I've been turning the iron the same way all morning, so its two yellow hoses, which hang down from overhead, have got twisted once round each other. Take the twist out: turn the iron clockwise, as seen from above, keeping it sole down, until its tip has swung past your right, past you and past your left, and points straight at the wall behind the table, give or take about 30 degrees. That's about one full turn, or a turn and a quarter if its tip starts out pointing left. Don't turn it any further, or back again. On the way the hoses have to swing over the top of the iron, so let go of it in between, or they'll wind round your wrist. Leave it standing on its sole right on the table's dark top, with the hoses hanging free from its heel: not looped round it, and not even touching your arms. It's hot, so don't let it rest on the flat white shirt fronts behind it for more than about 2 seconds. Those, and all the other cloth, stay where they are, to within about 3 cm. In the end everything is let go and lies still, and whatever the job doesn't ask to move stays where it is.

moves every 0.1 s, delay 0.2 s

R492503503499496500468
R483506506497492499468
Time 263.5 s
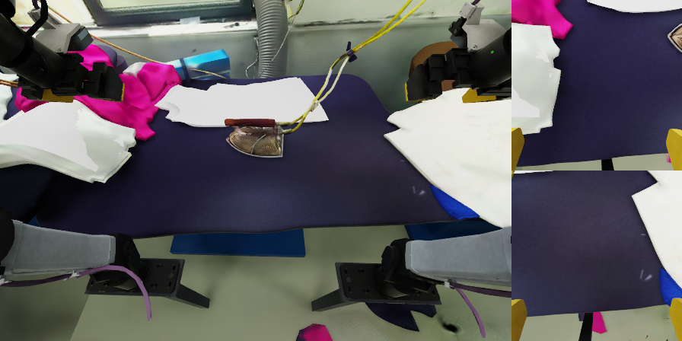C554 R590569335501589546600501495093 L423567343503588547600499496093

R472511510495487498484
R463516513493483497500
R469514511494485497500
R470515511494485496500
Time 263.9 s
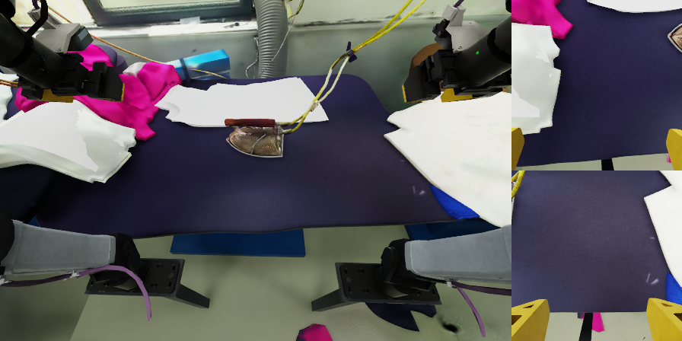C554 R582571338496590542600501507062 L423567343503588547600499496093

R470515512494484496500
R471513512495485496500
R469513514495484495500
R468511515496483494500
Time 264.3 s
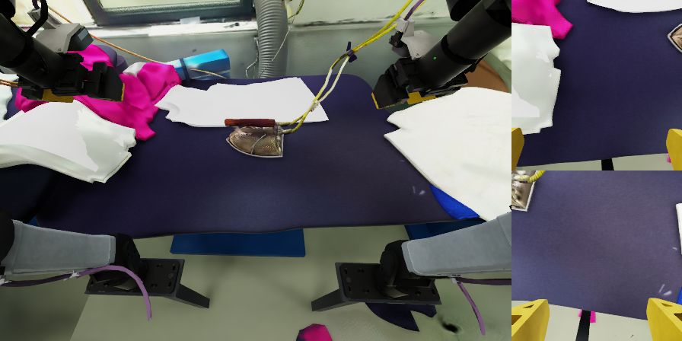C554 R571577341491594534597501524062 L423567343503588547600499496093

R471507515498484495500
R470507516498483495500
R469507518499482495500
R471506517499483495500
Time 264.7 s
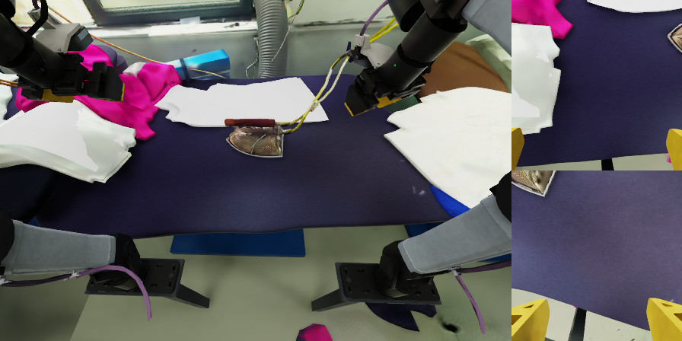C554 R562582345489596525592500540062 L423567343503588547600499496093

R469509517499483495500
R469510518499482494500
R470508518500483495500
R469510519499482495500
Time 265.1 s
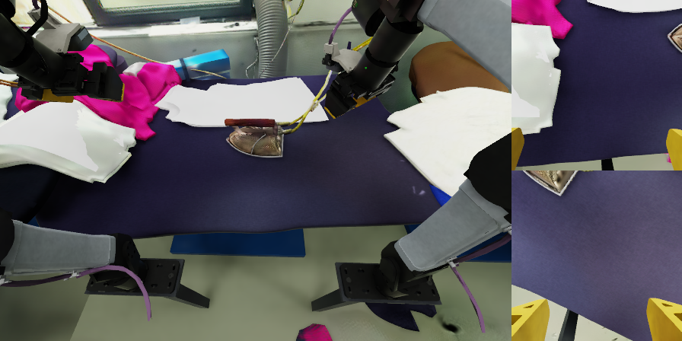C554 R552586350489597520583498555062 L423567343503588547600499496093

R469512520500482495500
R469511519500482495500
R468514518500481495500
R467514520500481495500
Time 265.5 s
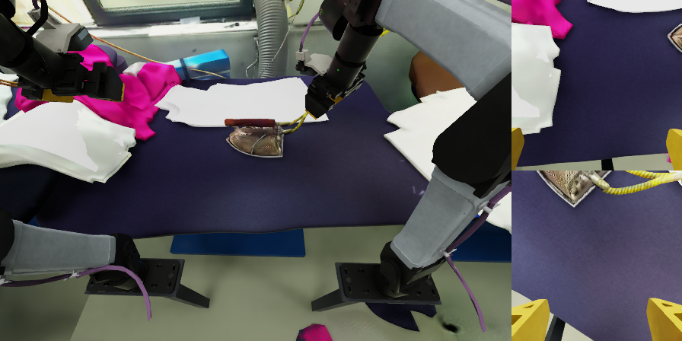C554 R542591356490598516572496569062 L423567343503588547600499496093

R470514520500482495500
R469516520500481495500
R469518518500480495500
R471517516500480495500
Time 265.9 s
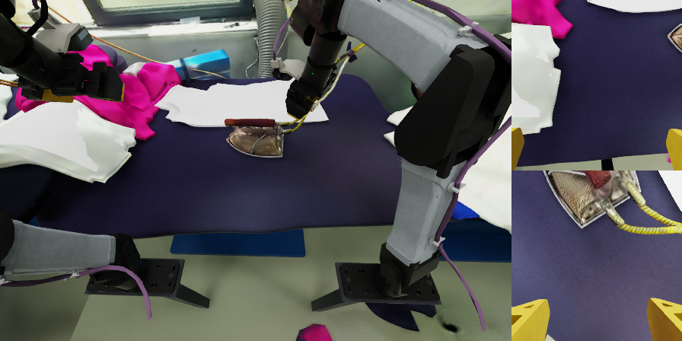C554 R531596364490598514558494581062 L423567343503588547600499496093

R470519516502480496500
R471519515503480496500
R473518515504481497500
R473515518506483499500
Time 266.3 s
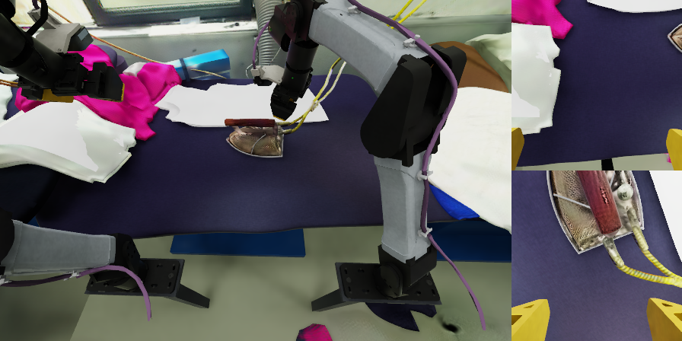C554 R522602370490599514542491590062 L423567343503588547600499496093

R476512517507485499500
R479510516507488500500
R482508514506490500500
R484507513506491500500
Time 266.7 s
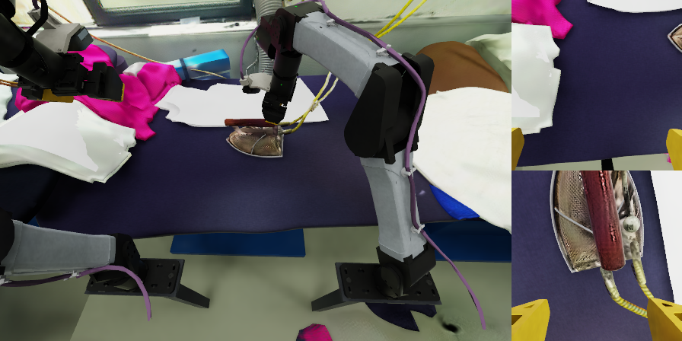C554 R516607374489598517529487595062 L423567343503588547600499496093

R487505511504493500500
R487505509504494500500
R487505508504494500500
R487506507503494500500
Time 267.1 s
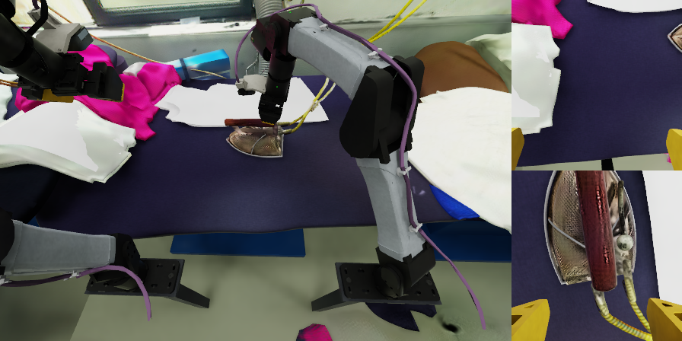C554 R513608377487597520523484596062 L423567343503588547600499496093

R487508507503494499500
R489509507502495499500
R491506505502496499500
R492503504502497500500
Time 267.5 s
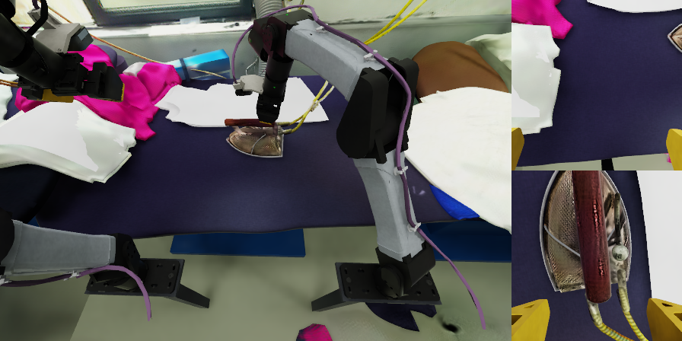C554 R511610378486597521519482597062 L423567343503588547600499496093

R493501504502498500500
R493501503
R494501503
R495502502
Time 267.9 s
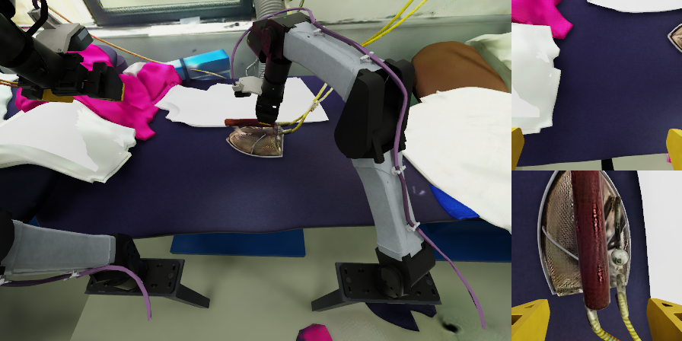C554 R511610379486597521518481597062 L423567343503588547600499496093

R497502501
R499502501
hold
hold
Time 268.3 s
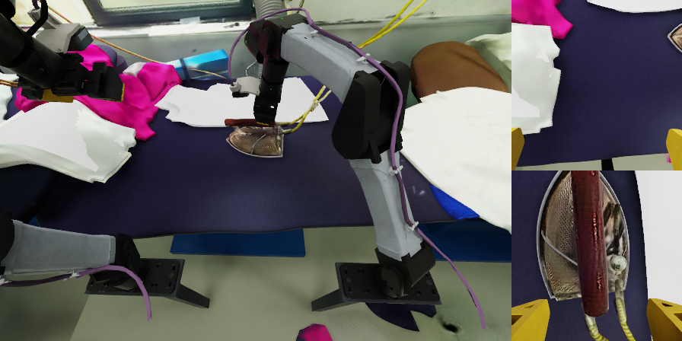C554 R509611379486597522517481597062 L423567343503588547600499496093

hold
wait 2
R494513501499500500500
R487527503498499499500
R482539504496499498500
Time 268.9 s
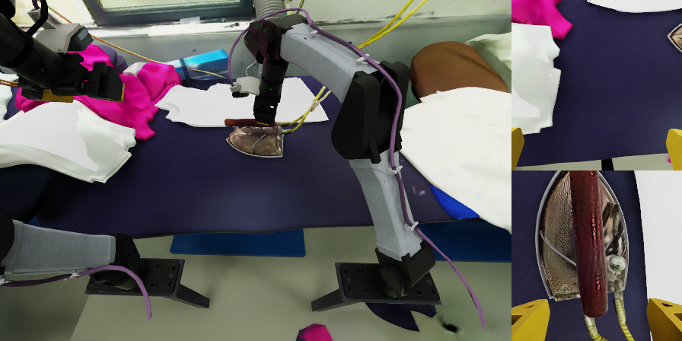C554 R509611380486596522517480597062 L423567343503588547600499496093

R485534503496499498500
R490526503
R496517504
R498507504502502502460
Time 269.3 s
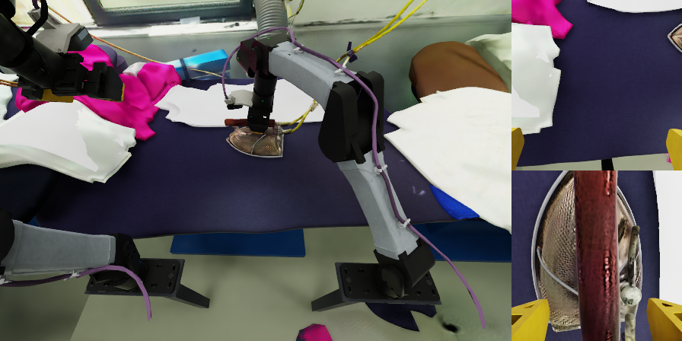C554 R504623381488598517513484598062 L423567343503588547600499496093

R500507502500502501460
R502505498499502500460
R502500499500502500474
R502501499500502500474
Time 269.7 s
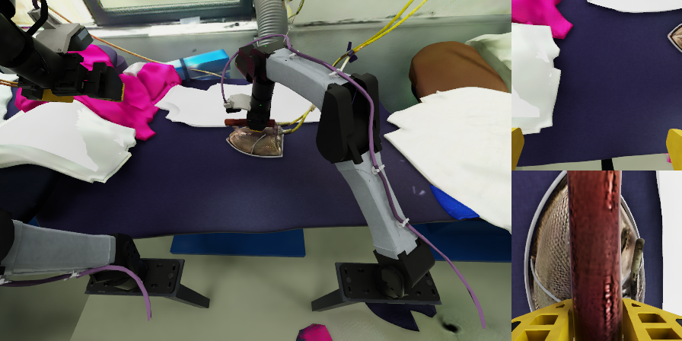C554 R503625382487597519513483598026 L423567343503588547600499496093

R502500499500502500474
R499483504504502503490
R496466508508502506490
R496449509510504508490
R497432510513506510490
R501428506513512510490
R501429506513511510490
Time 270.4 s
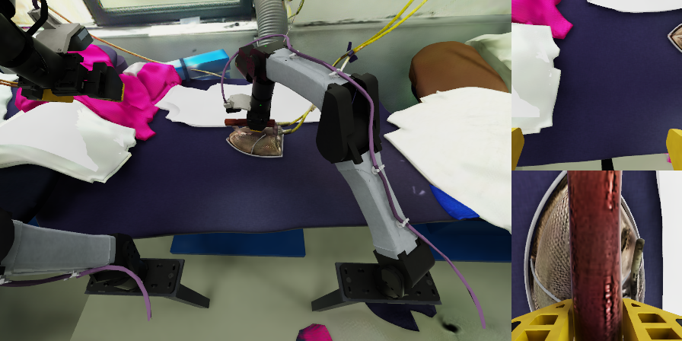C554 R503625382487597519514483598026 L423567343503588547600499496093

R504426504513515510490
R503426504513512510490
R502426504513510510490
R502426504514507509490
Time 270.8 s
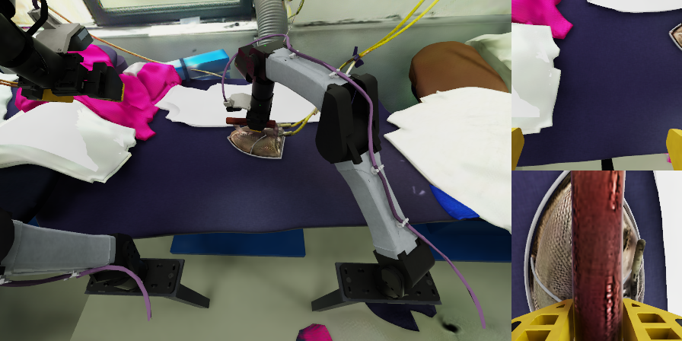C554 R504625382489598519523484596026 L423567343503588547600499496093

R501426504514505509490
R501426504514504509490
R501426504514503509490
R501427504514503509490
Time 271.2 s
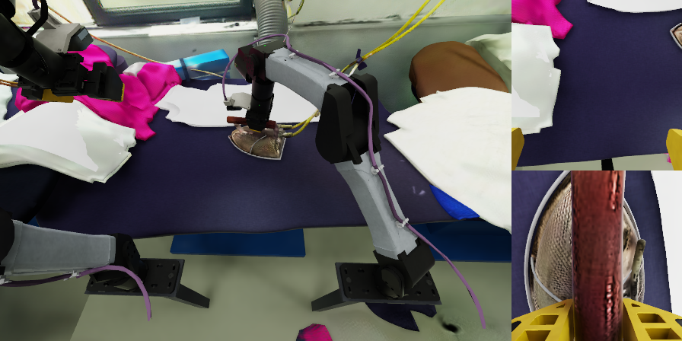C554 R504625382490598519526484595026 L423567343503588547600499496093

R500427504514502509490
R500428505514501509490
R504430503515508509490
R508433502515516510490
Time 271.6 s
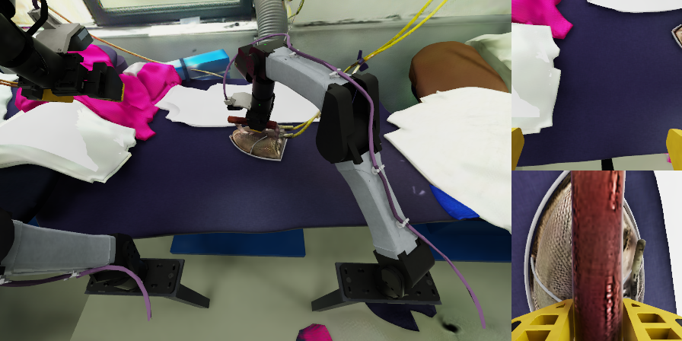C554 R505623380491598518529486595026 L423567343503588547600499496093

R512443501514523509490
R515458499512527508490
R516475500509529506490
R516487500508530505490
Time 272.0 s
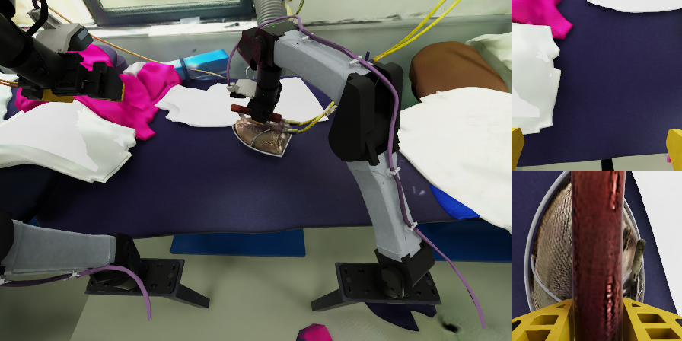C554 R509611377491597525546482587026 L423567343503588547600499496093

R515489502508531505490
R516486502509531505490
R517480503510531506490
R519477502511531506490
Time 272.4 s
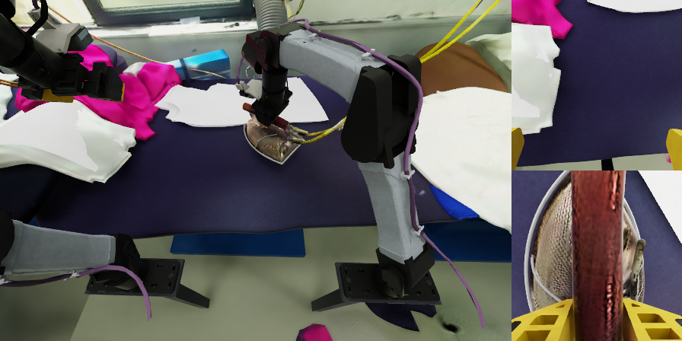C554 R515614372500598522568484571026 L423567343503588547600499496093

R521477502511531505490
R524480501510532503490
R526485500509532502490
R530489498507533501490
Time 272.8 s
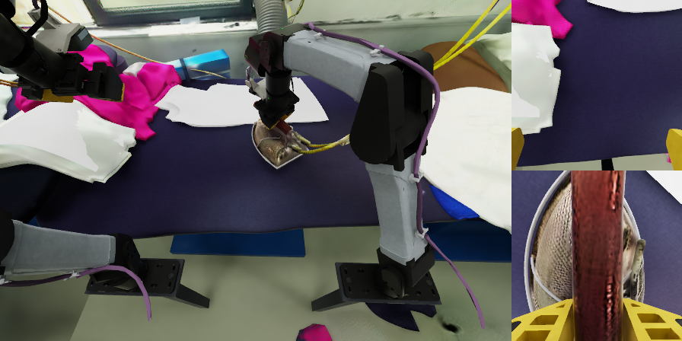C554 R518612370503597524586485550026 L423567343503588547600499496093

R532491496506531500490
R532491497505529499490
R531489497505525498490
R527488498505519497490
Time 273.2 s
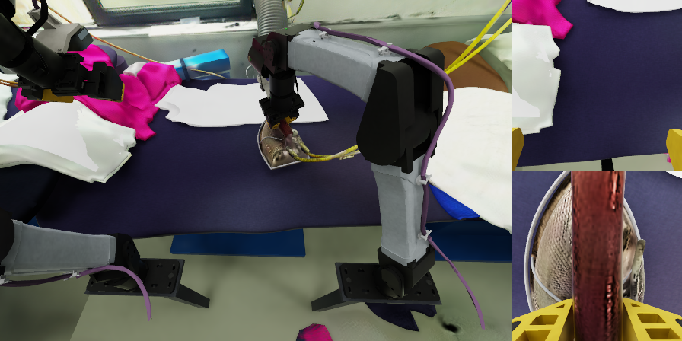C554 R522613368508597523596487525026 L423567343503588547600499496093

R526489497504516497490
R526490495503514496490
R526491493502515496490
R528492492502515496490
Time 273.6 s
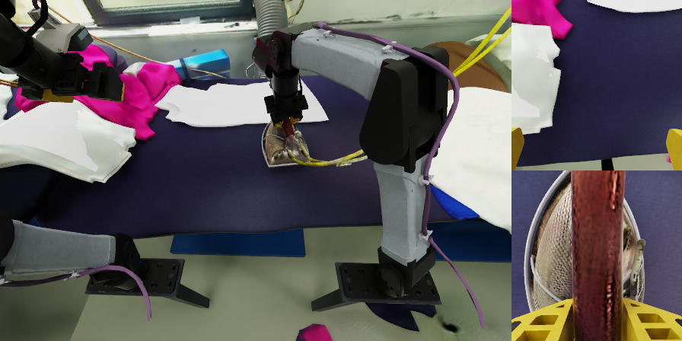C554 R525612368510597523599488510026 L423567343503588547600499496093

R529492491501515495490
R527492492501512495490
R524491494502509495490
R521491495502506495490
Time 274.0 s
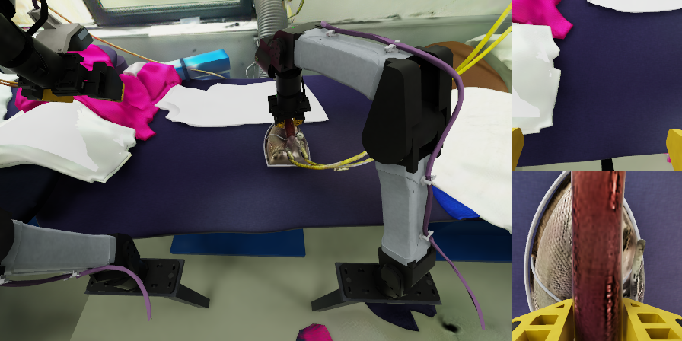C554 R527612367511597521599488500026 L423567343503588547600499496093

R520491495502505495490
R519491495502504495490
R519491495502504495490
R517492496502503495490
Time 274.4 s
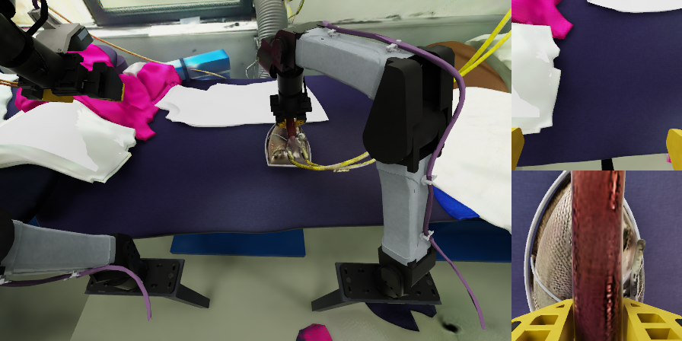C554 R528612367512597521599488497026 L423567343503588547600499496093

R513494498502502495490
R508498500501501496490
R504502500
R500505499
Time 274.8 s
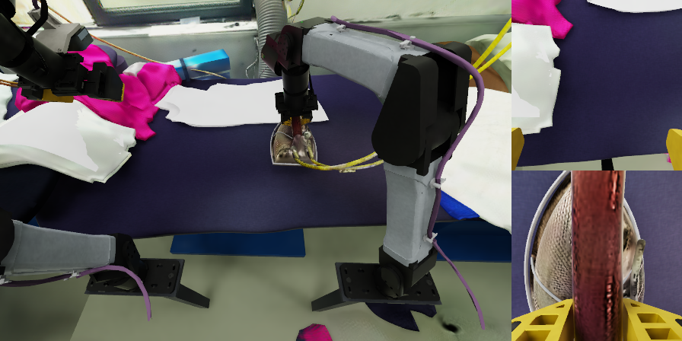C554 R532609366516596523599485494026 L423567343503588547600499496093

R499505499
R499504499
R498503500
R498503500
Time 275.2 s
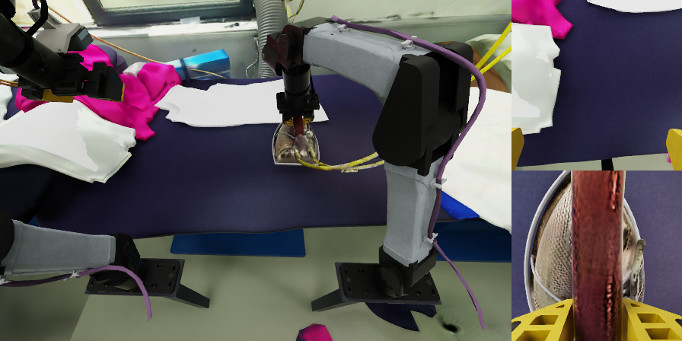C554 R533609366517596523599484494026 L423567343503588547600499496093

R498503500
R504505498499506500490
R510507495498513501490
R517510493497521501490
R523510491496526501490
R527510491496530501490
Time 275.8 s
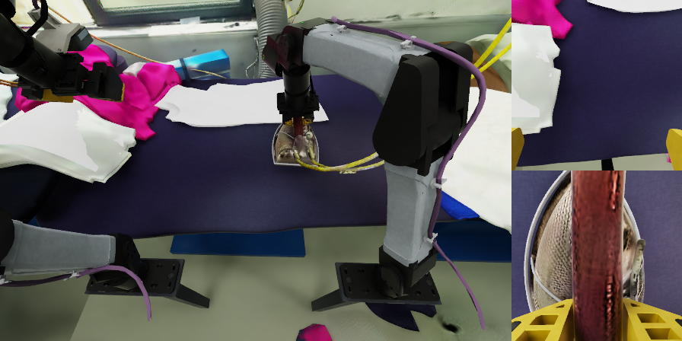C554 R533610365518596522598485486026 L423567343503588547600499496093

R528511489495531501490
R527512486495531501490
R526513484494531501490
R525513483493531501490
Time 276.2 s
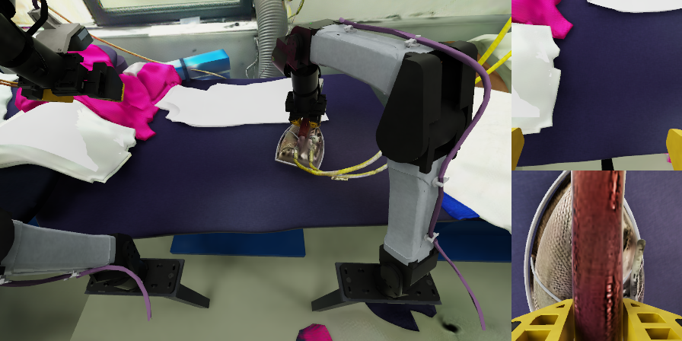C554 R541612365521596516590487459026 L423567343503588547600499496093

R525511482493532502490
R525512482492532502490
R524514480491532502490
R523514477490531502490
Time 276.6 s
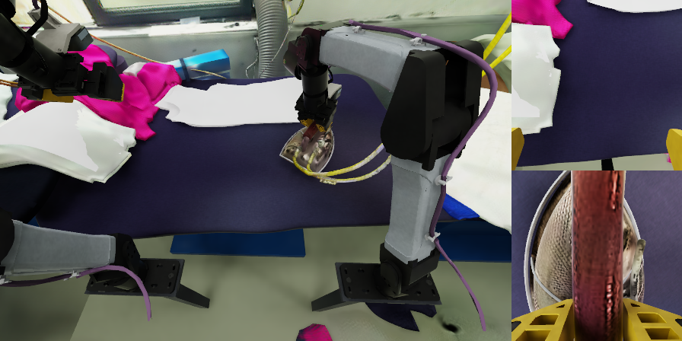C554 R548614365524597511575489435026 L423567343503588547600499496093

R522516475488531502490
R521517474487531503490
R520517473487531503490
R519519473486531503490
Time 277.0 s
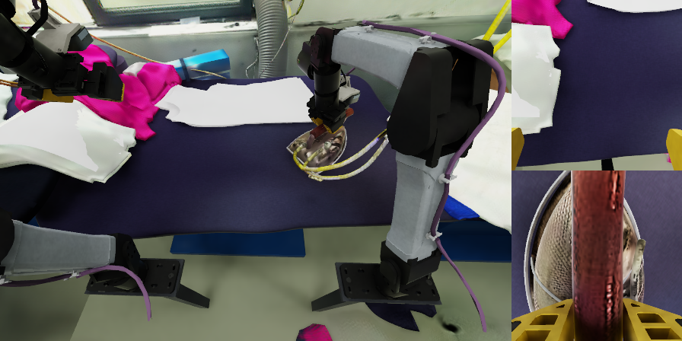C554 R556615364524597505553491416026 L423567343503588547600499496093

R519520472485532503490
R518519472485532504490
R517519471484532504490
R515519471484531504490
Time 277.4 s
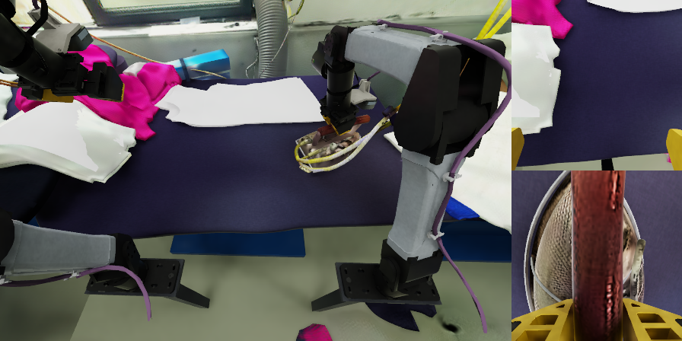C554 R563615364523597500526494404026 L423567343503588547600499496093

R513519471483531505490
R511519471483531506490
R510520471483531507490
R508520472483531507490
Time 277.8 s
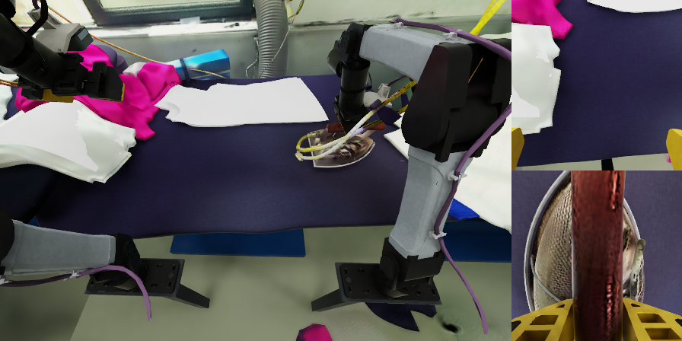C554 R571615363520598496497496400026 L423567343503588547600499496093

R506520473483532508490
R503520473483531508490
R499520473483529509490
R493523474483521509490
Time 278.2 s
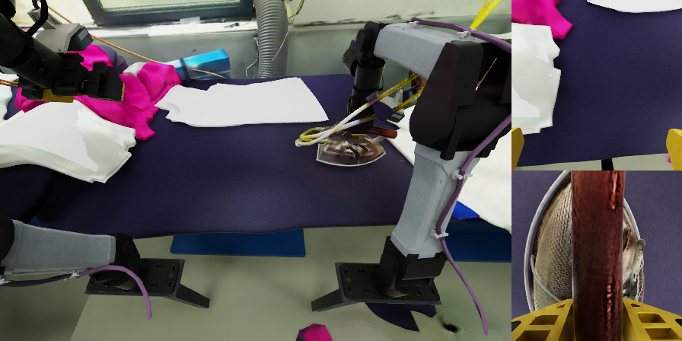C554 R577616362516598492469498405026 L423567343503588547600499496093

R488525475482513510490
R485528475482508510490
R485528475482505510490
R485530476482504510490
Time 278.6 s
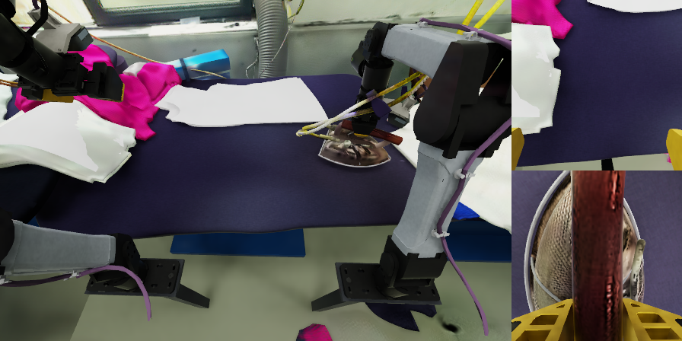C554 R579617362515598490455498411026 L423567343503588547600499496093

R486530478483503509490
R486531480484503509490
R486529480485503509490
R486526480485503509536
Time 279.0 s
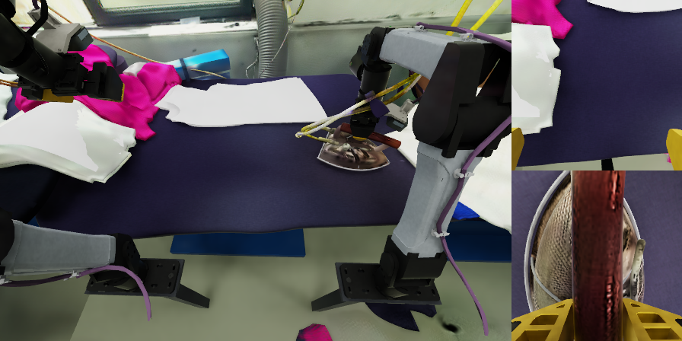C554 R579619361514598488454496411026 L423567343503588547600499496093

R486524480485503509536
R486523480485503509529
R486528474481502510500
R486532473479502510500
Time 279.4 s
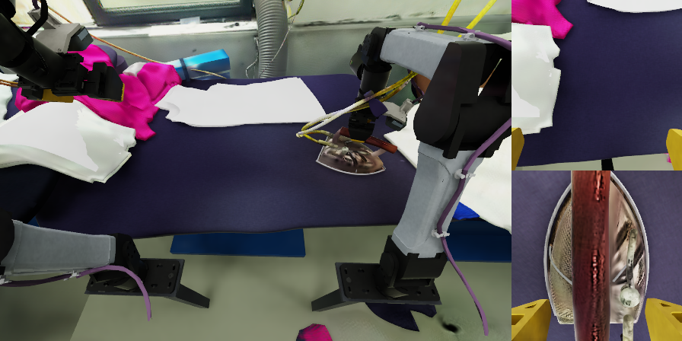C554 R579617363514599493454500411061 L423567343503588547600499496093

R486533475480502510500
R488533479482502509500
R490531484485502507500
R492526487487501505500
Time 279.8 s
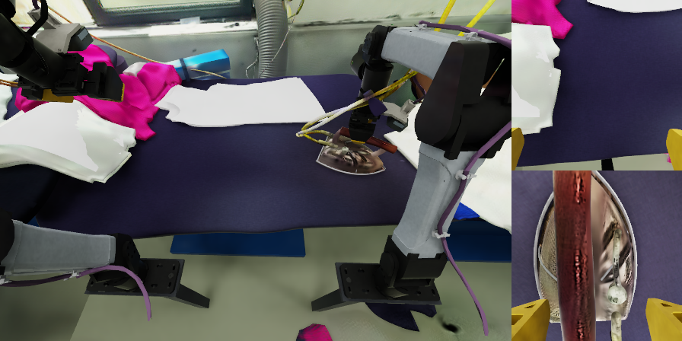C554 R578619360511598487453493412061 L423567343503588547600499496093

R492522486488501505500
R493514487491500504500
R495504489494500503500
R495500490495499502500
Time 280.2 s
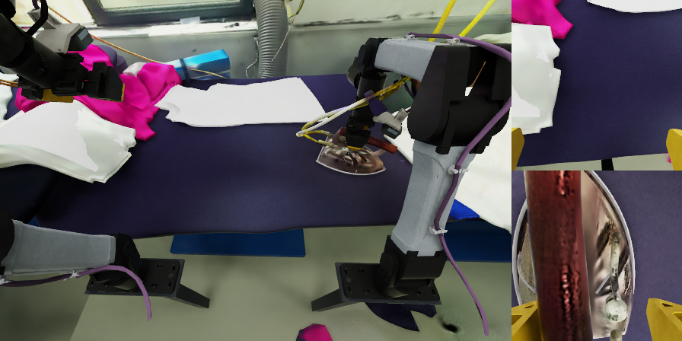C554 R577625359508598480452486413062 L423567343503588547600499496093

R496500490495499502500
R496499490495499502500
R500487504502496504500
R503474518510492506500
R502463519517488508500
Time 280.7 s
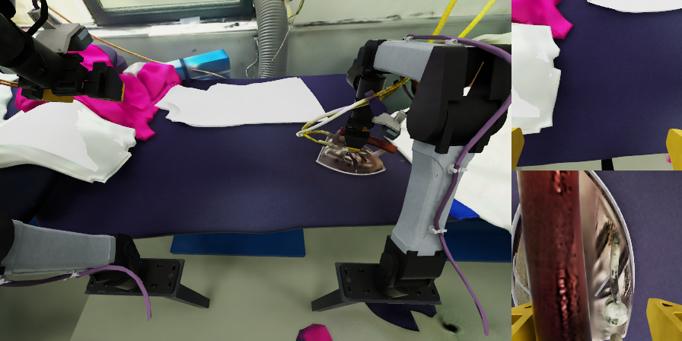C554 R577625359507598480452486413062 L423567343503588547600499496093

R502454520524486508500
R503459519522465507500
R503463518520445506500
R501471517516428505500
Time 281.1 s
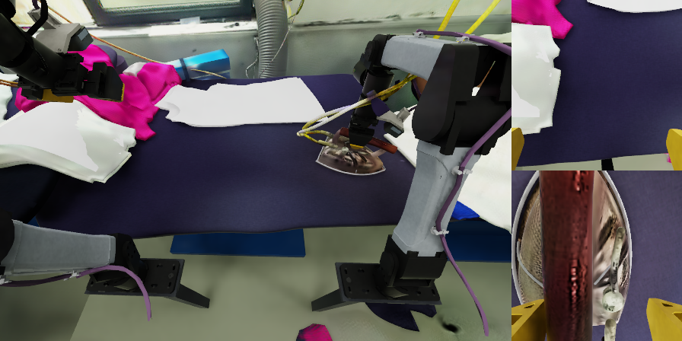C554 R577621360500599487464488407062 L423567343503588547600499496093

R502480515513420503500
R503483515512416502500
R500483514511413503500
R491480516510431502492
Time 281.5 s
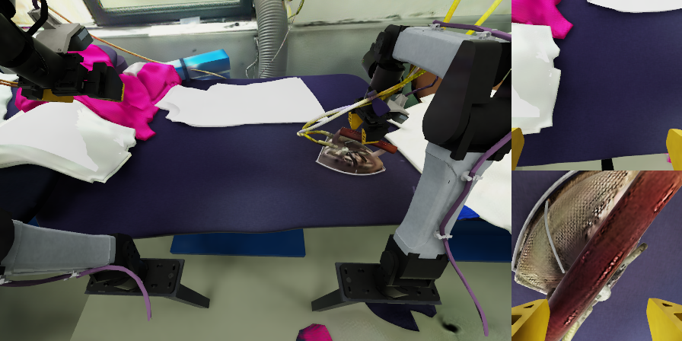C554 R578617360498600492530493405062 L423567343503588547600499496093

R482478518509450501492
R470473523509463500500
R463471531511469499500
R467475530510476499500
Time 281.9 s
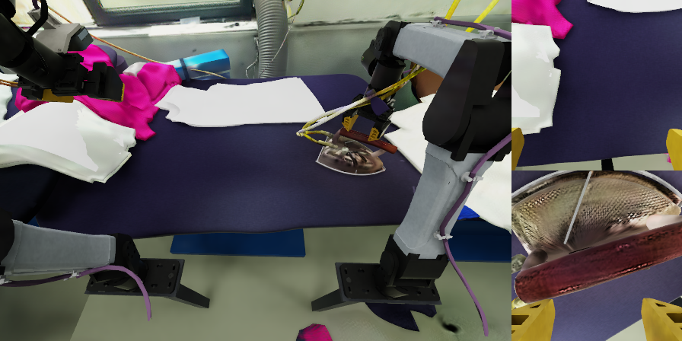C554 R574614360497600491576497436054 L423567343503588547600499496093

R467476526512478499500
R466476523514479499500
R470477523515481500500
R465476523516481500500
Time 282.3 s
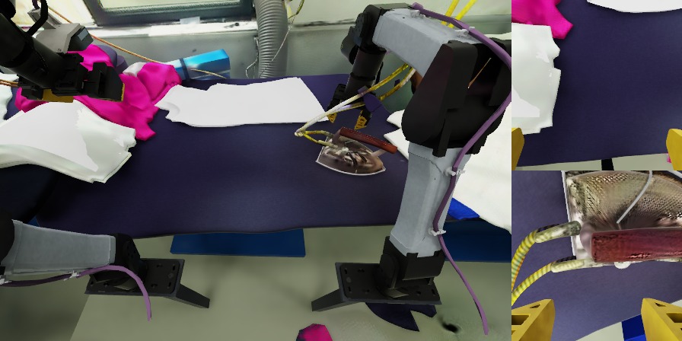C554 R563609364497600493589499454054 L423567343503588547600499496093

R463475522517480501500
R465477521517482501500
R461477517516482501500
R459476514517483502500
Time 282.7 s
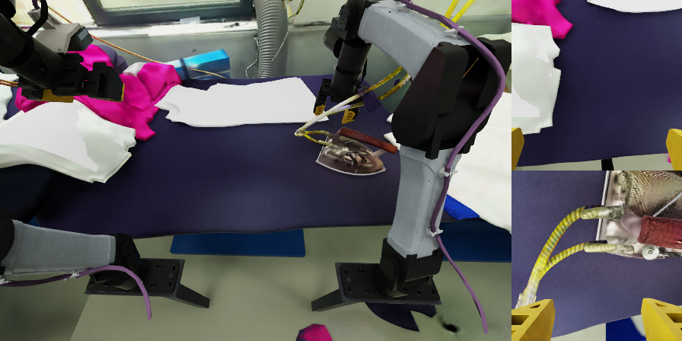C554 R552605364497600497596502471054 L423567343503588547600499496093

R455474512517483502500
R465477514516487502500
R466475510517487503500
R466475505516487503500
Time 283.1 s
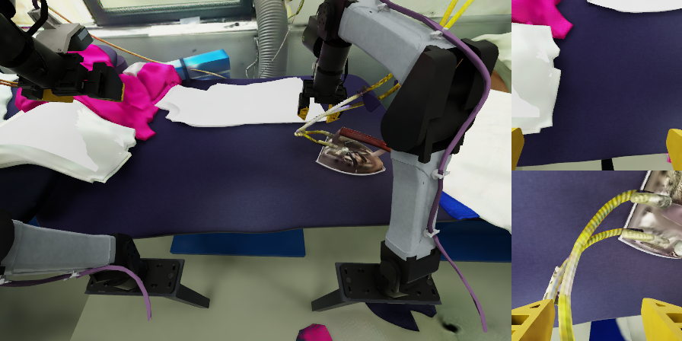C554 R540603361496600499599503487054 L423567343503588547600499496093

R461474499516485504500
R467474502516487504500
R472473494515486504500
R476472489514485504500
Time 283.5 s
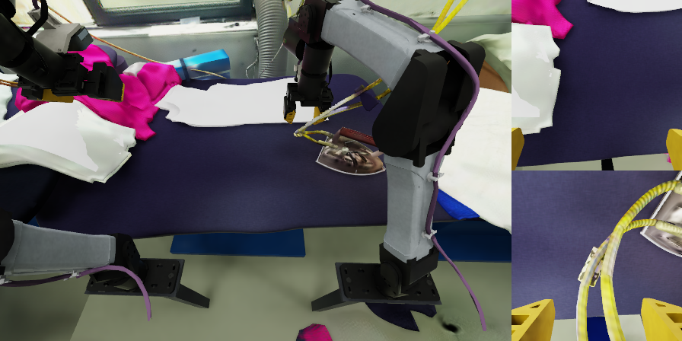C554 R531603357497600498600503500054 L423567343503588547600499496093

R476472485514483504500
R480475479512481504500
R489479474510480503500
R496482477509482503500
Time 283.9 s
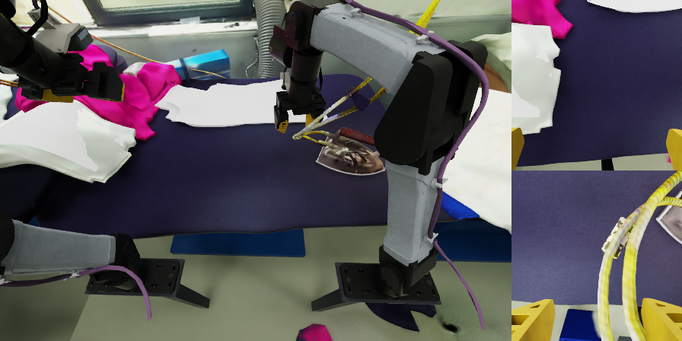C554 R527602348499600495599502513054 L423567343503588547600499496093

R504485480509483504500
R509488482510483504500
R512490480510482504500
R514491484512482506500
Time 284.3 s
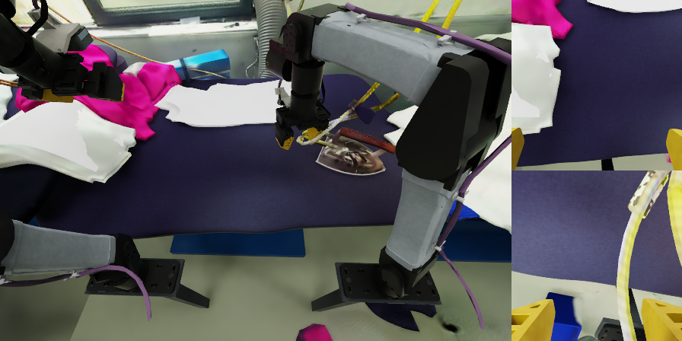C554 R531604335504599488596500528054 L423567343503588547600499496093

R517492486513482507500
R520494487514482508500
R512492498514486508500
R516493502514487507500
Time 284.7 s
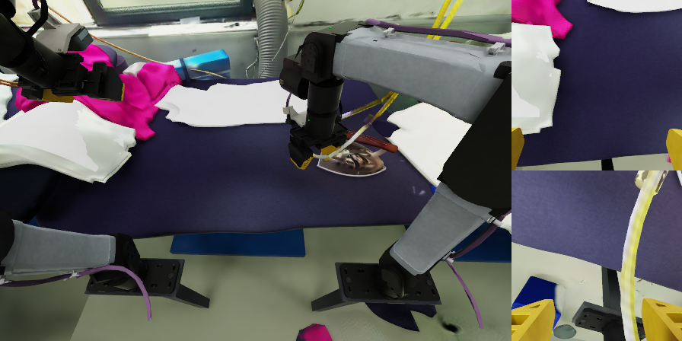C554 R539606323505599486590502544054 L423567343503588547600499496093

R520497504514486507500
R529500499513484506500
R520495503513487506500
R522495507513486505500
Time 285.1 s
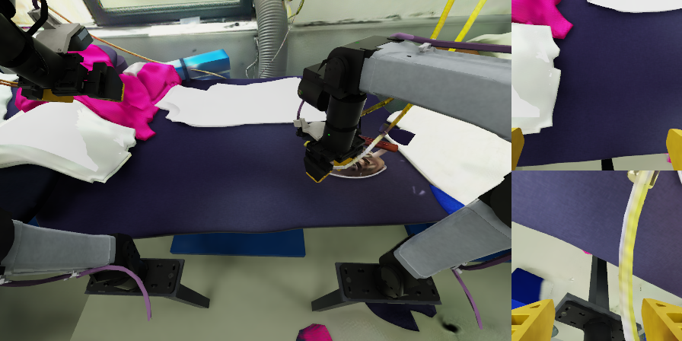C554 R547609317503599487584504554054 L423567343503588547600499496093

R527498509512484505500
R536501507512482504500
R527497508511485503500
R528497514512484503500
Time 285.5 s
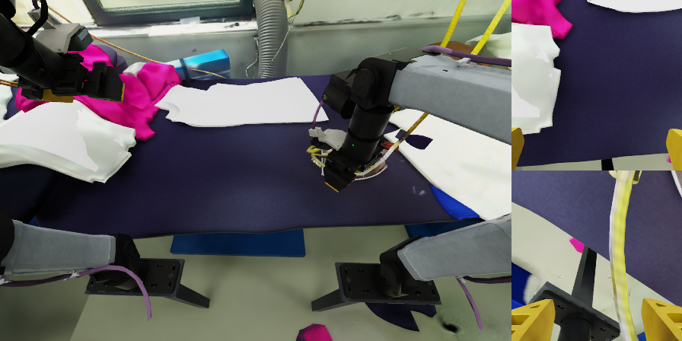C554 R557610314501599488577507563054 L423567343503588547600499496093

R532498520512482502500
R542500522512481501500
R532497521513484500500
R532496528513484499500
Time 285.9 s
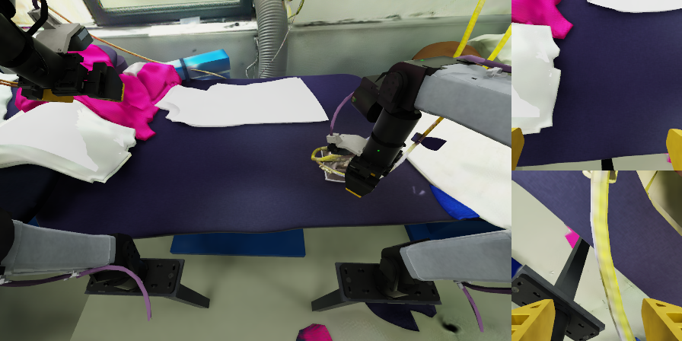C554 R567612313497599487570511571054 L423567343503588547600499496093

R535496535514484498500
R543497542514485497500
R535496541514488496500
R534494550516487495500
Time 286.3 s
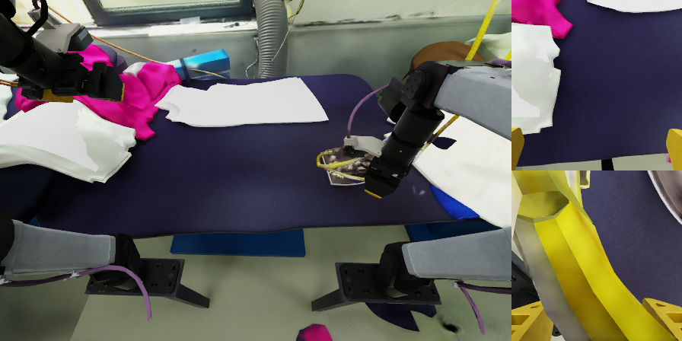C554 R576614314494599485561516577054 L423567343503588547600499496093

R536492557517487494500
R542492564518488494500
R536493556518490493500
R530493560518490492500
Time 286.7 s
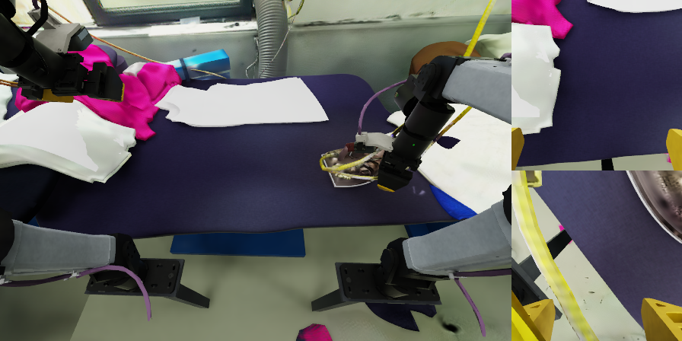C554 R583615321491598483554519582054 L423567343503588547600499496093

R526492567518490492500
R528492577518490492500
R525492564517493491500
R514491561517497491500
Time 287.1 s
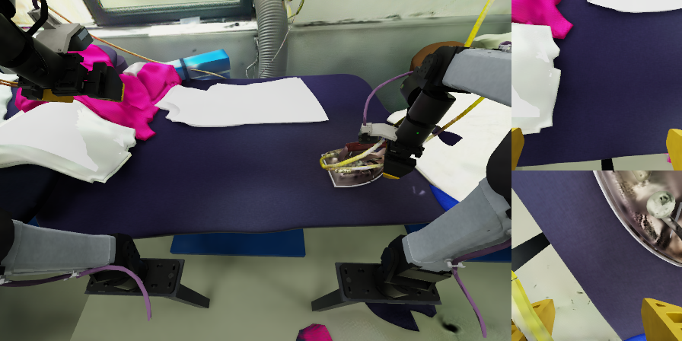C554 R587616331491598484546519587054 L423567343503588547600499496093

R504490562517499491500
R498490568517500491500
R499491560516501491500
R497491553515503492500
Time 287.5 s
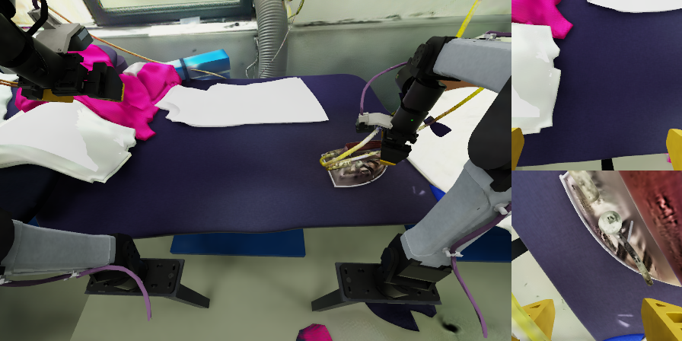C554 R586616341492598485542517589054 L423567343503588547600499496093

R497491548515504492500
R495492548515504492500
R495493546516503493500
R497493544515503493500
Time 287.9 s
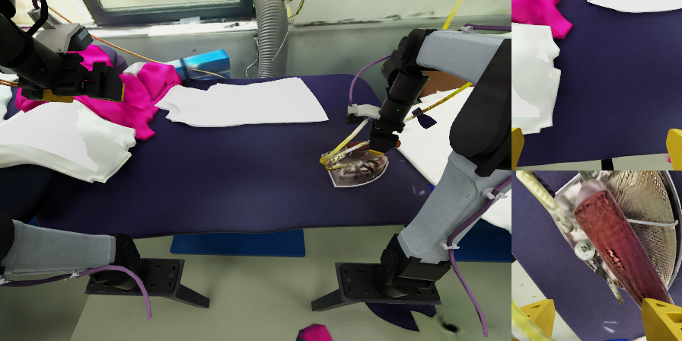C554 R583615347494599485543516589054 L423567343503588547600499496093

R500493540515503494500
R500494539515503494500
R500494539515503494500
R498494540515502494500
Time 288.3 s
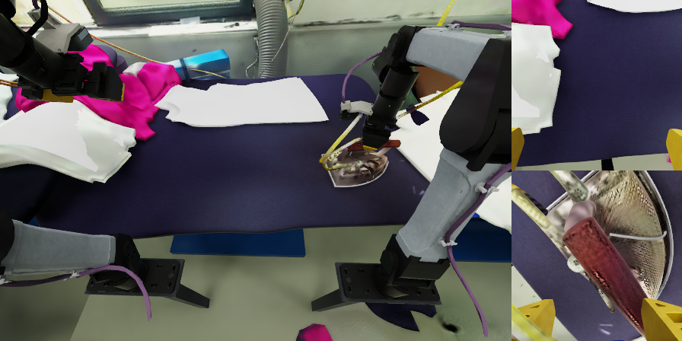C554 R581615350495599485544516588054 L423567343503588547600499496093

R497494541516502494500
R497494540516502495500
R500494538516502495500
R502495537515502495500
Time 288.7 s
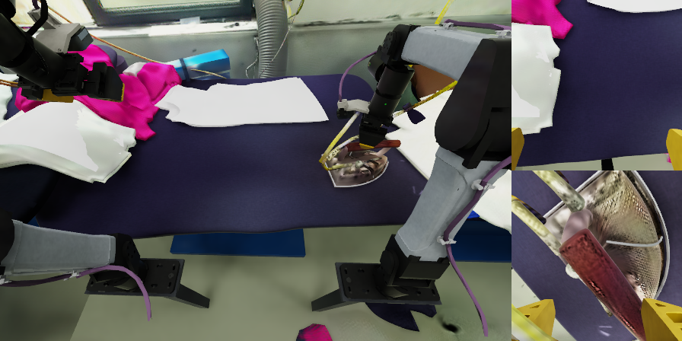C554 R579615352495599485545516588054 L423567343503588547600499496093

R502495536515502495500
R502495536515501495500
R502494536516501495500
R503494535516501495500
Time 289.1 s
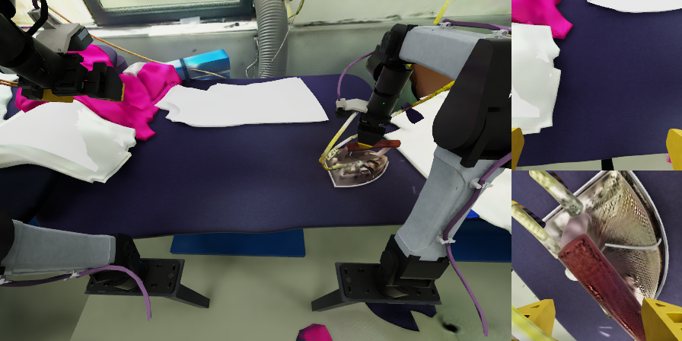C554 R579615352495599484545516588054 L423567343503588547600499496093

R503495533515501496500
R504497529514501497500
R504498527512501497500
R504499525511501498500
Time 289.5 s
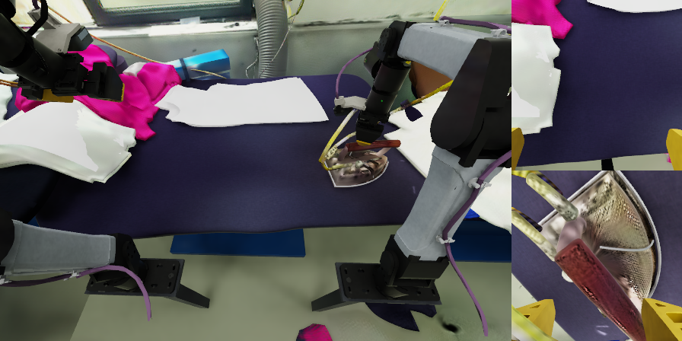C554 R578614354497599487546513588054 L423567343503588547600499496093

R503499522510500498500
R503500518509500499500
R502500514507500499500
R501500509504500500500
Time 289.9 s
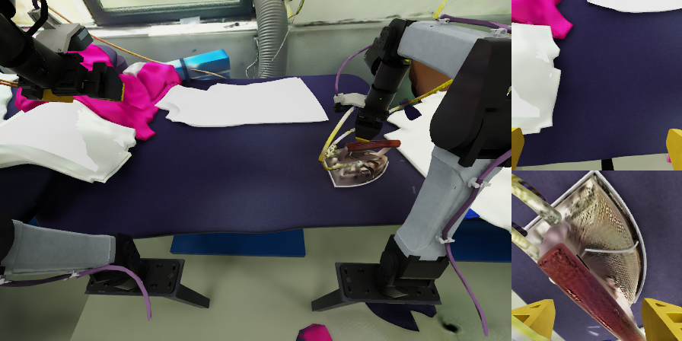C554 R579614358499600493546507588054 L423567343503588547600499496093

R501500503
R500500498
R499500496
R499500496
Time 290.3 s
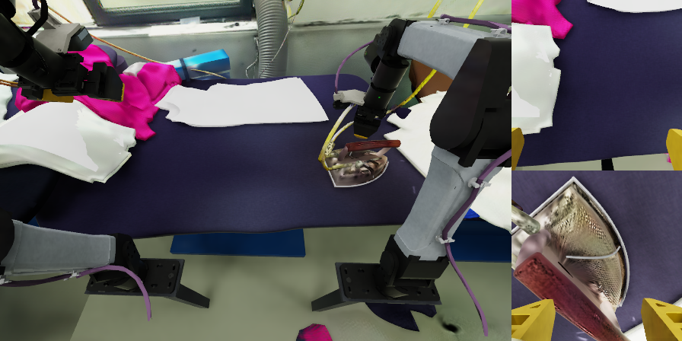C554 R579614361500600498547502588054 L423567343503588547600499496093

R499500496
R499500496
R499500496
R499500496
R499500496
R499500496
R499500496
R499492498499499500507
R499485499499499500507
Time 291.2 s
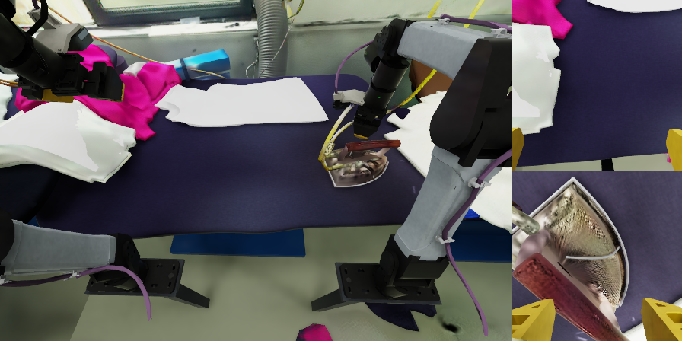C554 R579614361500600498547502588054 L423567343503588547600499496093

R499466499502500500500
R499454496503500500500
R502444491508497500500
R505439487513494499500
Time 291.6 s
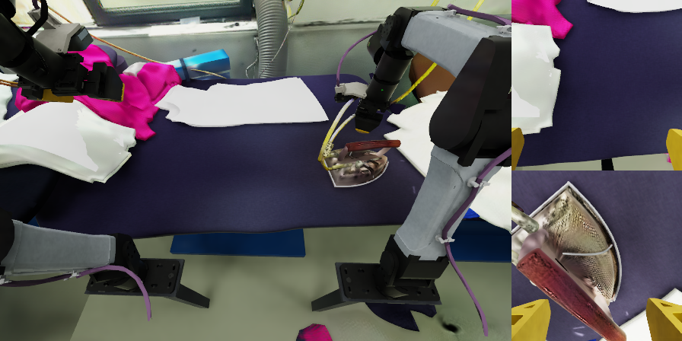C554 R579606363500600502547499589061 L423567343503588547600499496093

R507441482515490498500
R509436481518488497500
R510446482515490497500
R510460483510492497500
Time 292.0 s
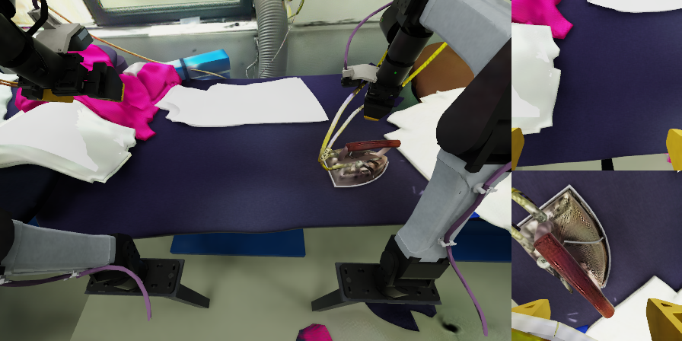C554 R580592362500599514540487591061 L423567343503588547600499496093

R507478487505494498500
R504487488502496499500
R503489489501497499500
R503489489
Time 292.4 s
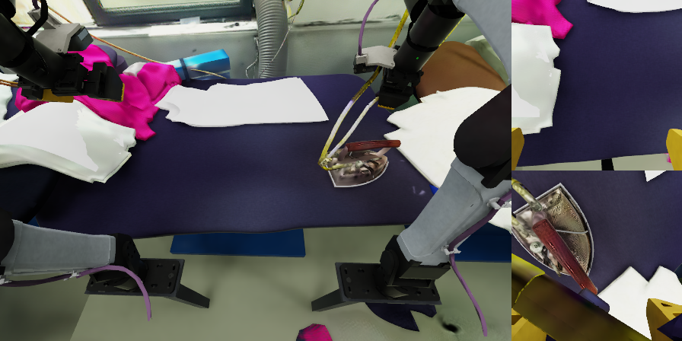C554 R581585361501598522535479592061 L423567343503588547600499496093

R503489489
R503489489
R502489490
R501491492
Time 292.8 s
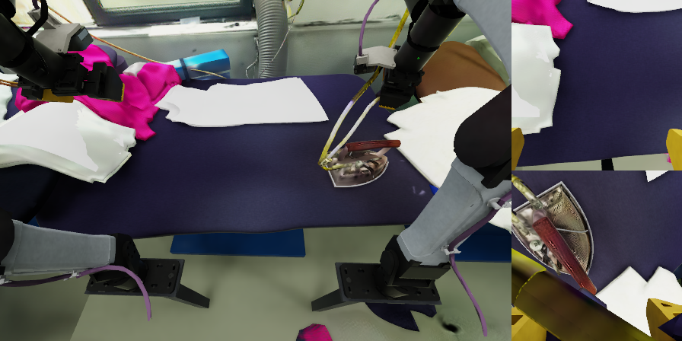C554 R582584360501598521533479592061 L423567343503588547600499496093

R500495495
hold
hold
hold
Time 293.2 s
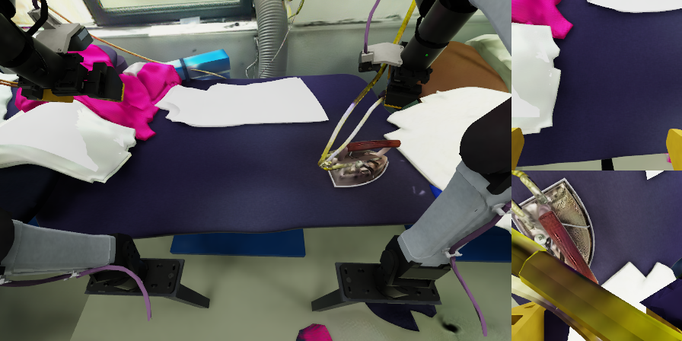C554 R582581358502597523533478592061 L423567343503588547600499496093

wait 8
R499493501503500500500
R498485501506500500500
R497466494513499500500
R496449487518498499500
R500450473518497498500
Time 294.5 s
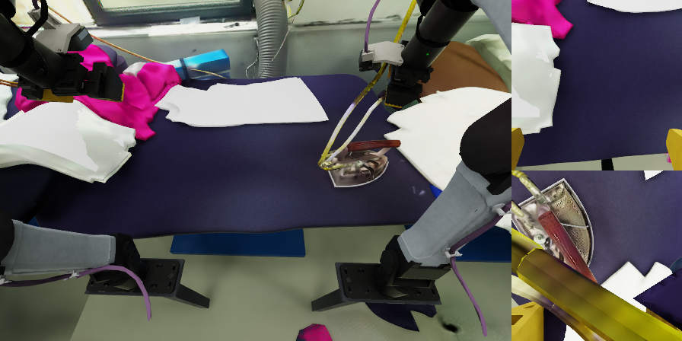C554 R582580358502597525533476591061 L423567343503588547600499496093

R504459464514496497500
R507476459508495496500
R514500461500495495500
R516516464495495495500
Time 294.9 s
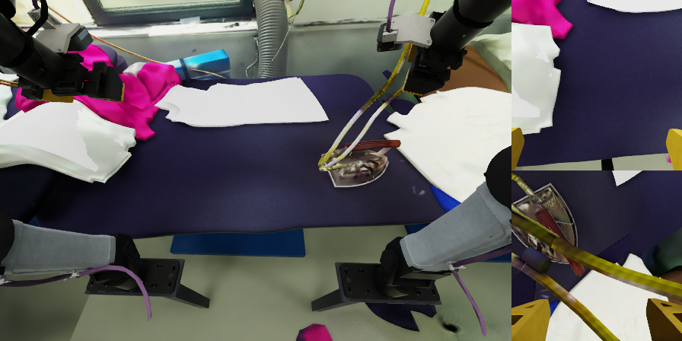C554 R583563348504590544530457585061 L423567343503588547600499496093

R517522468493495495500
R511517477494495496500
R509516483495495497500
R508517487494495497500
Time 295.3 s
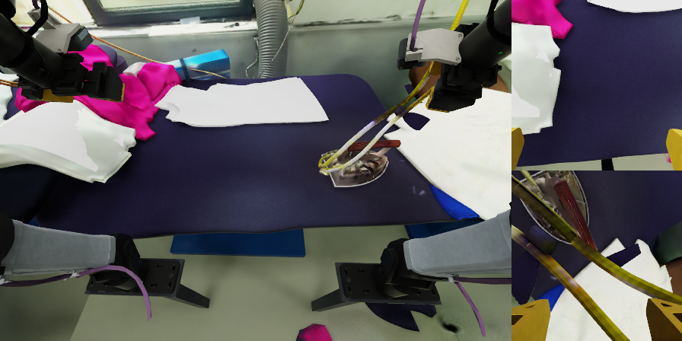C554 R589566337508591540526460588061 L423567343503588547600499496093

R508519488493496498500
R507516490494497499500
R505514491495497499500
R503511491496498499500
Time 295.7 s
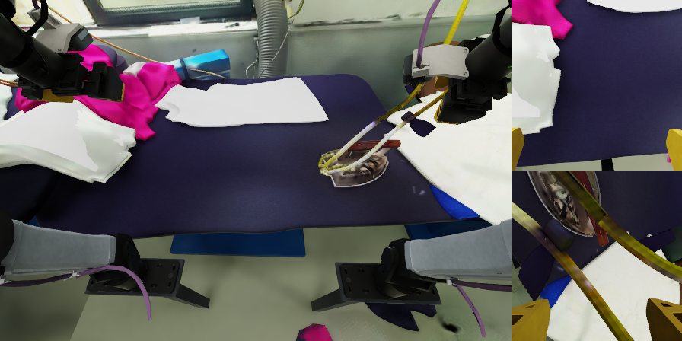C554 R592570333509593535522464590061 L423567343503588547600499496093

R502511492497498499500
R503511492496498500500
R504512492496498500500
R504512493496498500500
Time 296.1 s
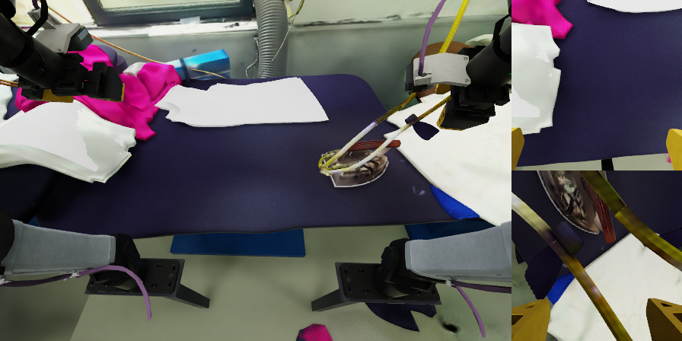C554 R593572331510594533521466592061 L423567343503588547600499496093

R501511494497498500500
R500508496
R499505497
R499505498
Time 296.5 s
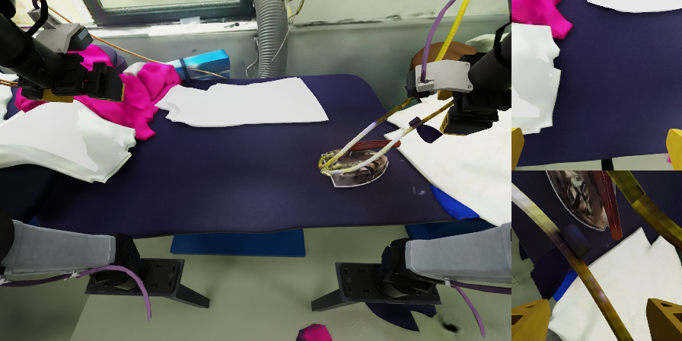C554 R594574330510595531519468593061 L423567343503588547600499496093

R499505498
R499505498
R499504499
R500502501
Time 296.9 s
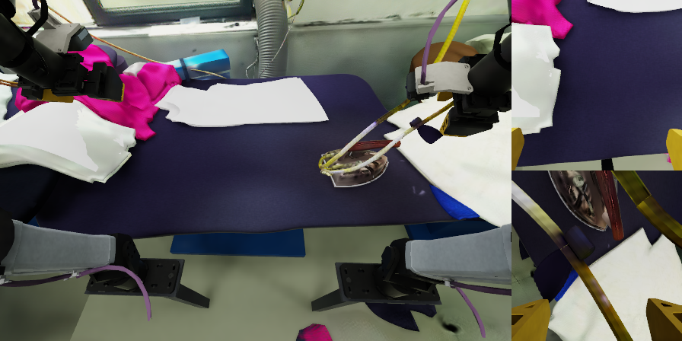C554 R594575329510595530519469593061 L423567343503588547600499496093

hold
R500500502
R499500502
R499500502
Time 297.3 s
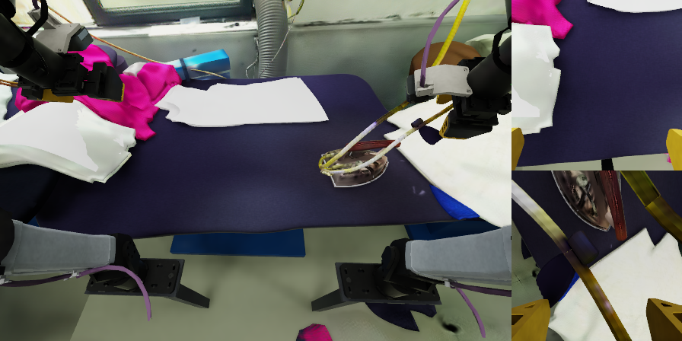C554 R594575329510595529519469593061 L423567343503588547600499496093

R499500502
R499500502
hold
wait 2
R493493501503500501500
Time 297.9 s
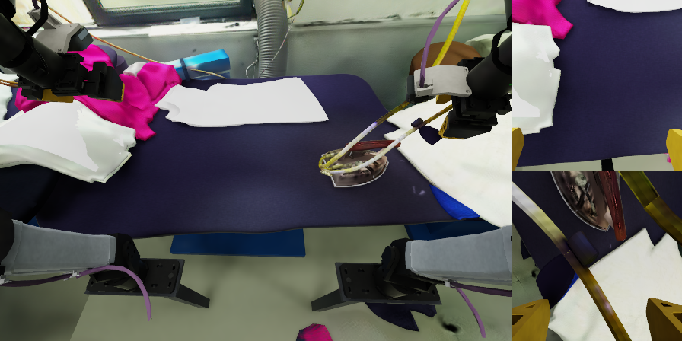C554 R594575329510595530519469593061 L423567343503588547600499496093

R486487500505499501500
R473475491512498502500
R461465483518497503500
R469470469518498502500
R482482461515501502500
R494497462509502501500
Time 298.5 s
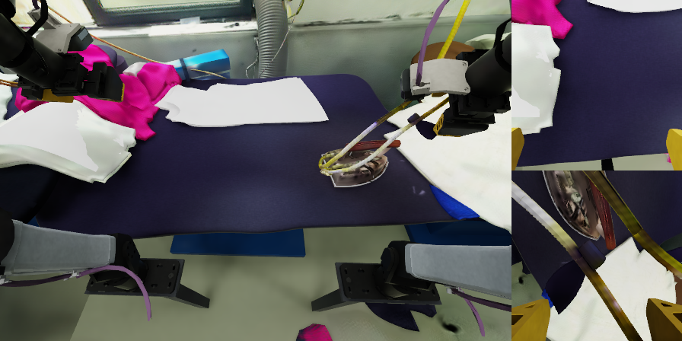C554 R584567325507589545513454588061 L423567343503588547600499496093

R497502476504502501500
R504505484501502499500
R509507487499503497500
R512510487497503496500
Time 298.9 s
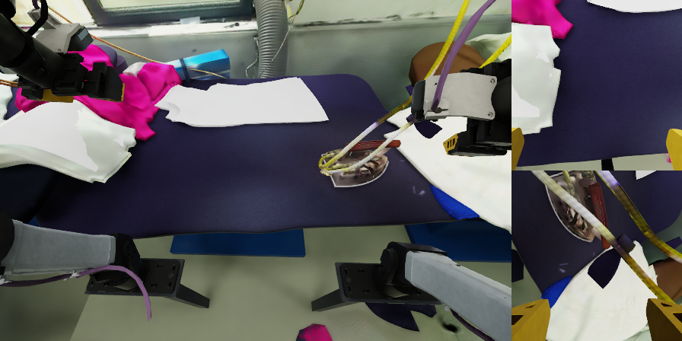C554 R582565313508583555513445582061 L423567343503588547600499496093

R511508488498501495500
R511506489498501495500
R508505491498500496500
R507504493498500496500
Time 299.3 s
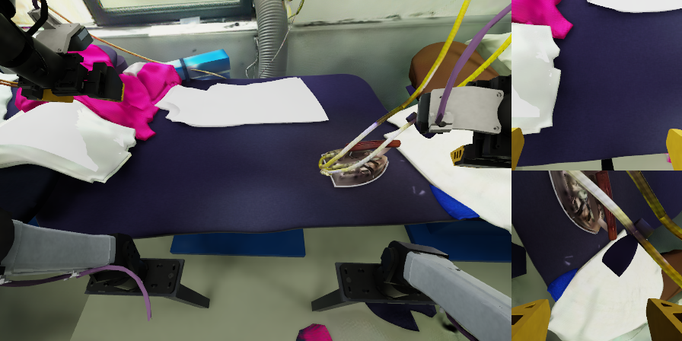C554 R586568310513584552514446583061 L423567343503588547600499496093

R507504494498500496500
R508505494497500496500
R509505494497501496500
R506503495498500497500
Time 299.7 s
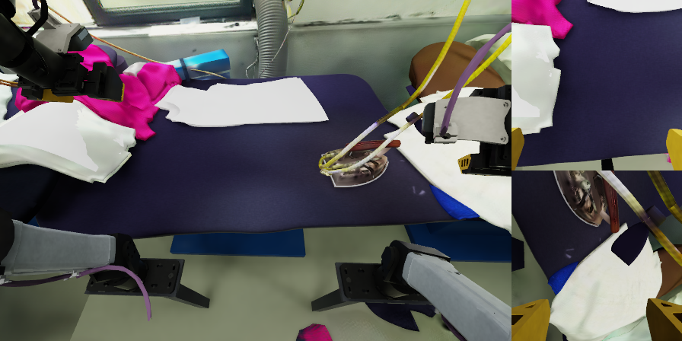C554 R588568308516583553513445583061 L423567343503588547600499496093

R504502497
R502502498
R501502499
hold
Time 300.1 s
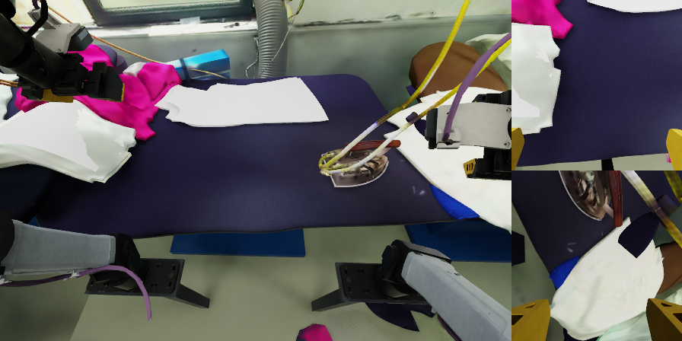C554 R589569306518583552512446583061 L423567343503588547600499496093

hold
hold
R506508500495501500500
R512515499491502500500
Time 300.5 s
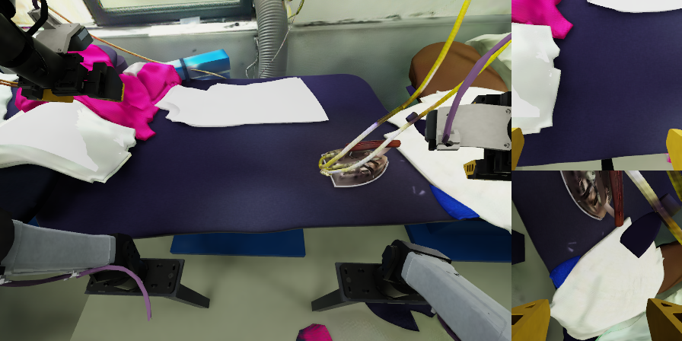C554 R589569306518583552511446583061 L423567343503588547600499496093

R519527500485503501500
R522535501480502503500
R517531501483500503500
R516531501482499505500
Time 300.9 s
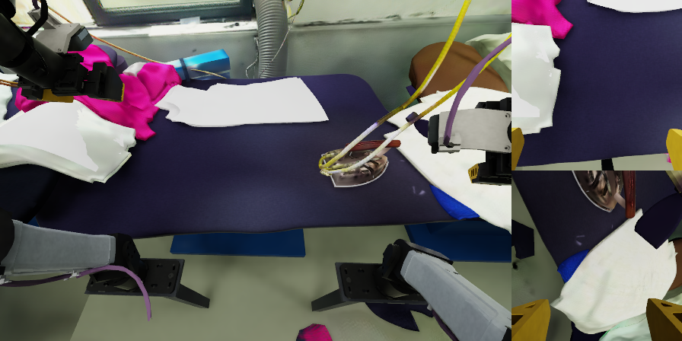C554 R595575306521589541516456588061 L423567343503588547600499496093

R517532501482499507500
R513525501486500506500
R513529502483499508500
R513531503483498510500
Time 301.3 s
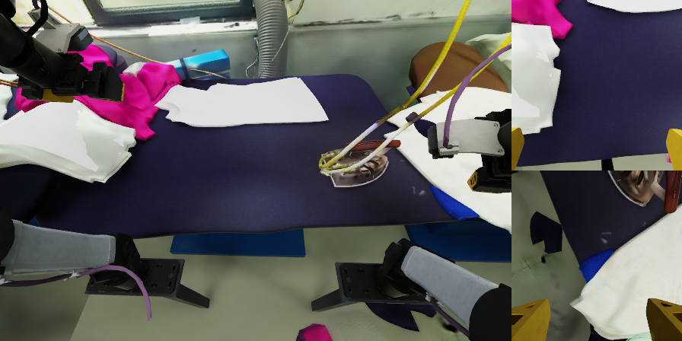C554 R601585306515596523521474594061 L423567343503588547600499496093

R517536504481498512500
R517541506480497513500
R510529505487496509500
R509526511494496505500
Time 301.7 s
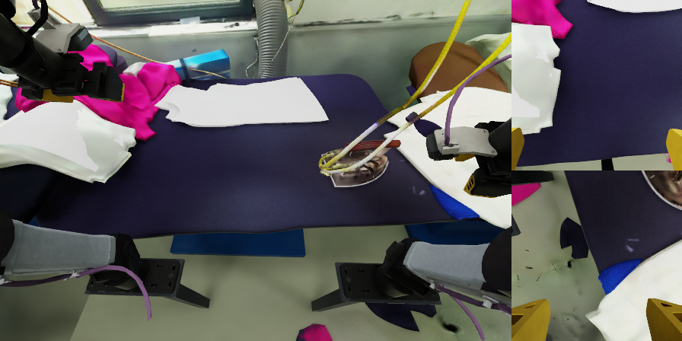C554 R606596308503600504522496597061 L423567343503588547600499496093

R508527514498497502500
R511535520498497502500
R509528516498498502500
R506521525499495501500
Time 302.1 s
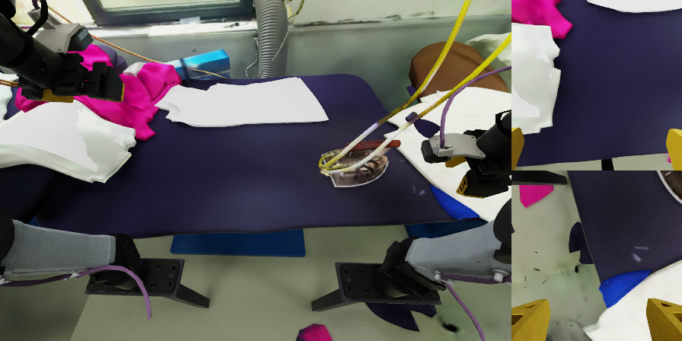C554 R610605311500600499520501598061 L423567343503588547600499496093

R502517533500493500500
R500519541499491500500
R500512533500493500500
R497504536502494499500
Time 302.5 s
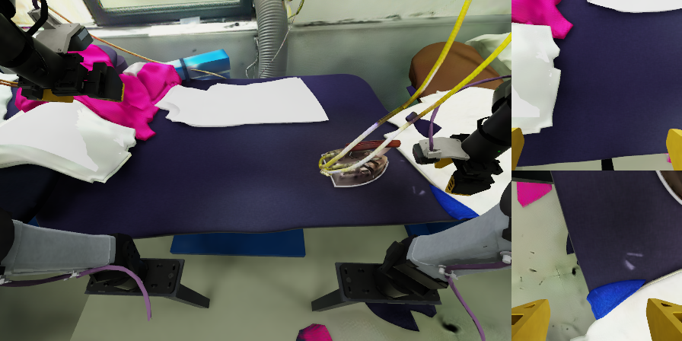C554 R612613319499600497514503599061 L423567343503588547600499496093

R493500538501494499500
R487502546500492500500
R490503533499495500500
R485503529499496500500
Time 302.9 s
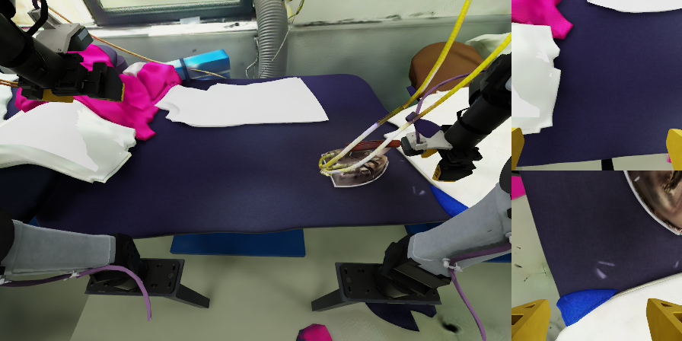C554 R611614331500600499505501600061 L423567343503588547600499496093

R479500529499497500500
R472500536498495500500
R478501526498497501500
R475501520497498501500
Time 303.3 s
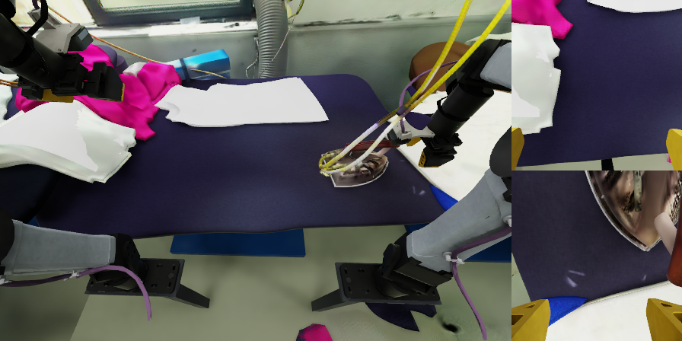C554 R606614342501600501498499600061 L423567343503588547600499496093

R470500517497499500500
R464500520497498500500
R468501513496498501500
R474502507495501501500
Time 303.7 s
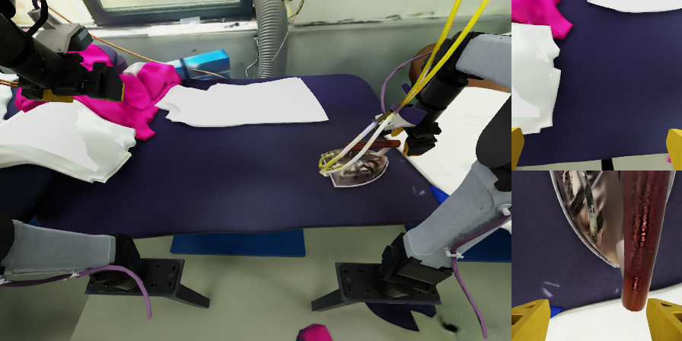C554 R597614350501600503492498600061 L423567343503588547600499496093

R478502503495503500500
R478502502494503500500
R477502501494501500500
R482502499494502500500
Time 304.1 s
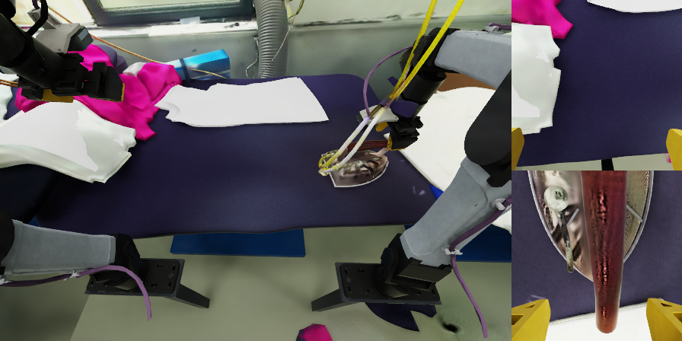C554 R591614353501600503491497600061 L423567343503588547600499496093

R487503496493502500500
R488503495493502500500
R487503495493502500500
R486503494493501500500
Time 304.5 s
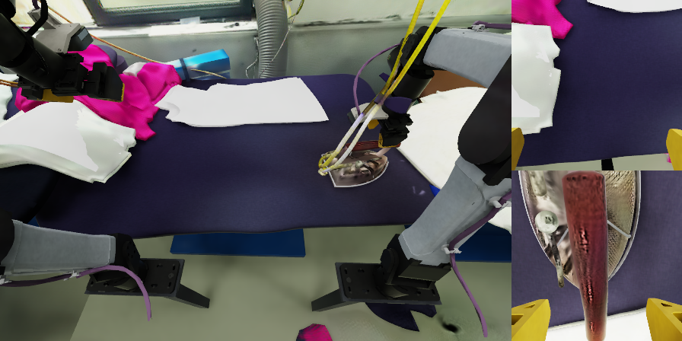C554 R587614355501600504492496600061 L423567343503588547600499496093

R485502494493501500500
R488503494493501500500
R491503493493501500500
R493503493493501500500
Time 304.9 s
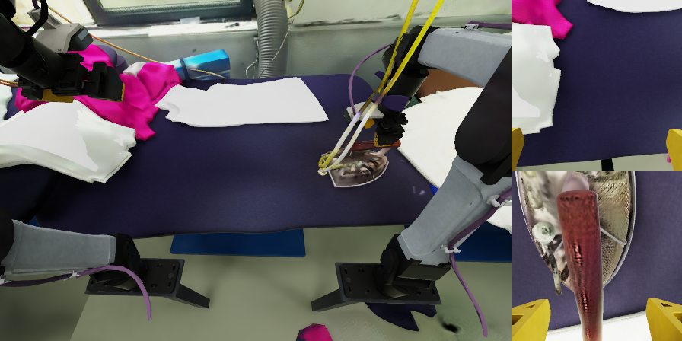C554 R585613356501600504492496600061 L423567343503588547600499496093

R494503492493501500500
R494503492493501500500
R494503492493501500500
R495503493494500500500
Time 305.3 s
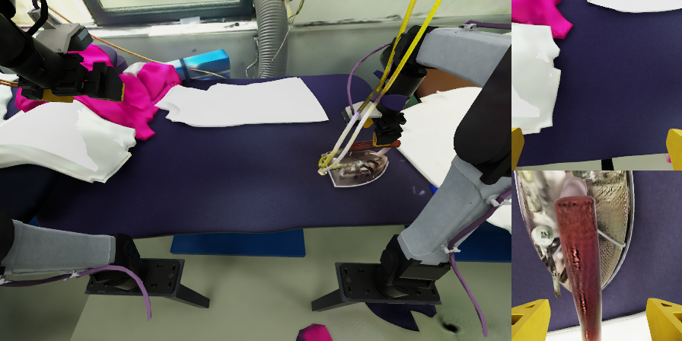C554 R584614356500600503493497600061 L423567343503588547600499496093

R497502494495500499500
R499500495
R501500498
R502500499
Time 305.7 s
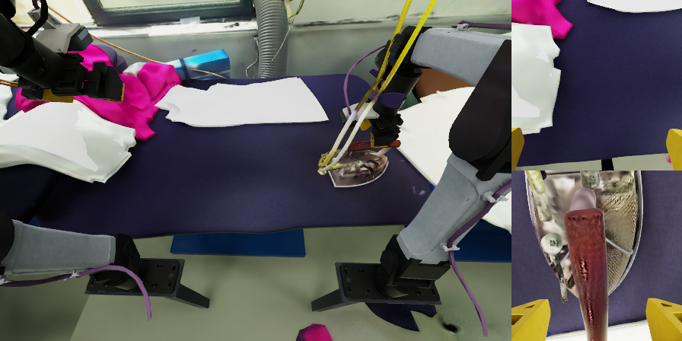C554 R582614354500600498493502600061 L423567343503588547600499496093

R502500500
R502500501
hold
hold
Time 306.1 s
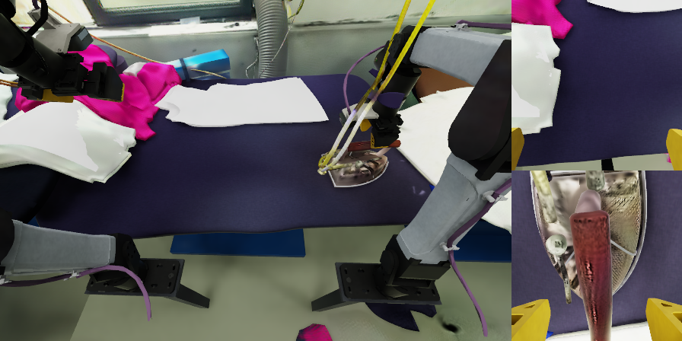C554 R582614354500600497493503600061 L423567343503588547600499496093

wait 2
R499513500501494501500
R499526500501489501500
R499533500501489500500
R499531503502492500500
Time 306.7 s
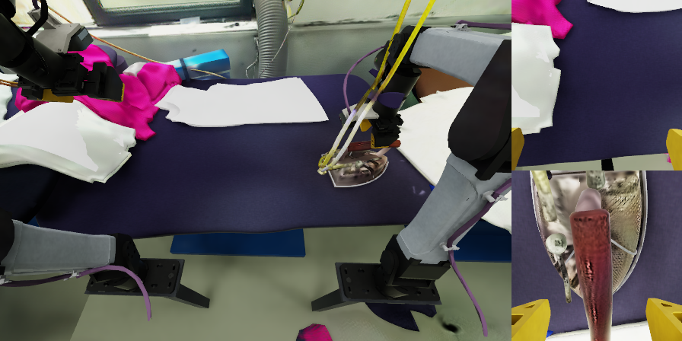C554 R583616353501600496490504599061 L423567343503588547600499496093

R500520508504495500460
R500513508504496500460
R500508506504497500460
R500508501502497500473
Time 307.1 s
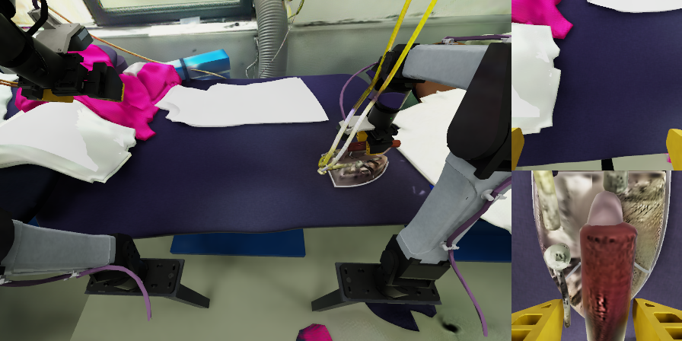C554 R582622353501600497486503599027 L423567343503588547600499496093

R500508501502497500474
R500508501502497500474
R500495504504497500490
R500483506506497500490
R500477506506501500490
R500471506506505500490
R500471506506522500490
R500471505506538500490
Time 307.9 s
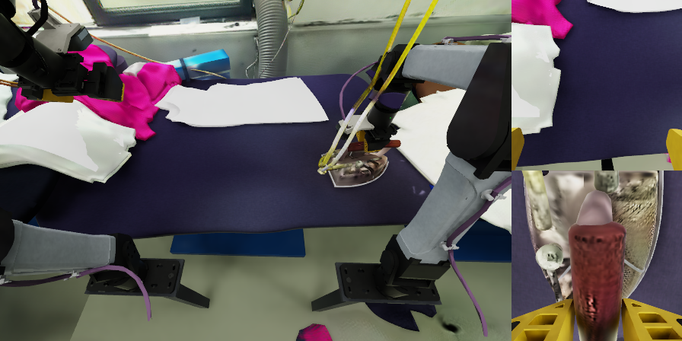C554 R582622353501600496486504599027 L423567343503588547600499496093

R500471505507555500490
R500472506507566500490
R500472507507573500490
R501472508508577500490
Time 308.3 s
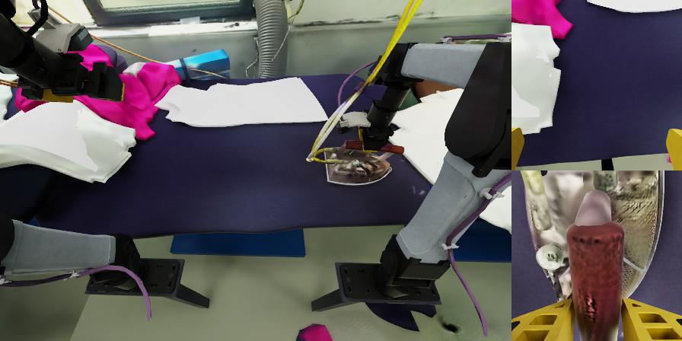C554 R582622352500600494528506596027 L423567343503588547600499496093

R501472508508578500490
R500472508509579500490
R501472510510580500490
R501472512510581500490
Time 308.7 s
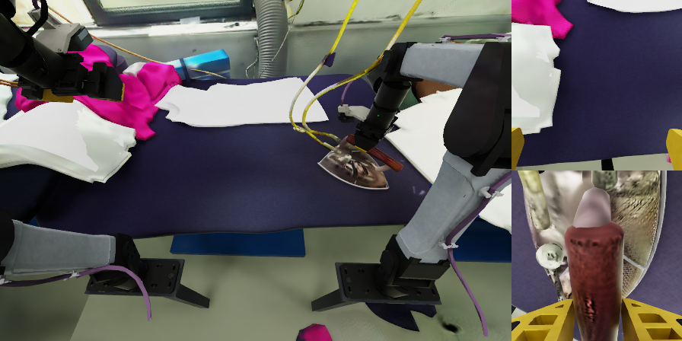C554 R581622351500600492584505555027 L423567343503588547600499496093

R501472514511581499490
R503472514511581498490
R504472515512581497490
R505472516512580497490
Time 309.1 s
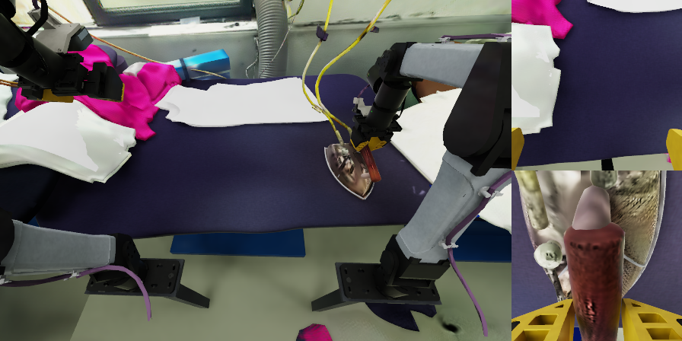C554 R579622350497600491599502483027 L423567343503588547600499496093

R505473516512576497490
R506473517512572496490
R507484517512554496490
R508495517513538496490
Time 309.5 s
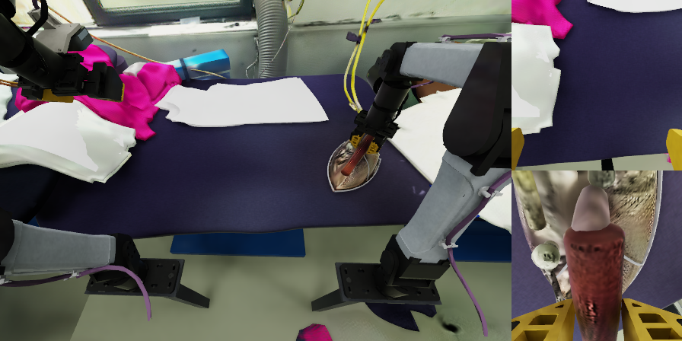C554 R578622350495600492563497422027 L423567343503588547600499496093

R509503515511523496490
R509510511508514495490
R509508510507510495535
R509508510507509496535
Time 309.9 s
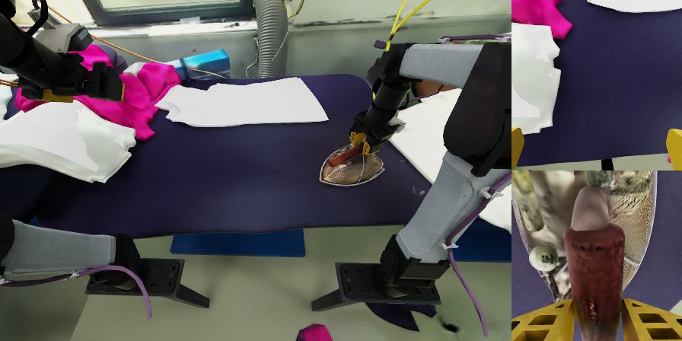C554 R577622351495600493542496409027 L423567343503588547600499496093

R509507510507508496528
R508503508506505497500
R507502506505503498500
R506502504504502498500
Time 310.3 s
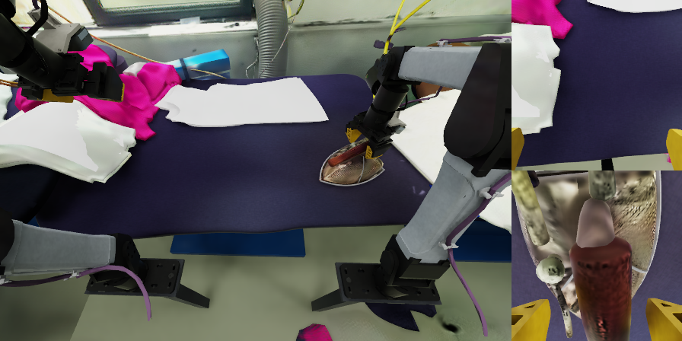C554 R578624353497600497536498407060 L423567343503588547600499496093

R505501503504501498500
R505483503503501499500
R504466502503501499500
R503456502503498500500
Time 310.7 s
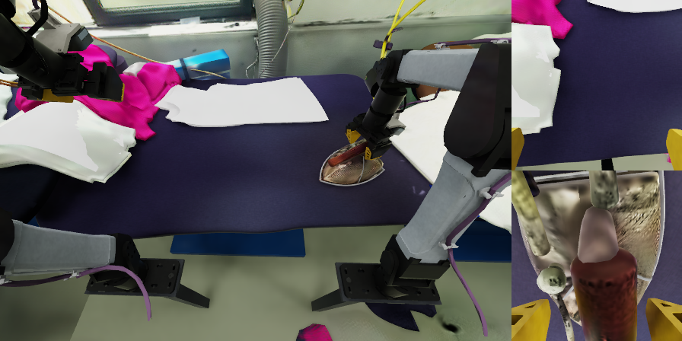C554 R579626353498600498535499406060 L423567343503588547600499496093

R501452498501494500500
R501465492498482500500
R501479488496471500500
R500488486496451499500
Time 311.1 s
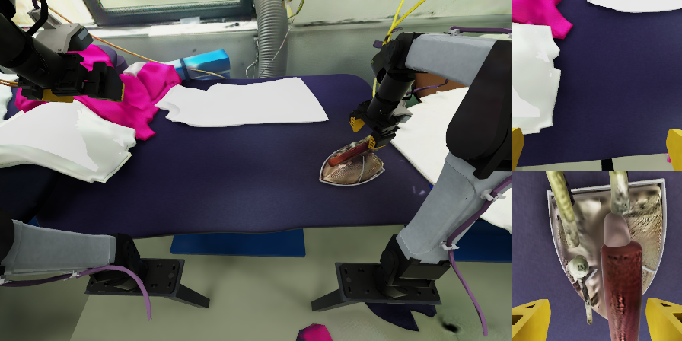C554 R580615357499600504538504408060 L423567343503588547600499496093

R500490489497435499500
R500490491498423500500
R500490492498417500500
R500490492498414500500
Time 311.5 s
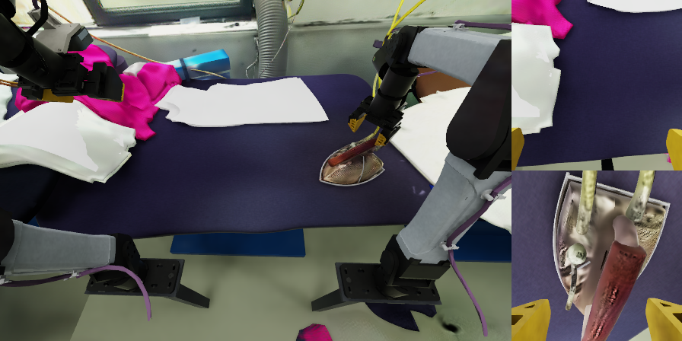C554 R580615355499600502578502437060 L423567343503588547600499496093

R500490493498412500500
R500490494498411500500
R499490494499411500500
R499490495499415501500
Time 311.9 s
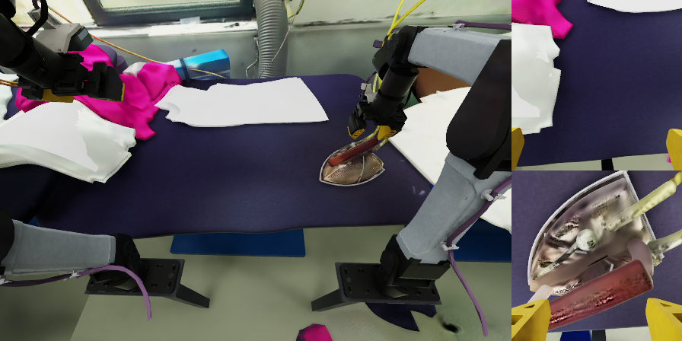C554 R581615354499600499599501512060 L423567343503588547600499496093

R498490495499420501500
R498490495499443501500
R498490495499464501500
R497490495499480502500
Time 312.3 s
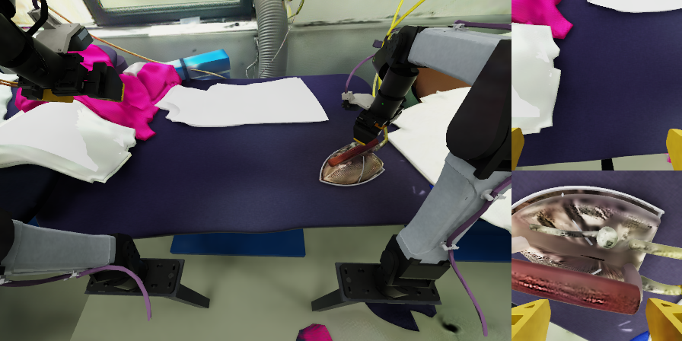C554 R582615354500600499566501575060 L423567343503588547600499496093

R497490495499488502500
R497490495499493502500
R497490495499495502500
R497490495500497502500
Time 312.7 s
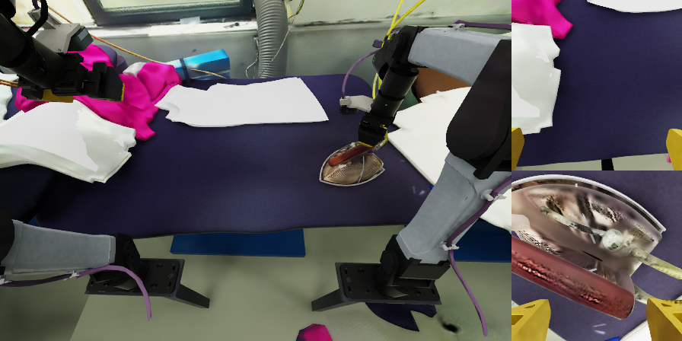C554 R582614354501600498554501584060 L423567343503588547600499496093

R498492496
R498495497
R498498499
hold
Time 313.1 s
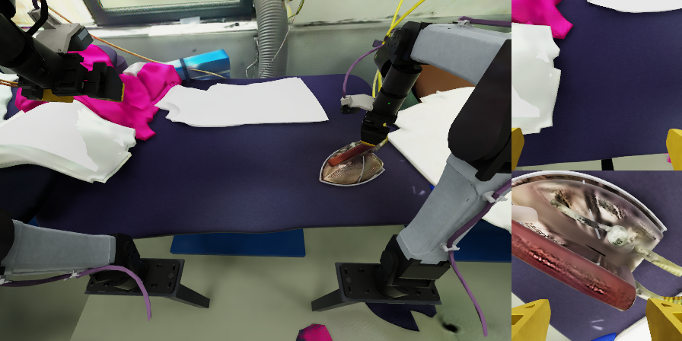C554 R582612353501600498551501586060 L423567343503588547600499496093

R498501501
R498501501
R499501501
hold
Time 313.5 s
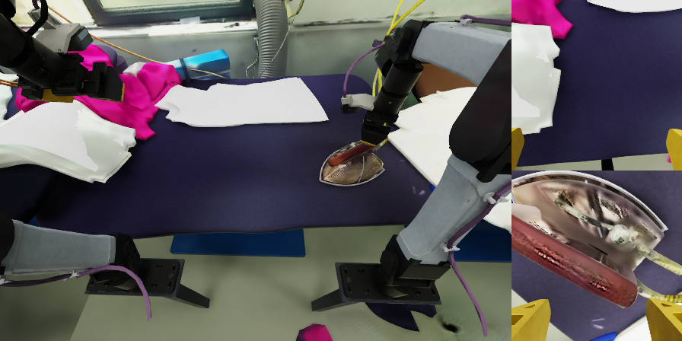C554 R582612353500600498551502586060 L423567343503588547600499496093

hold
hold
hold
hold
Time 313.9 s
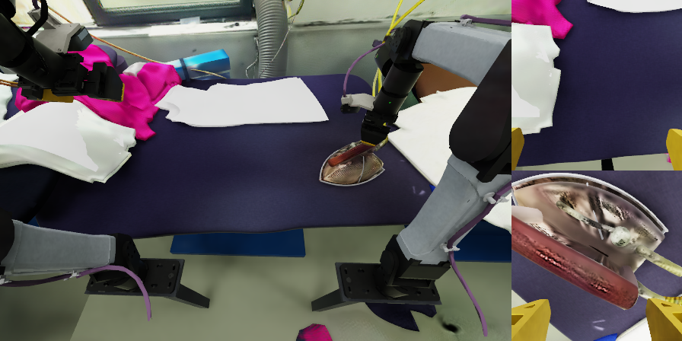C554 R582612353499600498551502586060 L423567343503588547600499496093

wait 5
R500501501500482500500
R500501501500465500500
R500501501500445500500
R500501501500433500500
R500501501500429500500
R500501501500430500500
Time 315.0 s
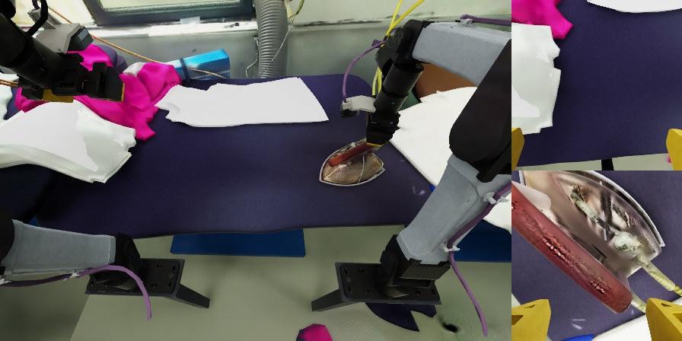C554 R582612353500600498515502599060 L423567343503588547600499496093

R496515497500449500500
R491529492500467500500
R489536490500481500500
R491532495501489500500
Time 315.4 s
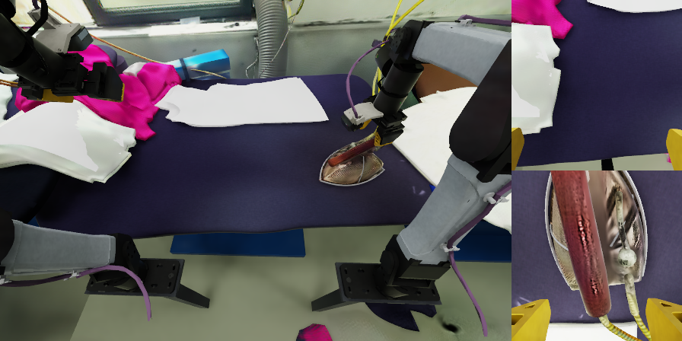C554 R582615353501600497465503594060 L423567343503588547600499496093

R492524504504492500500
R493514507505494499460
R494509504504495500460
R494505502503495500460
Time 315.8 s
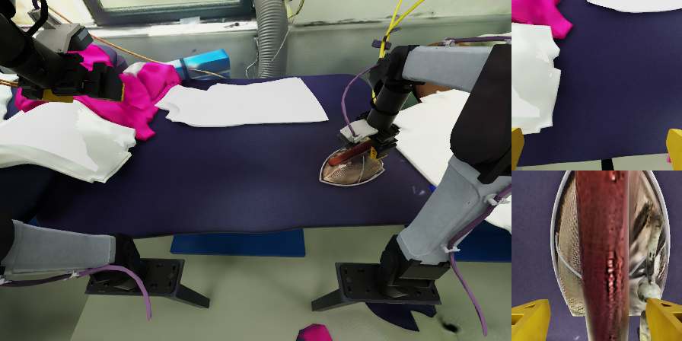C554 R581623351501600496460504592042 L423567343503588547600499496093

R495505499501496499473
R495505499501496499473
R495505499501497499473
R496493501503497499490
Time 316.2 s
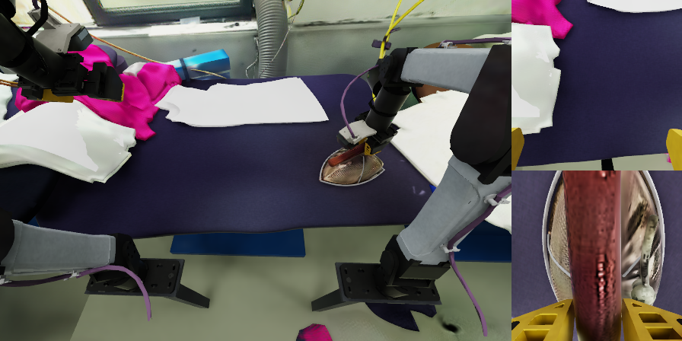C554 R581623352501600498458502591027 L423567343503588547600499496093

R496480503504497500490
R496474503504502500490
R495468503503506500490
R495468503503518500490
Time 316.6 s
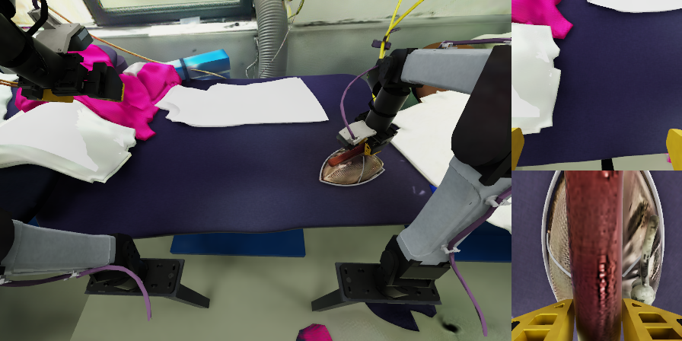C554 R581623352501600498458502591027 L423567343503588547600499496093

R496468504504529500490
R498469506505547500490
R500470509506562500490
R500470510507573500490
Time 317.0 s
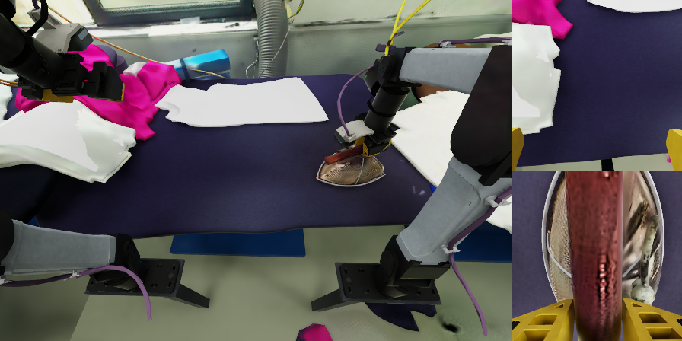C554 R579622350501600495479505598027 L423567343503588547600499496093

R500470511507578500490
R500471511507581500490
R500471512507582500490
R501471512507583500490
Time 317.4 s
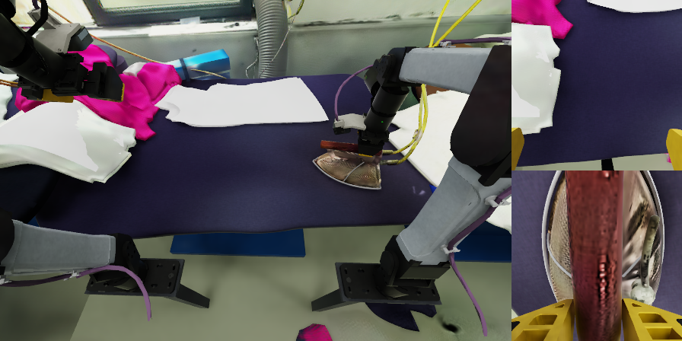C554 R579622349499600495547505588027 L423567343503588547600499496093

R501471512507584499490
R502471512507574499490
R502471512507564499490
R503482512507546498490
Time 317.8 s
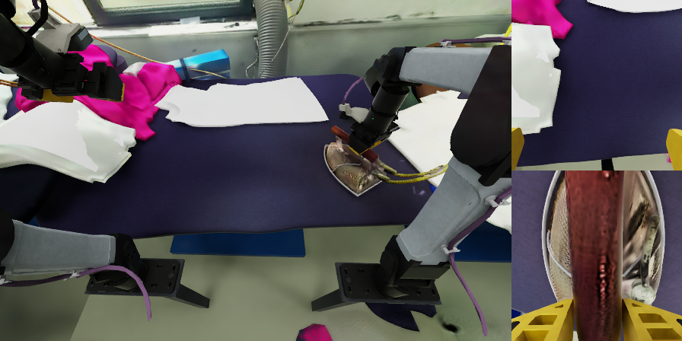C554 R578622348497600495595504531027 L423567343503588547600499496093

R503493512507533498490
R503501510505520498490
R503508507503512498490
R504506506502508498535
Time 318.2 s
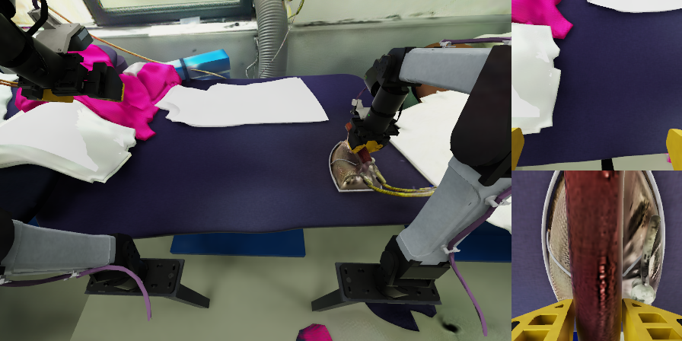C554 R577623349497600497600503496027 L423567343503588547600499496093

R503505504501506499535
R503504503501505499529
R503504502501503499500
R503504501500503499500
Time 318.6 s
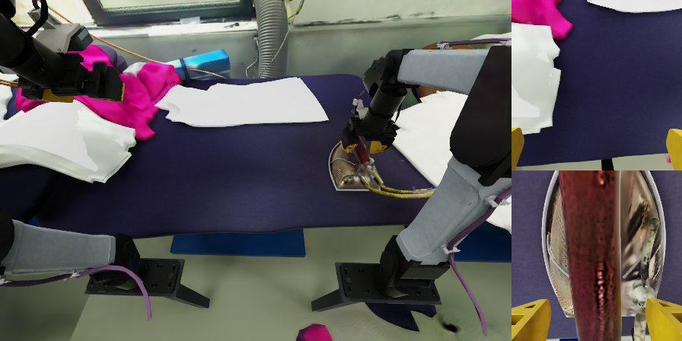C554 R577623350498600499600502492061 L423567343503588547600499496093

R503503501
R503502502
R503488501
R503474501
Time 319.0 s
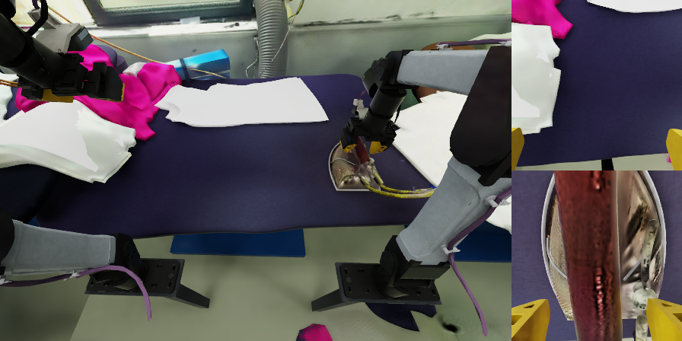C554 R577624350498600499600502490061 L423567343503588547600499496093

R500457501500500499532
R498445497499500499532
R489442489497500499516
R481441482495500499500
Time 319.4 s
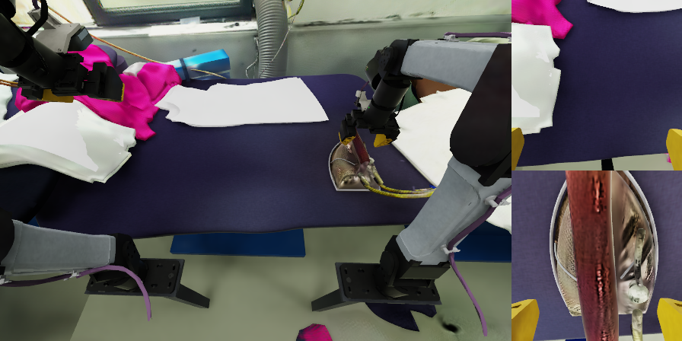C554 R577615354498600503599503490092 L423567343503588547600499496093

R471446477498499500500
R464451476502499500500
R467461476503500501500
R471465480505501501500
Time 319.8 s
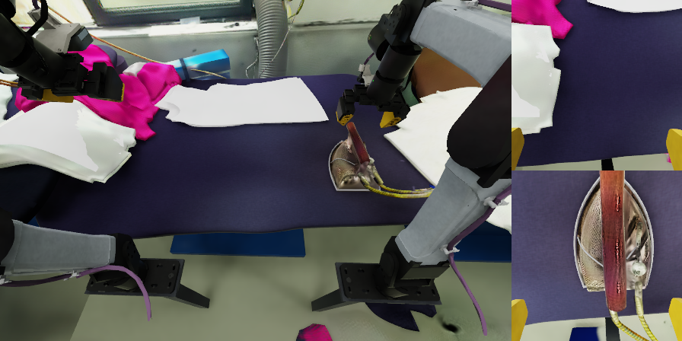C554 R569600353497600506599503490092 L423567343503588547600499496093

R480472486505502501500
R485478489503502501500
R492484492
R496488493
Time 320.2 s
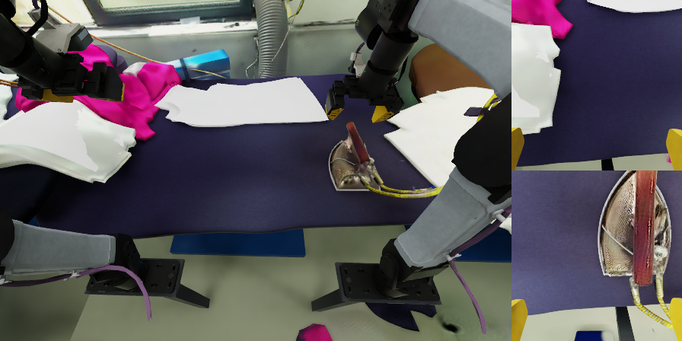C554 R561593350496599511599505490092 L423567343503588547600499496093

R499490493
R499490493
R499490493
R499490493
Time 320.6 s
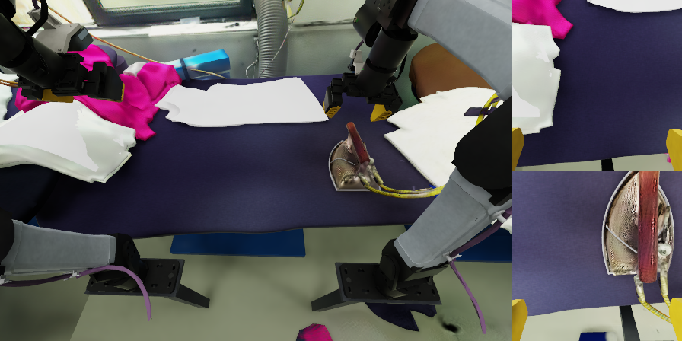C554 R561592350496599512599506489092 L423567343503588547600499496093

R499491494
R499493496
R500496498
hold
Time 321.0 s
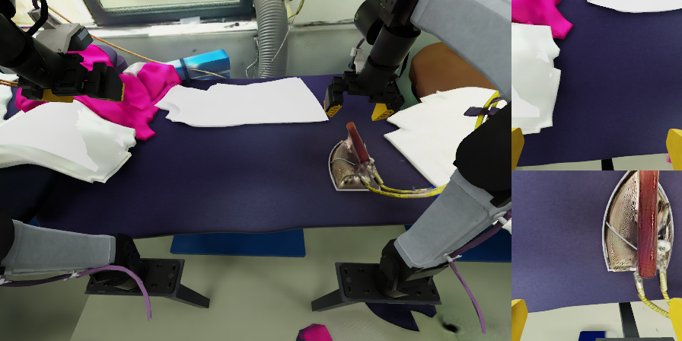C554 R560590348496599512599506489092 L423567343503588547600499496093

hold
hold
hold
hold
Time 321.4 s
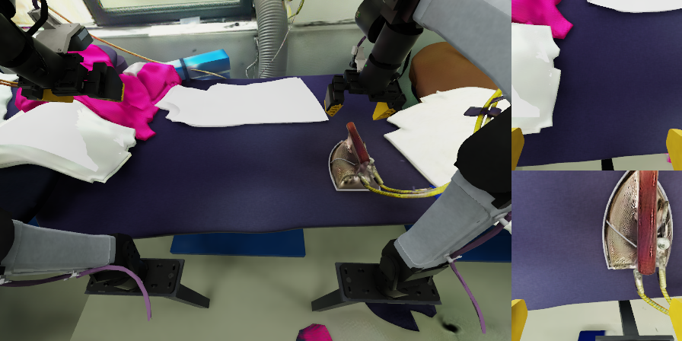C554 R560589348496599512599506489092 L423567343503588547600499496093

hold
hold
hold
hold
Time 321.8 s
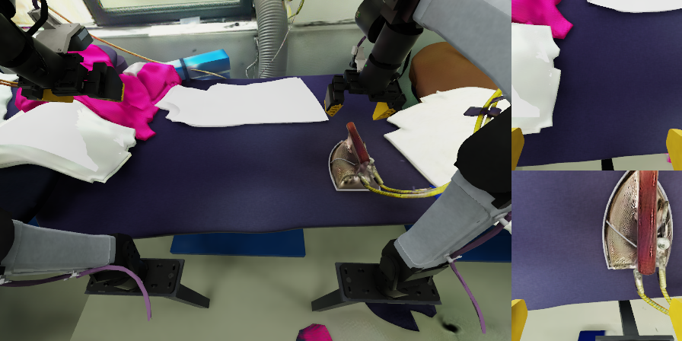C554 R560589348496599512599506489092 L423567343503588547600499496093

hold
hold
hold
hold
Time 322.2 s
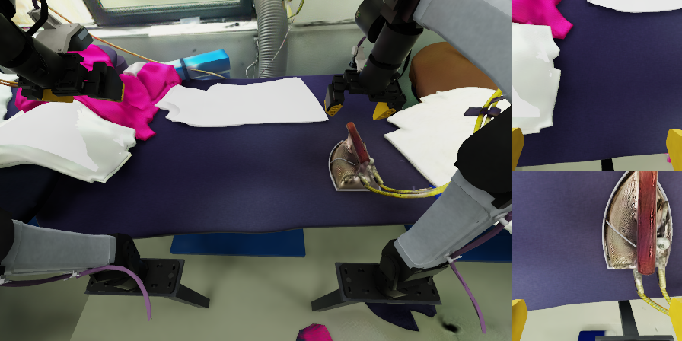C554 R560589348496599512599506489092 L423567343503588547600499496093

hold
hold
hold
hold
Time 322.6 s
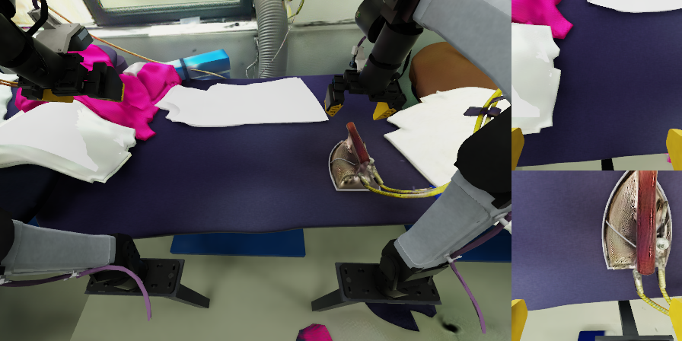C554 R560589348496599512599505489092 L423567343503588547600499496093

done
